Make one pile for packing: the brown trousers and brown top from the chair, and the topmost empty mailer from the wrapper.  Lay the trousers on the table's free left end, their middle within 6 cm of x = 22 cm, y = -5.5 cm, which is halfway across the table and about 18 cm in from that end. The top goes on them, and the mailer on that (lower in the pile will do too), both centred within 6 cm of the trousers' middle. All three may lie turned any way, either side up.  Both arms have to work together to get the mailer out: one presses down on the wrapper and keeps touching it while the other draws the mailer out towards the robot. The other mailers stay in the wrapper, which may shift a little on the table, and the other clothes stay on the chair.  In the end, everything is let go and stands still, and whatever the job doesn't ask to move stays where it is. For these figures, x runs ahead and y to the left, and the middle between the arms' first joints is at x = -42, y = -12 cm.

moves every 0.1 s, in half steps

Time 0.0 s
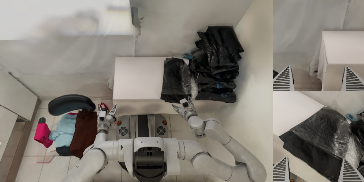C561 R575760373499566575589467530119e630725259 L442768371500537593600500500119e393704229

L482514480498504510494
L465528460496510518494
L456542446492510521500e567464411
L467530463493504513500e571494419
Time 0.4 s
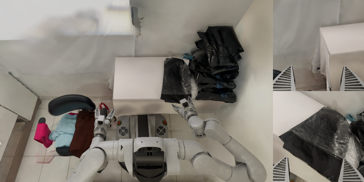C561 R575760373499566575589467530119e630725259 L438772366503539592599511493113e397699222

L456530465495500513494
L457530459496508520494
L449538449494508521500e609498424
L458522467498502512500e584506448
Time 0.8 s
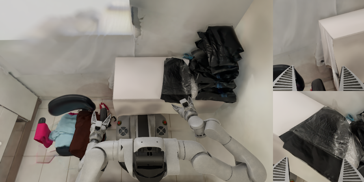C561 R575760373499566575589467530119e630725259 L430779357502543590596523487107e415698207

L459520469498502512494
L457526461496508520494
L455536450494510521500e560496473
L468522467497504514500e557508479
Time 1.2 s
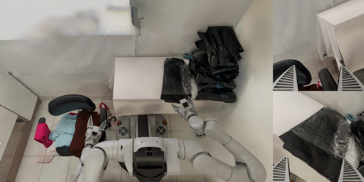C561 R575760373499566575589467530119e630725259 L422785349502546589592534481101e425697202

L467520469499504514494
L461528460496510518494
L457536451494512519500e533502490
L476524467495508513500e547520487
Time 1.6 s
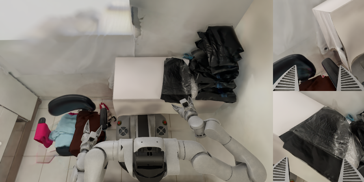C561 R575760373499566575589467530119e630725259 L416790342502548588586543474095e429697201

L471522470499504514493
L465530462498508518493
L460538453496510520500e525520497
L477524473497506514500e540530496
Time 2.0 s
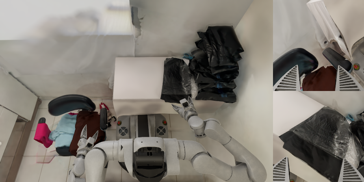C561 R575760373499566575589467530119e630725259 L409796334501550586579553468088e434700200

L477524473497504514494
L469534463496510518494
L462542454496512520500e518532502
L479526473497508514500e532536502
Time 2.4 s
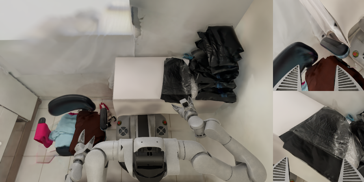C561 R575760373499566575589467530119e630725259 L403803326500553585569561461081e438705200

L482528476500504512500
L475538464499508516500
L468546455498512518500
L481528474498508512500e505526505
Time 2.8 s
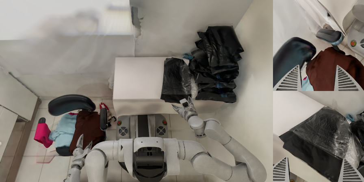C561 R575760373499566575589467530119e630725259 L398810319499554584561567457081e438709200

L483528474498508512493e509530506
L478540465499510516493
L474550458498510518500
L486530477500508510500
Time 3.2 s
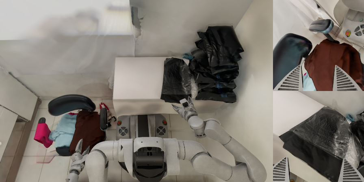C561 R575760373499566575589467530119e630725259 L393818311498556583550572452074e439714202

L486530479500508510500
L480544467497510516500
L477550461496512518500
L486530477500508510500
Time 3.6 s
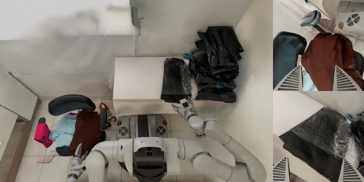C561 R575760373499566575589467530119e630725259 L389827304498558582538576448074e435718204

L488532479500506510494
L482546468497510516494
L479552461496510518500
L486532479500506510500
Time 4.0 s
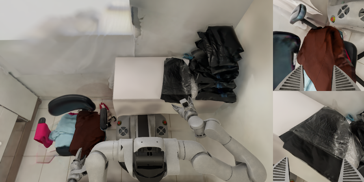C561 R575760373499566575589467530119e630725259 L385836297497559581527578444068e432722206

L486532479500506510500
L482546468497510514500
L477554461496510518500
L482534478500508512500
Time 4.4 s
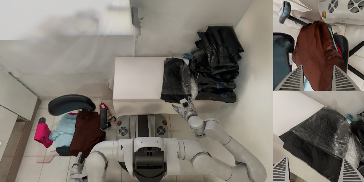C561 R575760373499566575589467530119e630725259 L383845291496559580516580442068e428725209

L482534478500506512494
L478548467497510516494
L475552462497510516500
L478534477498506512500
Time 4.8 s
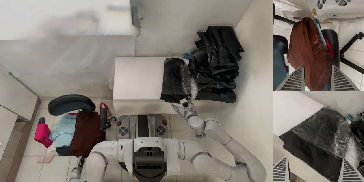C561 R575760373499566575589467530119e630725259 L379854284495560580505580440062e422729214

L483528482498506510500
L487528481498506510500
L485526483498504510500
L488520487500504508500
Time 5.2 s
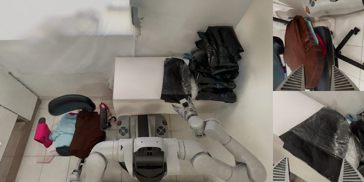C561 R575760373499566575589467530119e630725259 L377859280494561579498579439062e419731218

L490516490501504506500
L491514494499504506500
L493512494
L495510495
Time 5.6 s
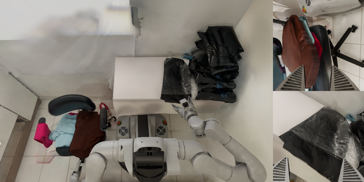C561 R575760373499566575589467530119e630725259 L376862278494561579495579439062e416734221

L495508497499502504500
L496508497
L497508495499502504500e485504513
L496508497e485502513
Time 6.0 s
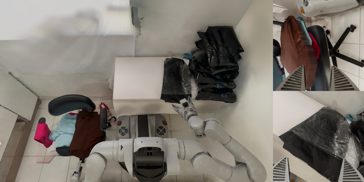C561 R575760373499566575589467530119e630725259 L376864277494561579493578438062e415735223

L489500496
L494498499
hold
hold
L505512527508496500495
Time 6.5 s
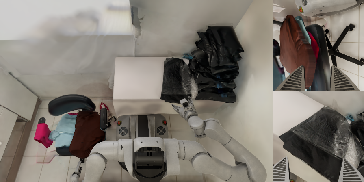C561 R575760373499566575589467530119e630725259 L375864277493561579493579439061e414736224

L510526553515492499495
L510528563513492498500
L506522562510494500500
L504516552506496501500
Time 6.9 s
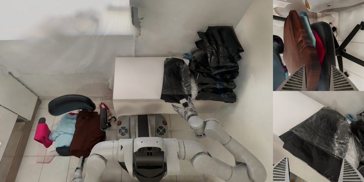C561 R575760373499566575589467530119e630725259 L377868288489555583496583445057e414743231

L503512546
L498506542
L496504542
L499502526500500498468
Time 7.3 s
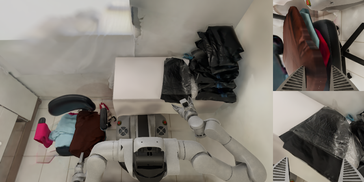C561 R575760373499566575589467530119e630725259 L376870296489554583495583445048e415745232

L502500511500500498468
L500500502500500500486
L502502498498500500492
L502502498498500500492
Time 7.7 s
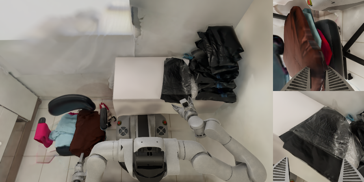C561 R575760373499566575589467530119e630725259 L376869297489554584496584445033e416744231

L503504496498500500492e493498505
L502476498498500498488e504474468
L498448500
L506426509498500500470
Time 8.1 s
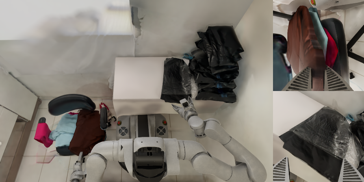C561 R575760373499566575589467530119e630725259 L375862300489554583496584445026e418738224

L513418519498500500473
L514406519502500498477
L515400515507500497480e520434449
L509398514509498498482e515434456
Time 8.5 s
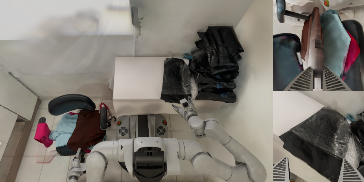C561 R575760373499566575589467530119e630725259 L377842305489551585497586449017e424726212

L505398513506498499483
L503396515506498501484
L507396518506500499485
L506398520506500499485
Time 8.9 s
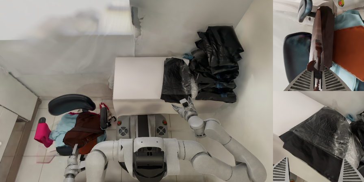C561 R575760373499566575589467530119e630725259 L377824309487547587497588453016e428716205

L506398522508498500490
L507398526509498498490
L507400528507498497490
L506400532509504498490e529478487
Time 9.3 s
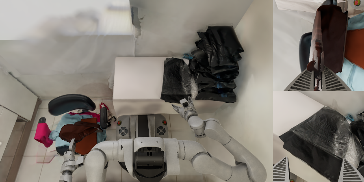C561 R575760373499566575589467530119e630725259 L377800316487541590499591458016e432706201

L505400534511510498490e518490493
L508400542513512496490
L509402547513514496490
L507404546513516498490e481494504
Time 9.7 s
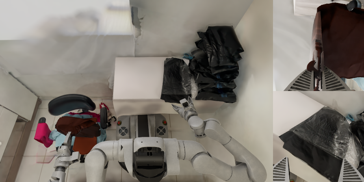C561 R575760373499566575589467530119e630725259 L376779324494533594497594466016e431702201

L507404546511516498490e482504507
L510404551513514496490
L510404553513514496490
L510404551513514498490
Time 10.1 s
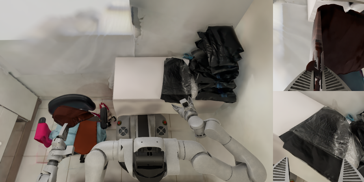C561 R575760373499566575589467530119e630725259 L377759334503525597496597476016e426701202

L512406549511516498490e469504514
L519406549513514498490e475516513
L520402551515512497490
L525402550515510495490
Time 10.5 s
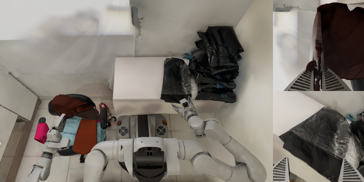C561 R575760373499566575589467530119e630725259 L379740344512515598496599485016e420701205

L525406548515508495490e486514509
L527408546517506495490e494528507
L533402549520506494490
L533402549518504493490
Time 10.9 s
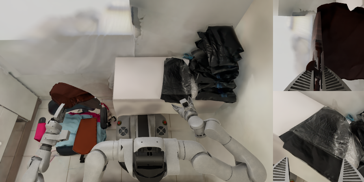C561 R575760373499566575589467530119e630725259 L385720354516503599500600497016e417703207

L533406548517504495490e490518508
L536408546517506495490e487528512
L536402546520506494490
L535402548520504494490
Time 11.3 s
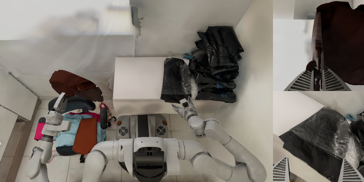C561 R575760373499566575589467530119e630725259 L391702363519490598505599509016e414706209

L535404548517504495490
L523440527511504498490
L511480508
L502494500
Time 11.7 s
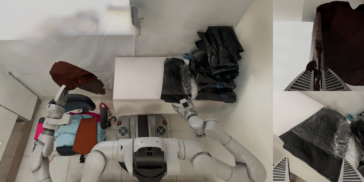C561 R575760373499566575589467530119e630725259 L395693368521484597506599515016e411706211

L500496500
L500496500
hold
hold
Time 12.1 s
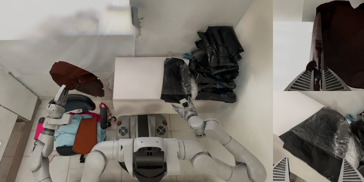C561 R575760373499566575589467530119e630725259 L395692368521484597506599515016e411707211

hold
hold
hold
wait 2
L523500519
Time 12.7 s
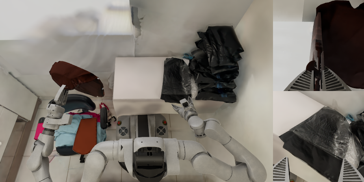C561 R575760373499566575589467530119e630725259 L396692368521484596507599515016e411707211

L545502540500498500490
L558504548
L536502532500498500490
L536504532500496502490
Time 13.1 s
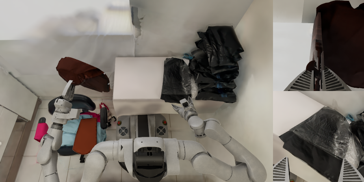C561 R575760373499566575589467530119e630725259 L404692376519483597507598516016e410710213

L547506542
L558502546500498502490
L537502530
L536500532500498500490
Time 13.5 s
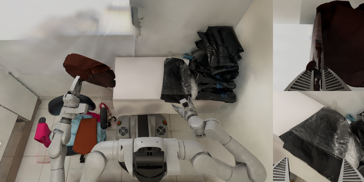C561 R575760373499566575589467530119e630725259 L412692383518483597507598516016e407713216

L546504544498496500490
L558500548
L539498530
L539498530501498504490
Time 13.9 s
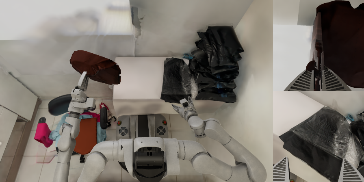C561 R575760373499566575589467530119e630725259 L422693391516484597507599515016e401716224

L547504540500496502490
L558498546
L539494530
L539492530501498504490
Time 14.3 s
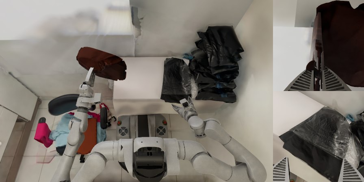C561 R575760373499566575589467530119e630725259 L431694399514484598507599515016e393719235

L547498540502496502490
L558494546502496502490
L539490530e464486578
L539484528e467478585
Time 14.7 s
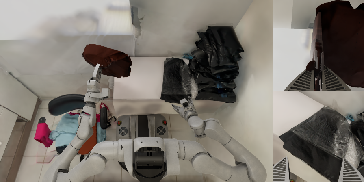C561 R575760373499566575589467530119e630725259 L439695407512485598507599514016e385718253

L549494539
L558488546504498503490
L535478529505496503490
L535470529507496506490
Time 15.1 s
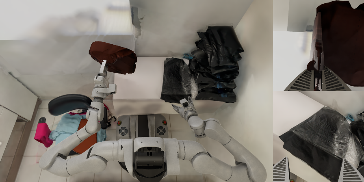C561 R575760373499566575589467530119e630725259 L448697415511486598507599513016e381713275

L549484539
L554470546507498504490e510470655
L531446529511496504490e512502602
L536442536512496502490e526538615
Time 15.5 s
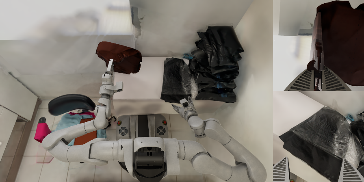C561 R575760373499566575589467530119e630725259 L457702421510489599504599510016e382710297

L546440546513496498490
L554444554513496498490e561574624
L542444537511498498490e549558583
L544462533507498495490
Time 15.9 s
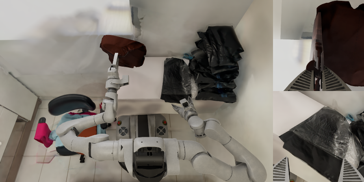C561 R575760373499566575589467530119e630725259 L466696430508485599504599515016e391722315

L551486539502496498490
L558488548
L535476529505496497490e557556530
L537486528e556562515
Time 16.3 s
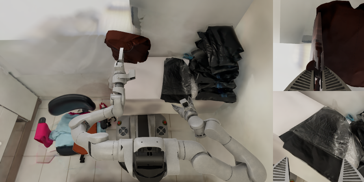C561 R575760373499566575589467530119e630725259 L474693438504483599504599516016e403730327

L552512537
L556510544
L553494543e558528528
L553494543e559528522
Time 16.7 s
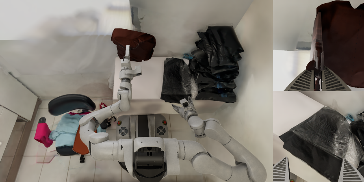C561 R575760373499566575589467530119e630725259 L482696446505485599504599515016e413736332

L555502542
L544518533
L533530527
L518548512
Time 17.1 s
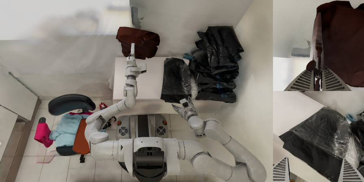C561 R575760373499566575589467530119e630725259 L491700454505484599504599516016e422741335

L507556497e507538467
L496556471498502502490e489540453
L492556449
L489536455498502502490
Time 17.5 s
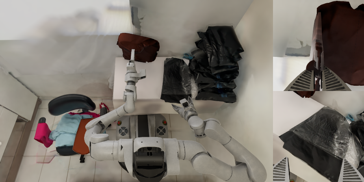C561 R575760373499566575589467530119e630725259 L491711448506485599504599514016e420746327

L485534452498502502490
L481534443498502502490
L478538436496502501490
L484526458
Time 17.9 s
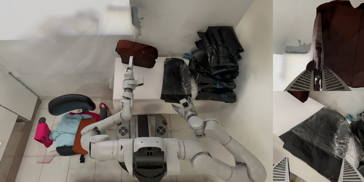C561 R575760373499566575589467530119e630725259 L488716439508487599504599513016e415748320

L486532458496502501490e481518451
L482534445496502501490e476520438
L485544434495502503490
L490532457
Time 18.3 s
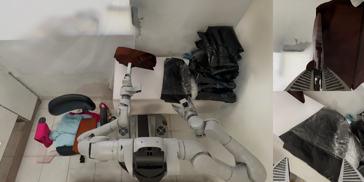C561 R575760373499566575589467530119e630725259 L484723429510490599503600509016e409751309

L486528458498502502490
L482532445498502502490
L480544437496502501490e471500431
L486530458e484504448
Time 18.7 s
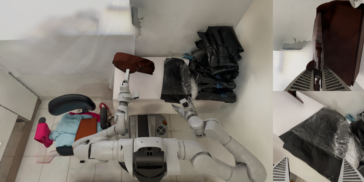C561 R575760373499566575589467530119e630725259 L481729419511491599503600508016e404750299

L491534455494502501490
L487536444493502503490
L480540437495502503490
L486528458e480490449
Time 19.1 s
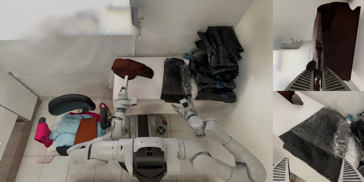C561 R575760373499566575589467530119e630725259 L478735410512494599502600506016e399747290

L488532457496502501490e482488447
L489538443494504501490
L484546436494504501490
L486530458
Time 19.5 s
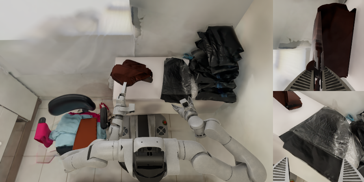C561 R575760373499566575589467530119e630725259 L476741400514497599502600503016e394743281

L486532458493502503490e484478456
L484536448493502503490e477466451
L489556434489504502490
L490540457491504502490
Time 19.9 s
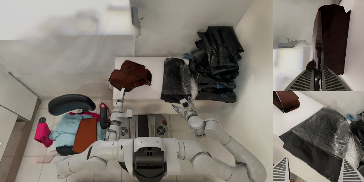C561 R575760373499566575589467530119e630725259 L472746391516499599500600501016e390736274

L493552462491504502490
L492568458489502502490e491478464
L491582451487502504490e493480456
L495572462485502503490
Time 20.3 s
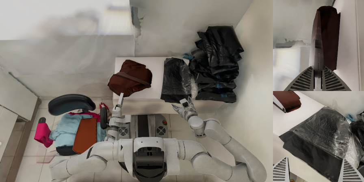C561 R575760373499566575589467530119e630725259 L470755384517502599499600498016e387731270

L496576469485504503490
L494560470491504502490
L497568467489504504490e496486477
L499548475491504504490e500492478
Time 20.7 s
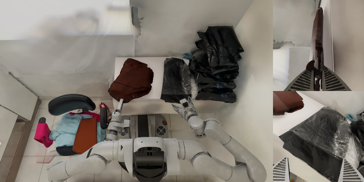C561 R575760373499566575589467530119e630725259 L468767379519510598497600491016e386728267

L508528500494502501490
L514514521
L512500531498500502490
L508494520
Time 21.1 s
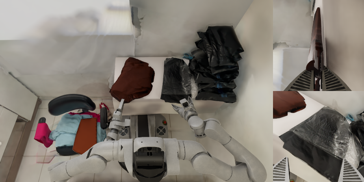C561 R575760373499566575589467530119e630725259 L470771382519514597496599487016e387731267

L507492518
L505496517
L507496516
L508496512
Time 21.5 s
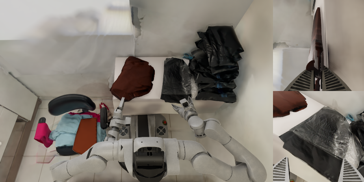C561 R575760373499566575589467530119e630725259 L471770385519514597496599487016e388733268

L506498511
L506498509500500502490
L506498509
L504496511
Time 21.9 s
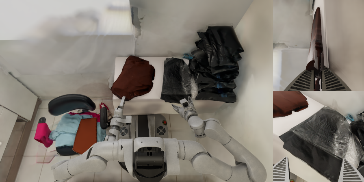C561 R575760373499566575589467530119e630725259 L472771387519514597495599486016e389734269

L502496509
L504498503
hold
hold
hold
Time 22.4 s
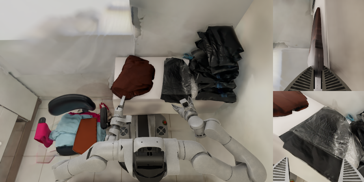C561 R575760373499566575589467530119e630725259 L472771388518514597495599486016e389735269

hold
hold
hold
L502498500498502500517
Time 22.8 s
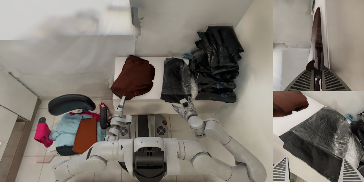C561 R575760373499566575589467530119e630725259 L472770388519514597495599487016e389735269

L500500500498502500517
L500502498498500500515
L500504498
L498504500
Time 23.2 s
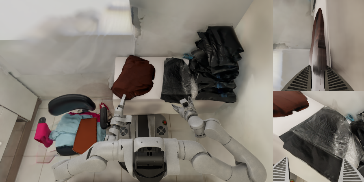C561 R575760373499566575589467530119e630725259 L472770388519514597495599487030e389734269

L498504500
L498504500
L491502472500502500500
L485502442
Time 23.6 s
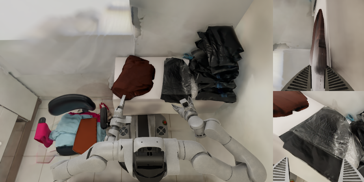C561 R575760373499566575589467530119e630725259 L471769385520513597495599488031e388732269

L489506445498504502500
L480510445
L472508437
L478514447496502499500
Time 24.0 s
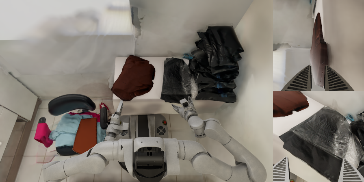C561 R575760373499566575589467530119e630725259 L468769375521513597495599488031e384723268

L469520453494506501500e479420502
L457522451496510501500e478394500
L459544431488512500500
L454552423486510499505e521426323
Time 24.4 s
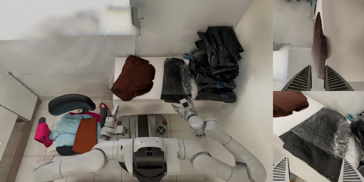C561 R575760373499566575589467530119e630725259 L460769369527512596494599489032e382706262

L444556421485508501505e570454235
L422548431487504502500e606468236
L437534450491502502500e596482317
L439532449491502502500e581482380
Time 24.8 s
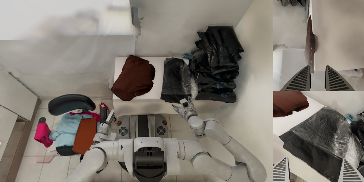C561 R575760373499566575589467530119e630725259 L451776358531518593492598483035e394701226

L438524453494502499500
L442520454496504499500
L465512471e538500463
L465514471498502500505e530502473
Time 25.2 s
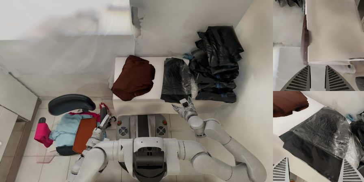C561 R575760373499566575589467530119e630725259 L441780350533521592492598481036e402698216

L454516466498504500505
L447520459498506500500
L469512473e517504485
L471518474498504500500e524516480
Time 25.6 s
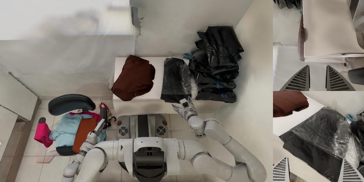C561 R575760373499566575589467530119e630725259 L433784343536522590491597479039e404697215

L458522467498504500500
L449528461498504502500
L472516476e512518492
L474520476498504500505e516528491
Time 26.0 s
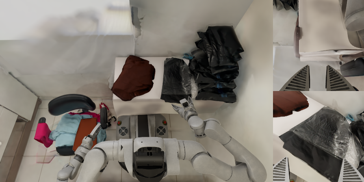C561 R575760373499566575589467530119e630725259 L425789336539524589490597478040e405700214

L461530470498504498505
L454536464498506500500
L473520480e508530500
L475524483497494504500e539534477
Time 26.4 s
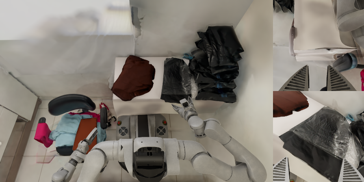C561 R575760373499566575589467530119e630725259 L418796330540526588489596476043e406704214

L466536475498482502500
L458544465495478503500
L469524480497486504500
L473528480497486504500e545526480
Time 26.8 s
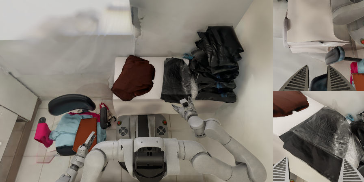C561 R575760373499566575589467530119e630725259 L413803324530530591491596472043e414708210

L469546471495482505500e555534478
L466552469495478503500
L475530483497486504500
L475532483497488504500
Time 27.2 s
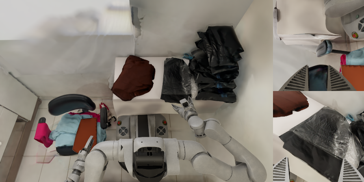C561 R575760373499566575589467530119e630725259 L408811319520533592493594468043e421713207

L472546476497486504500
L467554471497482504500e535536497
L476530485499488504500e531526498
L478530487499488504500
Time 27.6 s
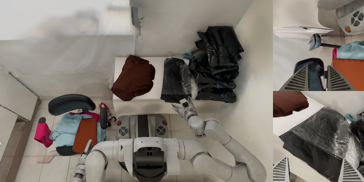C561 R575760373499566575589467530119e630725259 L404822314509536593494593464043e427718206

L472544478497486504500
L467554471495484503500
L477530483497490504500
L477530483499490504500
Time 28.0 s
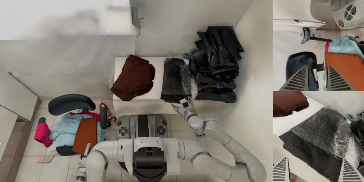C561 R575760373499566575589467530119e630725259 L399831308500539592496592461043e430723207

L470546476497486504500
L467556471495482503500
L478530485499490504500
L479532483499490504500
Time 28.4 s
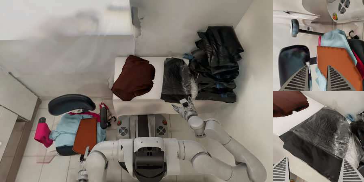C561 R575760373499566575589467530119e630725259 L395839304492542591498591458043e432727209

L470546476497486504500
L467554471495482505500
L476530485497490504500
L479532483497490504500
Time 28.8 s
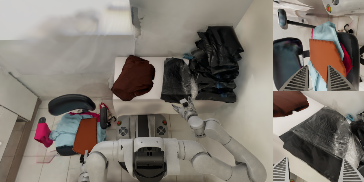C561 R575760373499566575589467530119e630725259 L391849298482545588501589455043e434733212

L470546476497486504500
L468550475497484504500
L476532487499490504500
L480524490499492504500
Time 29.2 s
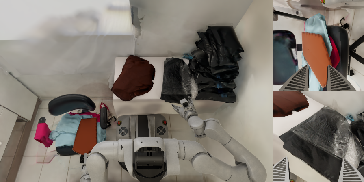C561 R575760373499566575589467530119e630725259 L387858293475546585503588453043e435738215

L478524487497492504500
L478522487499492504500
L482518490499494504500
L483514494499494504500
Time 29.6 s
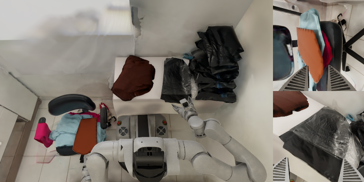C561 R575760373499566575589467530119e630725259 L385863290470547583505587452043e435741218

L482508496
L486504497e488504508
L486502497500498502500
L482502498
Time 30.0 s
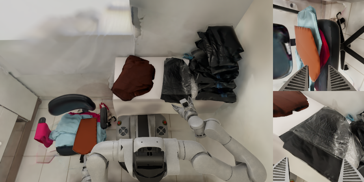C561 R575760373499566575589467530119e630725259 L384866289469548582506587451043e434743220

L484502497500496502500
L484500499
L484500499501496504500
L486498499
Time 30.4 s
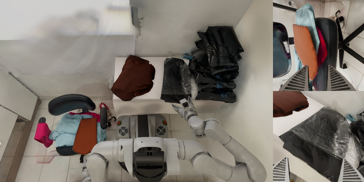C561 R575760373499566575589467530119e630725259 L383867288467548581506587451043e434744221

L489494502
L489494502
L489494502
L489494502
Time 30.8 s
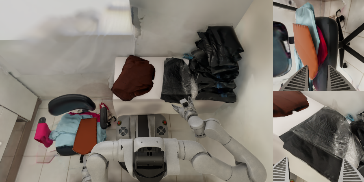C561 R575760373499566575589467530119e630725259 L382867288466548581506587451043e434744221

L492496500
L496496501
L496498501
hold
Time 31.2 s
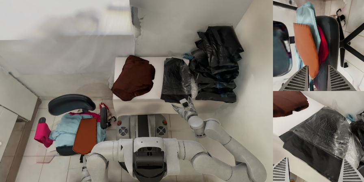C561 R575760373499566575589467530119e630725259 L382867288466547581505587451043e433745222

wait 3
L496516522502498498500
L491534543506496499500
L489530555506498501500
L489524555
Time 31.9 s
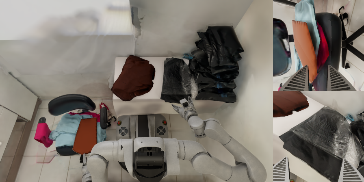C561 R575760373499566575589467530119e630725259 L379872295464545582506589454043e430750229

L491514547
L492510541
L490506539
L488506540
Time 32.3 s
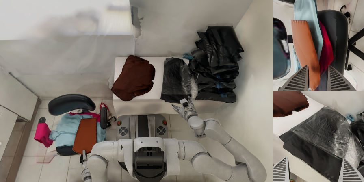C561 R575760373499566575589467530119e630725259 L377874303464545582506588454043e429753232

L493502525502500500475
L498500510502500500475
L499500504500500500489
hold
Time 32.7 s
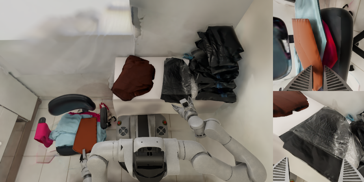C561 R575760373499566575589467530119e630725259 L376873306464544582506589455023e429753233

L502502498
L505504495
L504476499500500500490
L502448500
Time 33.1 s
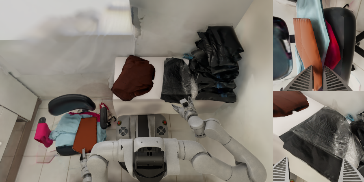C561 R575760373499566575589467530119e630725259 L375870307464544582505589455020e431751229

L502424511500500498479
L505414517498500498482
L507406526498504500486e524434433
L506400530500504500489e509432443
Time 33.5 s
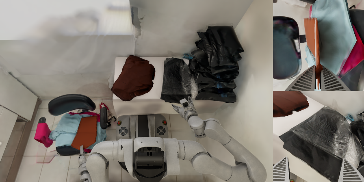C561 R575760373499566575589467530119e630725259 L375853312464545582506589455010e437740216

L498396530500504500490
L500396531500504500490
L508394532502506500490
L512396533504510499490
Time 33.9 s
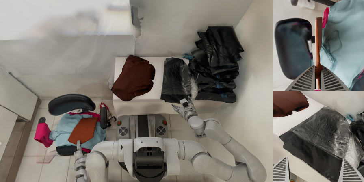C561 R575760373499566575589467530119e630725259 L375834318466544583505589455010e439729208

L513396535509520498490e462438478
L517396536515528499490e437440487
L519396537515530499490
L521398537513528498490
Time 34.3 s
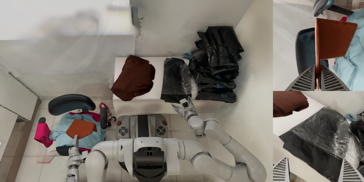C561 R575760373499566575589467530119e630725259 L376814325480537591500592462010e431718205

L525396540513526498490
L527396540513526496490
L529396538513526496490
L531398539513526498490e476478505
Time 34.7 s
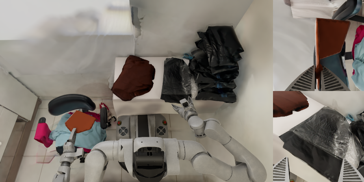C561 R575760373499566575589467530119e630725259 L379790333498528596494596472010e421708206

L533400539513524498490e485488503
L534400542513522495490
L534400542513514495490
L537400540516508493490e511502494
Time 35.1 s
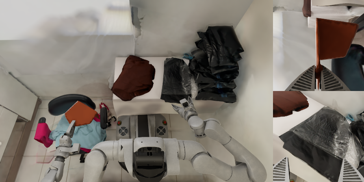C561 R575760373499566575589467530119e630725259 L384769341509519598494598482010e418705206

L537402538516506493490e522514492
L537400540518506493490
L537400540516506493490
L537400538516506493490
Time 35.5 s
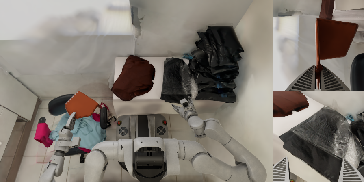C561 R575760373499566575589467530119e630725259 L390752348513508599498600492010e421706205

L537402538515506495490e511514498
L537404538515506495490e512522500
L539398538516506493490
L539400540516504493490
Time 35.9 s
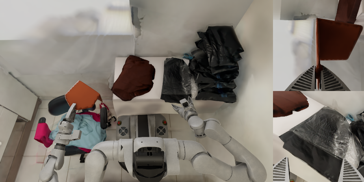C561 R575760373499566575589467530119e630725259 L396732356516497599502600502010e421708205

L539402540515504495490e497516505
L537402538515506495490e494522507
L524438523511504496490
L513478509
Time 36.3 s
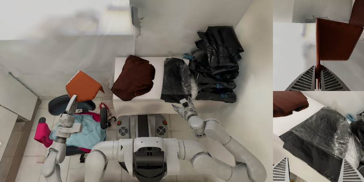C561 R575760373499566575589467530119e630725259 L402715363518488598506599511010e421710207

L505494503
L504496501
L504496501
L504496501
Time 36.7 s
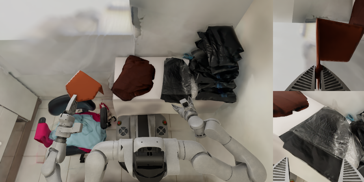C561 R575760373499566575589467530119e630725259 L402715363518488598506599511010e420710207

L504496501
L504498501
hold
hold
hold
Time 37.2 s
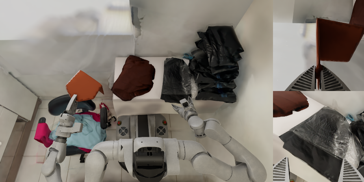C561 R575760373499566575589467530119e630725259 L402715363518487598506599512010e421711207

L525500519
L548502536500498500490
L554504544
L529502526
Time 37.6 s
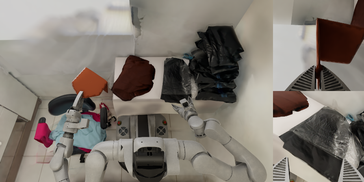C561 R575760373499566575589467530119e630725259 L411715369518487598507599512010e421715208

L531502529
L543508539500496502490
L554502546
L529498528
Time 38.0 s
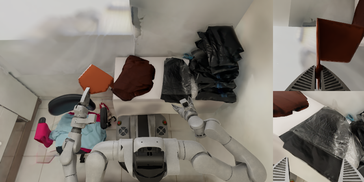C561 R575760373499566575589467530119e630725259 L420716376517487598507599512010e421721210

L529498528
L545506540500496502490
L554500546
L529494526
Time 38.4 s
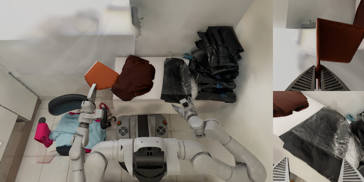C561 R575760373499566575589467530119e630725259 L429717383515488598506599512010e421729214

L531496529
L545506540500496500490
L552498545
L527494528
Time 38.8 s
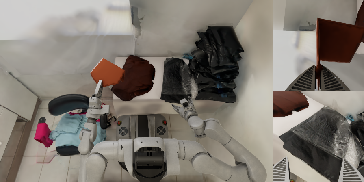C561 R575760373499566575589467530119e630725259 L438718390514488598507599512010e421738221

L529494528
L545504540500498502490
L552498545
L527494530
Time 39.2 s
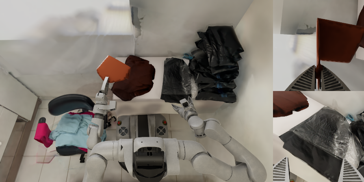C561 R575760373499566575589467530119e630725259 L447719397514488598506599511010e421747230

L527494530502496502490
L543504541
L548498546500496500490e511552576
L524496531e504530550
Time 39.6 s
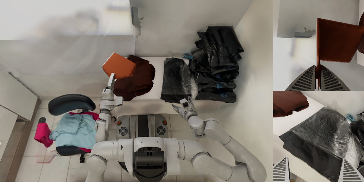C561 R575760373499566575589467530119e630725259 L457719405513488598506599511010e424757243

L524496531
L541504541500496500490
L548502546
L524496531
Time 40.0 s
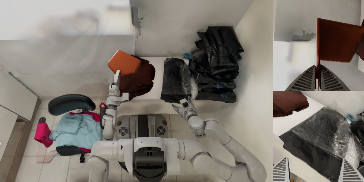C561 R575760373499566575589467530119e630725259 L466720412512488599506599512010e428764254

L524498531502496500490
L541504541
L547504548
L524498531500496500490
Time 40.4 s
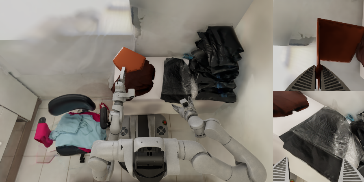C561 R575760373499566575589467530119e630725259 L475720419511487599506599512010e435768265

L526498532
L541502541500494500490
L541502541
L538502542
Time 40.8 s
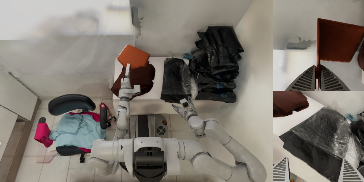C561 R575760373499566575589467530119e630725259 L483721427509488599505599512010e443770274

L543502548
L547502552
L545500552
L542510547
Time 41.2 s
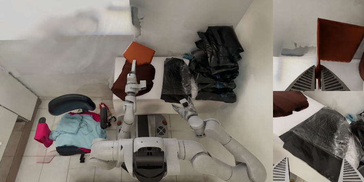C561 R575760373499566575589467530119e630725259 L493723436508488599505599512010e450771284

L538522542
L520542522
L503554505e487500493
L489556473496500501490e475502464
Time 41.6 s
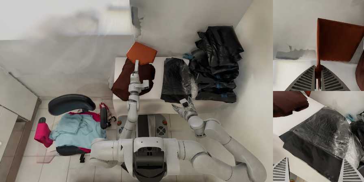C561 R575760373499566575589467530119e630725259 L497730439508487599506599512010e452771285

L480550449493500505490
L484534456493500503490
L485530454493500503490
L479526441493500505490
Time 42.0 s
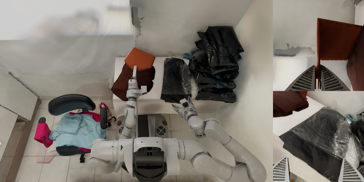C561 R575760373499566575589467530119e630725259 L493735430508491599504599509010e447771276

L477532432491500504490
L489528455491500502490
L488532457491500504490
L480536445491500504490
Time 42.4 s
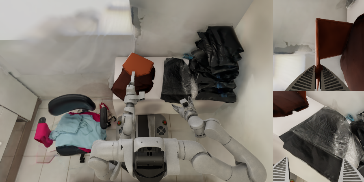C561 R575760373499566575589467530119e630725259 L490739420508495600503600505010e443769265

L477542434489500506490
L484532458491498504490
L485540464489498504490
L482552458487500505490
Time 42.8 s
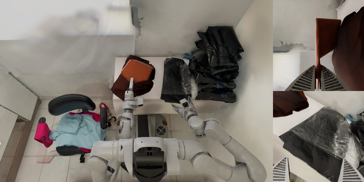C561 R575760373499566575589467530119e630725259 L487746410508502600500600498010e439767255

L480560449484500507490
L488542467491500504490
L489548475489498504490
L487562475484498507490
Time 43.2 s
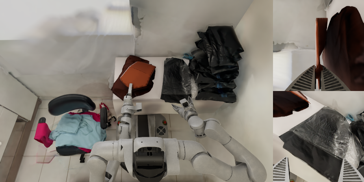C561 R575760373499566575589467530119e630725259 L485753405508509599498600492010e436764248

L487574471480500508490
L491544482489500506490
L496526489496500501520
L496526491498500502520
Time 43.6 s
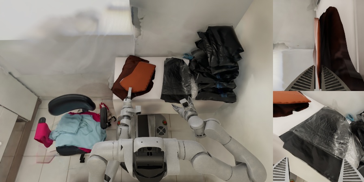C561 R575760373499566575589467530119e630725259 L483763401508517598495598483019e434761244

L493520462498502502517
L493510435
L493508452498502500500
L500498457498506502500
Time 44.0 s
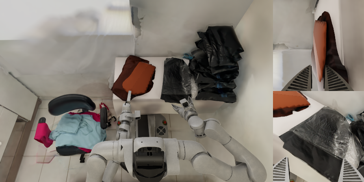C561 R575760373499566575589467530119e630725259 L482764392510517598494598483029e429755237

L504482450496512501500
L513476458492522500500
L518474471487530502500
L527464479487532502506
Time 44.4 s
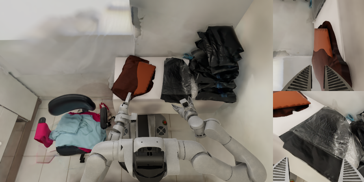C561 R575760373499566575589467530119e630725259 L483758386524523594492597478030e416747235

L530456482487534502506
L529454486487534504506
L531452486489534504500
L520470492495520503500
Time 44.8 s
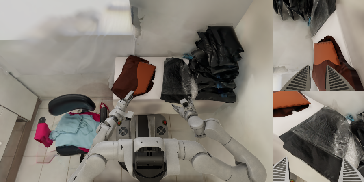C561 R575760373499566575589467530119e630725259 L488750383543531585487595472037e402740242

L509490496500506502500
hold
hold
hold
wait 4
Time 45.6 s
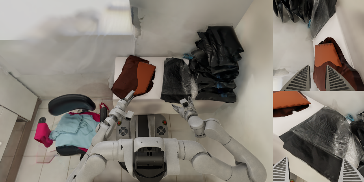C561 R575760373499566575589467530119e630724260 L489749383545531584485595472037e401740244

R502500513496498499460
R504498523494498501460
R504494531494498499461
R502494531494496499485e520444541
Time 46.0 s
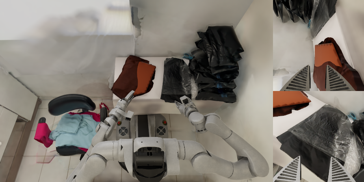C561 R576759377499569573589468532061e633719266 L489749383545532584485595472037e401740244

R504492531494496499494e517444538
R500510522488496500500
R501504525490498500500
R502500523494498501500
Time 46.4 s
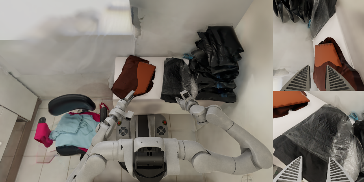C561 R577759383497573569588470535058e635711274 L489749383545532584485595472037e401740244

R500500522492496500460
R503500527492496498460
R502498529494496499462
R502500529492496498487
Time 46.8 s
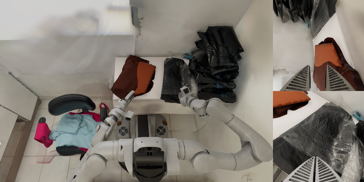C561 R578760388496576564588472539000e635707281 L489749383545532584485595472037e401740244

R504500529492498498500
R502500529492498498500
R501502527492496500500
R502484533496498499500
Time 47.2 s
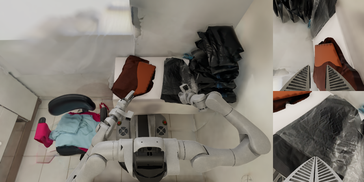C561 R578765390495581558587475543000e635706287 L489749383545532584485595472037e401740244

R503466547500498498500
R507462558500498498500e498502571
R508462563500496498500e498494573
R509460567500496498500e496486573
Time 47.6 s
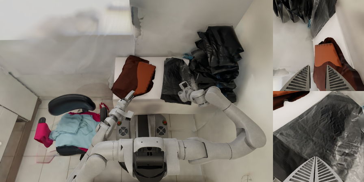C561 R578767393495584554586477545000e635708295 L489749383545532584485595472037e401740244

R509462567498496498500e490500580
R505462566498496500500e483510584
R503460568500496498500e479512582
R498460561502494498500e483496566
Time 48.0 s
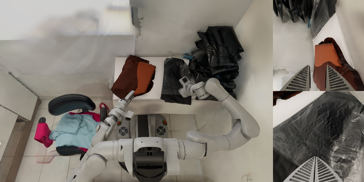C561 R581768400495587548585479547000e632711307 L489749383545532584485595472037e401740244

R496460552504496501500
R502482533500498500500
R502488529
R503488527500498500500
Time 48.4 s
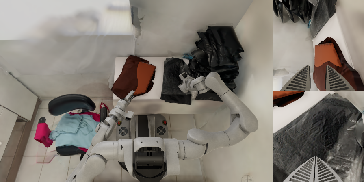C561 R581766407494588547584479550000e631708314 L489749383545532584485595472037e401740244

R500496518
R501484525500498500500
R501494516
R500484522500500500500
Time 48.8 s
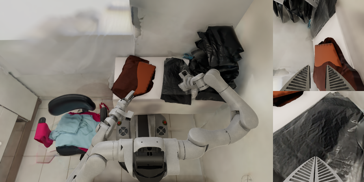C561 R581767410494589545584480551000e630705316 L489749383545532584485595472037e401740244

R501496515
R500486518
R500496512500498500500
R500502508
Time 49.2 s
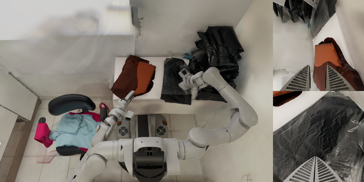C561 R581767412494590544583481552000e630703318 L489749383545532584485595472037e401740244

R500494510
R500498508498500500500
R500500508e498486510
R499488514
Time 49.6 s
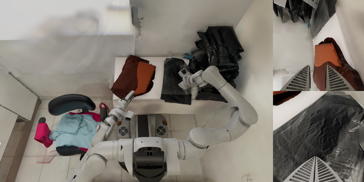C561 R581767413494590543583481552000e629702320 L489749383545532584485595472037e401740244

R501490515
R502496511500498500500
R502498509
R504498509
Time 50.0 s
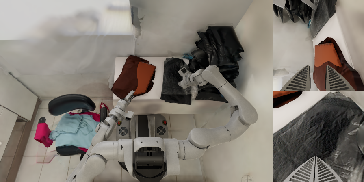C561 R581767414493590542583482553000e629701320 L489749383545532584485595472037e401740244

R505500507498500498500
R505500507e499484506
R504490513
R503486517
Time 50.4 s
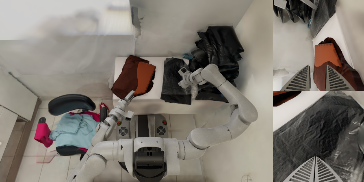C561 R581768414493591541583482554000e628699321 L489749383545532584485595472037e401740244

R504494511
R503498507
R505498505
R505496505
R503498505
R503498505
R504498503
R504498503
R504498503
R504502503
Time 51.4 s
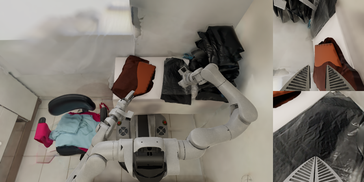C561 R581767415493591542583482553000e628699322 L489749383545532584485595472037e401740244

R502504502
R500506500
R498508498
R499510496
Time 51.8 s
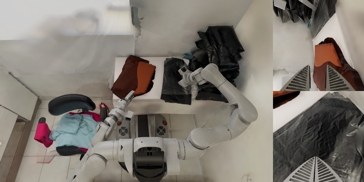C561 R581767416494590542583481553000e628699321 L489749383545532584485595472037e401740244

R501512496e503486495
R501512494e506484493
R500500500
R500500500
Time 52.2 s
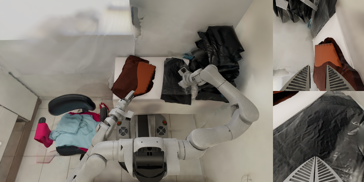C561 R582769416494590542583481553000e629698320 L489749383545532584485595472037e401740244

hold
hold
R500504498
R500506498
R500504498
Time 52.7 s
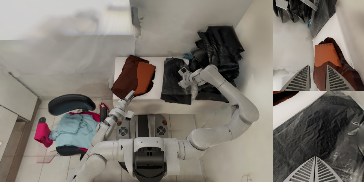C561 R582769416493590542583481553000e629698320 L489749383545532584485595472037e401740244

R500504498
R500504498
R500504498
R501504496
R501504496
R500504498
R500504498
R500504498 L531504498498510502500
R500504498 L560510494495518503500
R500504498 L570506498497522505500
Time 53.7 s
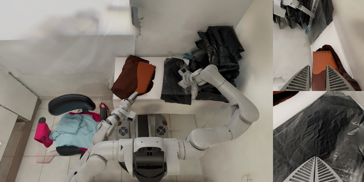C561 R582769416493590542583481553000e629698320 L497751381551535578482594470037e400743251

R500504498 L569504500499522506500
R500504498 L569502502499522506500
R500504498 L567502501499522506500
R500504498 L566502505499522506500
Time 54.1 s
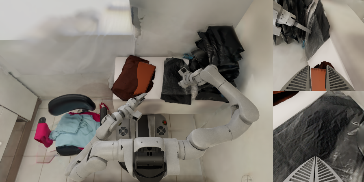C561 R582769416493590542583481553000e629698320 L512754380562539568474592470037e399747267

R500504498 L566504505499522506500
R500504498 L564502507499522504500
R500504498 L565502509499520504500
R500504498 L567504511501518504500
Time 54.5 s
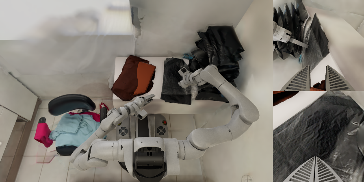C561 R582769416493590542583481553000e629698320 L527757379571543556467590472037e401751283

R500504498 L565502513502516502500
R500504498 L564504515502514500500
R500504498 L566506515502514498500
R500504498 L566506517504514501500e528504565
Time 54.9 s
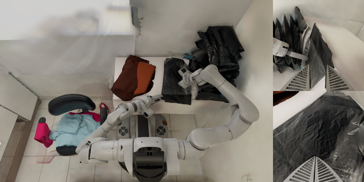C561 R582769416493590542583481553000e629698320 L541760379577544547464590475037e408754297

R500504498 L565506519504514501500e529502567
R500504498 L563504523504512499500
R501504496 L560506518502512498500
R500504498 L538502514502506500500
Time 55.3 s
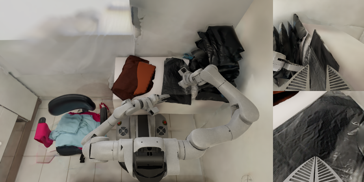C561 R582769416493590542583481553000e629698320 L553763381581544540462590479037e414755307

R498504498 L532498513504506501500
R498504498 L532504513502506500500
R501504496 L530502514502506498500
R501504496 L524500511
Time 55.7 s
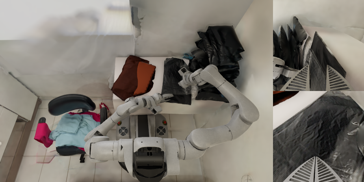C561 R582769416494590542583481553000e629698320 L559764382582543537461590481037e418755312

R499504496 L519500506502504500500
R499504496 L515500507
R500504498 L513498509
R500504498 L511500506500502500500
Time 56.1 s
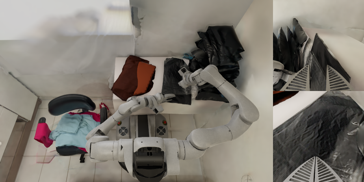C561 R582769416494590542583481553000e629698320 L563764383583543535460590482037e420755314

R498502498 L509500508
R498502498 L509500504502502500500
R498502498 L512498502
R498502498 L509498506502502498500
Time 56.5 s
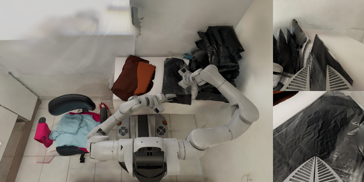C561 R582769416494590542583481553000e629698320 L565765382583544534460590483037e421755316

R498502498 L503498507
R498502498 L499498506
R498502498 L499498506
R498502498 L499498504
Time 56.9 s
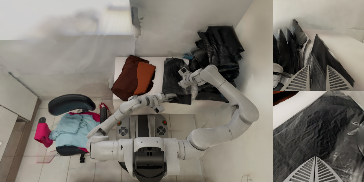C561 R582769416494590542583481553000e629698320 L565765383584543533460590484037e422755316

R499502496 L499498504
R498502498 L499498504
R498502498
R499502496
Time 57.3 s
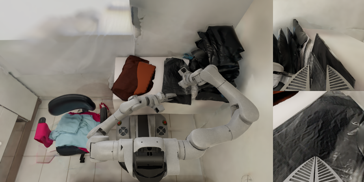C561 R582769416494590542583481553000e629698320 L565765383584543534460590484037e421755316

R499502496
R498502498
R498502498 L498504498
R498502498 L499508496
R499502496 L499508496
R499502496 L499508496
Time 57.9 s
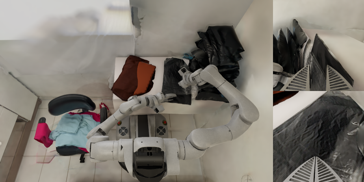C561 R582769416494590542583481553000e629698320 L565765383584542534461591484037e421755316

R498502498 L499510496
R498502498 L499508496
R499502496 L500510498
R499502496 L500512498
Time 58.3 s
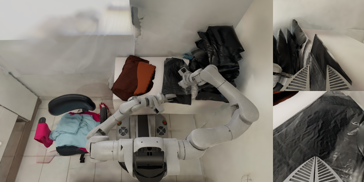C561 R582769416494590542583481553000e629698320 L565766383584542534461591484037e421755315

R498502498 L500514500
R498502498 L498516500
R499502496 L498516500
R499502496 L500500500
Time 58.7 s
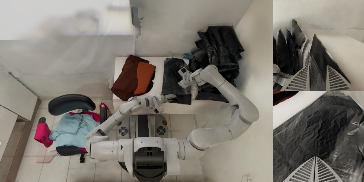C561 R582769416494590542583481553000e629698320 L565767383584542534461591484037e420755315

R498502498 L500500500500500500500
R498502498
R499502496
R498502498 L500504500
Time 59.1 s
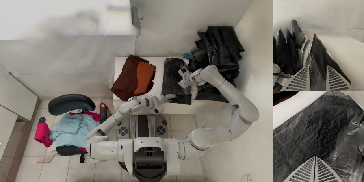C561 R582769416494590542583481553000e629698320 L565767383585542534461591485037e421755315

L500506500
R498502498 L496506479
R498502498 L490506457
R498502498 L488508449
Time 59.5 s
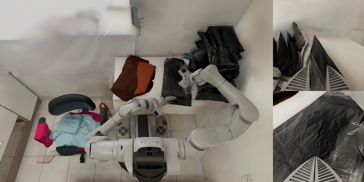C561 R582769416494590542583481553000e629698320 L565767377585541533462591485037e419756311

R498502498 L488508449
R498502498 L488508449
R498502498 L486508448
R498502498 L488504451501512494500
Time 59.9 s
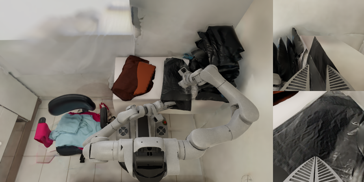C561 R582769416494590542583481553000e629698320 L563767367586540532463592486037e415757304

R498502498 L491498453502524488500
L488506457505528487500
R498502498 L489510461505528487500
R498502498 L492512478504518493500
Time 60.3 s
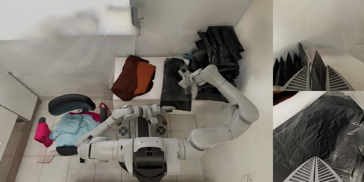C561 R582769416494590542583481553000e629698320 L561768359594531517470595494037e407752304

R498502498 L496516491503510496500
R498502498 L497518493501508494500
R498502498 L497520493501508494500
R498502498 L497518495501508496500
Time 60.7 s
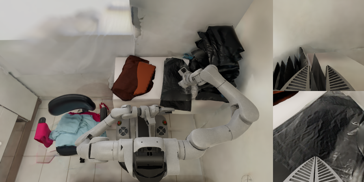C561 R582769416494590542583481553000e629698320 L561771357596527511474596496037e406750305

R498502498 L499514496500506498500
L498510498502504498500
R498502498 L500510498503504496500
L500510498501504496500
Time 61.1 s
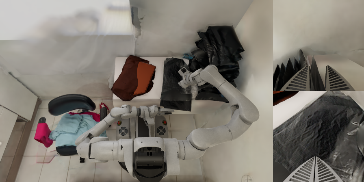C561 R582769416494590542583481553000e629698320 L560773356597525508476597497037e406750306

R498502498 L498510498500504498500
R498502498 L500506498
R498502498
R498502498
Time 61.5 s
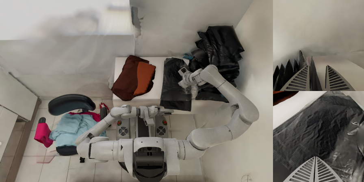C561 R582769416494590542583481553000e629698320 L560774356597524507476597497037e407750306

R498502498
R498502498
R498502498
R498502498
R498502498
R498502498
R498502498 L482500517501502486500
R498502498 L462500535504502472500
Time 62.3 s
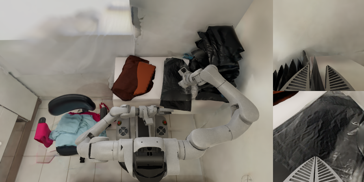C561 R582769416494590542583481553000e629698320 L558773358598516506484599499037e407750307

R498502498 L467508544502500478500
R498502498 L483506542499500485500
R498502498 L498498542500500488500
R498502498 L504498542500500492500
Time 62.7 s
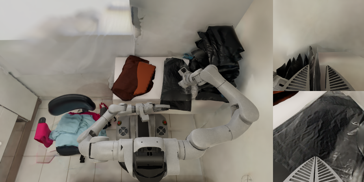C561 R582769416494590542583481553000e629698320 L555774366600505506495600499037e409750310

R498502498 L505496526501500496463
R498502498 L502496511500500498463
R498502498 L502500500500500500484
R498502498 L500500500500500500488
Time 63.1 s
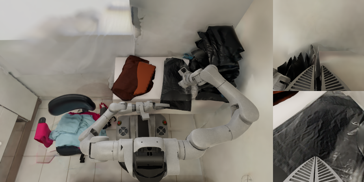C561 R582769416494590542583481553000e629698320 L556774369600504506496600499013e410750312

R498502498 L500500500500500500488
R498502498 L500500500500500500488
R498502498 L495490474485500503490
R498502498 L490478449468500506490
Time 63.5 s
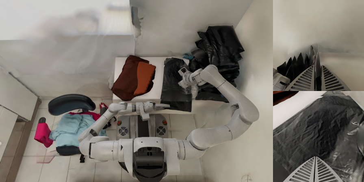C561 R582769416494590542583481553000e629698320 L555772365600506505495600492013e409750310

R498502498 L484478436468500508490
R498502498 L483480431474500507490
R498502498 L487486453483500503490
R498502498 L489486451481500502490
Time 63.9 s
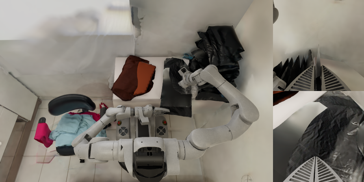C561 R582769416494590542583481553000e629698320 L553768355599510504491597477013e403748303

R498502498 L487478442474500505490
R498502498 L486478436466500507490
R498502498 L488482438464500509490
R498502498 L486482436466500507490
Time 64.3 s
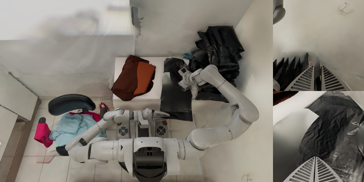C561 R582769416494590542583481553000e629698320 L551763344599515502488589457013e397743297

R498502498 L485478432470500506490
R498502498 L486484438474500507490
R498502498 L486484436474500507490
R498502498 L485482432470500508490
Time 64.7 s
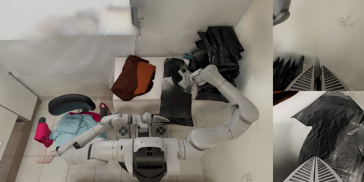C561 R582769416494590542583481553000e629698320 L548757332598518499485580441013e390736292

R498502498 L487484434472502507490
R498502498 L487486434474502507490
R498502498 L486482430472502507490
R498502498 L487484432472502507490
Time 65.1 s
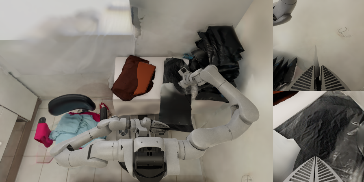C561 R582769416494590542583481553000e629698320 L545751319598521495482565426013e385725287

R498502498 L487484432472500507490
R498502498 L488480428470500508490e486460460
R498502498 L488486428472502509490e491480451
R498502498 L490478429466502505490
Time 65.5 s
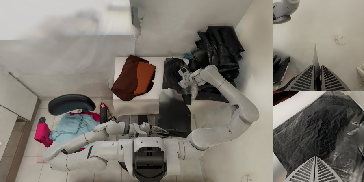C561 R582769416494590542583481553000e629698320 L543746307596525491479550416013e382717281

R498502498 L489472424462502505490
R498502498 L491486443473502505490e499496455
R498502498 L493458482496500501490e502506460
R498502498 L492414521515496497490
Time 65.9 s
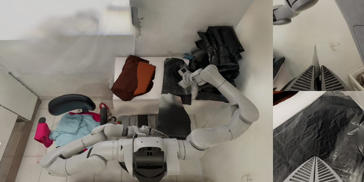C561 R582769416494590542583481553000e629698320 L541738301596525489479542412013e381715274

R498502498 L492402539522496494490
R498502498 L494406552524496495490
R498502498 L490406559527494497490e492474529
R498502498 L488404559529494498490e490460529
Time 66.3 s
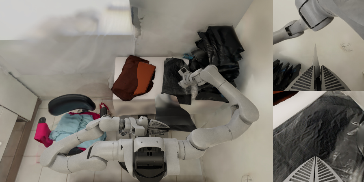C561 R582769416494590542583481553000e629698320 L539719310597523496483555418013e380713275

R498502498 L486414550531496496490
R498502498 L484418550536496495490
R498502498 L483416542538498495490
R498502498 L482418539538498495490e497480505
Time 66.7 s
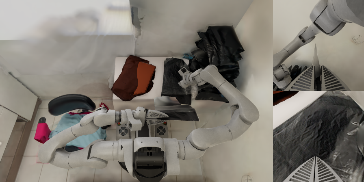C561 R582769416494590542583481553000e629698320 L535700322598520505488576436013e380709278

R498502498 L478420536538498495490
R498502498 L478422536538496495490
R498502498 L478420540540496496490
R498502498 L476420540540496496490
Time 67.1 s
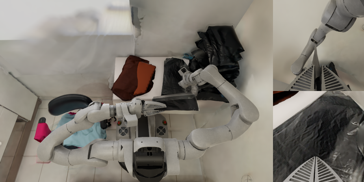C561 R582769416494590542583481553000e629698320 L531684330598514512493591458013e379707279

R498502498 L485454522523498498490
R498502498 L497486505508500500490
R498502498
R498502498
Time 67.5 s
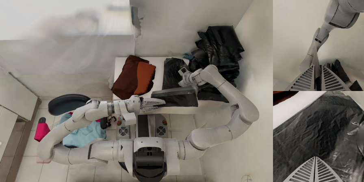C561 R582769416494590542583481553000e629698320 L530680332598512514493593465013e379706280

R498502498
R498502498
R498502498
R498502498
R498472498
R498442498
R498404489500500498530
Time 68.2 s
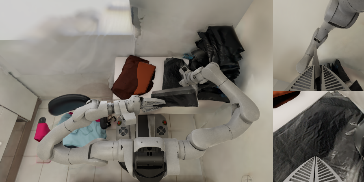C561 R582765413494592539583483553005e629695321 L530680332598512514493593465013e379706280

R498386477502500498530
R498398502508500500520
R496434518510500502500
R497482505
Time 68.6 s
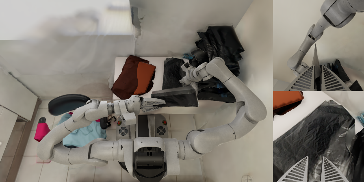C561 R582752412495591541583481553029e629685320 L530680332598512514493593465013e379706280

R496494499
R498496500
R498496500
hold
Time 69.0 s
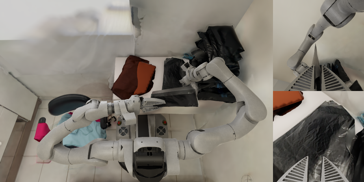C561 R582751412494591541583481553029e629685320 L530680332598512514493593465013e379706280

hold
hold
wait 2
L473506513512498500490
L447512528526494501490
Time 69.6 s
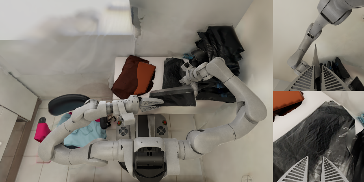C561 R582751412494591541583482553029e629685320 L526681334598513516492596472013e380710278

L454506523521496498490
L454506523521496496490
L443512529527494497490
L453508521519496498490
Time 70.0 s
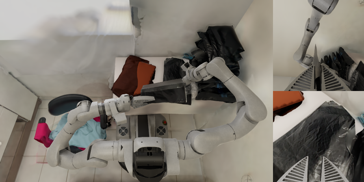C561 R582751412494591541583482553029e629685320 L516683339597508521494599489013e384724273

L453508523521496498490e518538471
L443514529527494499490e522542472
L453512523521494498490
L454510527521494498490
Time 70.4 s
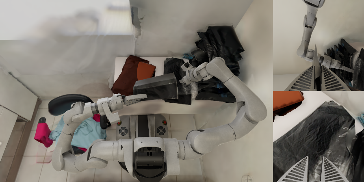C561 R582751412494591541583482553029e629685320 L507685345596504526494600506013e387732269

L446514536527494499490
L455510530523496498490
L456508534525496499490
L452510545531494500490
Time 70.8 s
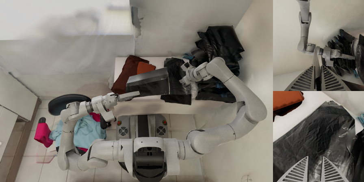C561 R582751412494591541583482553029e629685320 L497689353595499530493597524013e391739271

L463502533523494498490
L468500536521496498490
L465506552523496498490
L469502543519496498490
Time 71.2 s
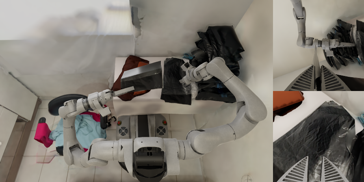C561 R582751412494591541583482553029e629685320 L490691362594494533492592538013e395744277

L474500546509498498490
L476504558e491488545
L475504562e487482544
L481504564
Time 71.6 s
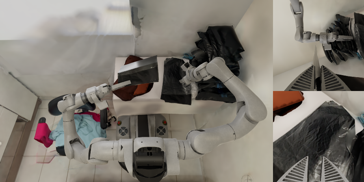C561 R582751412494591541583482553029e629685320 L486692373594493533493591540013e394744286

L486504569
L489500563
L491498564
L492498570
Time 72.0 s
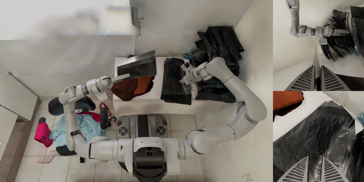C561 R582751412494591541583482553029e629685320 L484694387594494533492592540013e395741297

L491496565
L491496565e501476553
L492498568e503472556
L491498565
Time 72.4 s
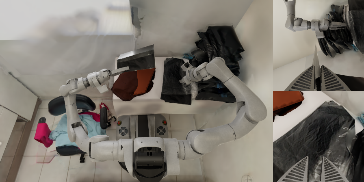C561 R582751412494591541583482553029e629685320 L483696399594493533493592540013e396738307

L491502564
L493510564
L496508552498502498490
L489530535494500499490e475460501
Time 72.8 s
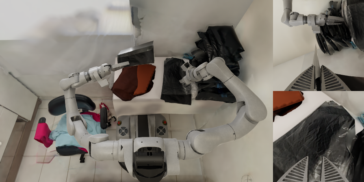C561 R582751412494591541583482553029e629685320 L483699412594493532494592539013e395731316

L489552524494498501490
L495544513
L499546496494500499490
L501562484492500498490
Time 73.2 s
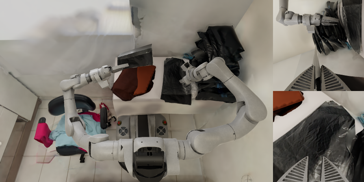C561 R582751412494591541583482553029e629685320 L482709413594494533493593535013e393730313

L501552486492500498490e488504469
L503548474488500498490e476490458
L498556467484498501490
L502564460482498500490
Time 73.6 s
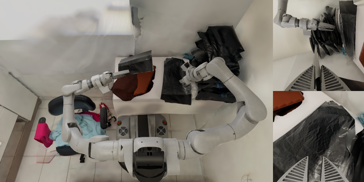C561 R582751412494591541583482553029e629685320 L482718408594496533494596529013e391730307

L502566458482498498490
L503564456482500498490e476480446
L505566454482500498490e473470450
L499544473489498502490
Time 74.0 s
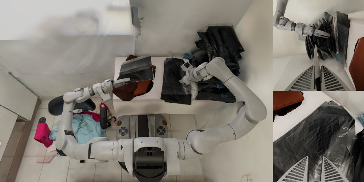C561 R582751412494591541583482553029e629685320 L483731399594499533495598517013e387727296

L500546471488500500490
L501550465484500497490
L504560458482500496490e487480465
L504542472488498500490e486472477
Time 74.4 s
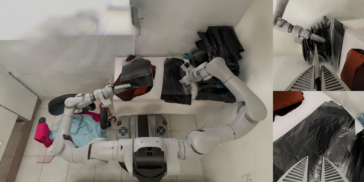C561 R582751412494591541583482553029e629685320 L484740392594501533496600508013e385726290

L501550476487498502490
L502556472486500499490
L502564468484500497490
L500544478490500498490e496490491
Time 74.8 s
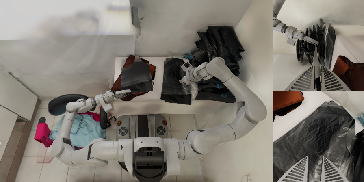C561 R582751412494591541583482553029e629685320 L484751387594503533497600499013e385726287

L502546478486500499490e493482496
L500560480482498500490
L501570474478498498490
L499542485486498499490
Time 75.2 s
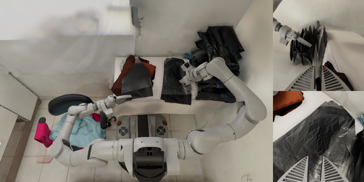C561 R582751412494591541583482553029e629685320 L485762382594507532497599487013e384724286

L499522494496500499540e497490504
L499522494500500500540e497492504
L498520469500498500540
L501510443500498500518
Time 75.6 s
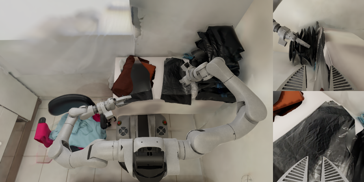C561 R582751412494591541583482553029e629685320 L484764378594506533498599488058e383723283

L508514422498500500510
L508512418
L503488435496492507500e487448422
L497466453495484515500e489432402
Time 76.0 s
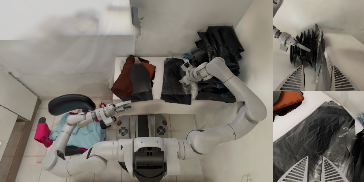C561 R582751412494591541583482553029e629685320 L484760367593510537493599490064e382717268

L499458453492482521500
L497448456492478521500
L493436464494476519500
L490432467496476520500
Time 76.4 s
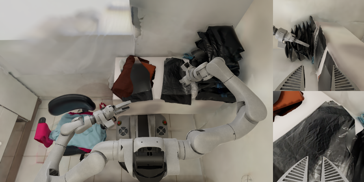C561 R582751412494591541583482553029e629685320 L483746360583525550479597487065e384706246

L494464480496486511500
L498496489496496501500
hold
hold
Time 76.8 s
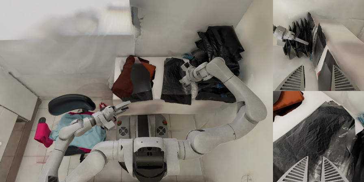C561 R582751412494591541583482553029e629685320 L482744358581528552477596485065e386703239

hold
hold
hold
hold
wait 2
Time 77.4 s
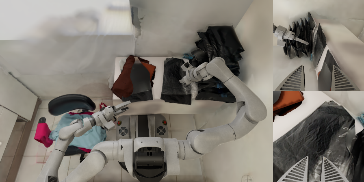C561 R582751412494591541583482553029e629685320 L482744358581528552477596484065e386703239

hold
hold
hold
hold
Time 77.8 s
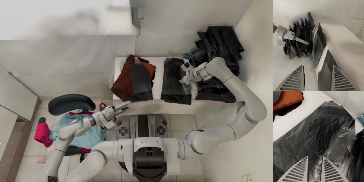C561 R582751412494591541583482553029e629685320 L482744358581528552477596484065e386703239

hold
hold
hold
hold
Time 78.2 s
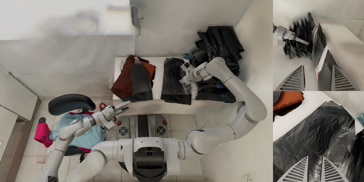C561 R582751412494591541583482553029e629685320 L482744358581528552477596484065e386703239

done
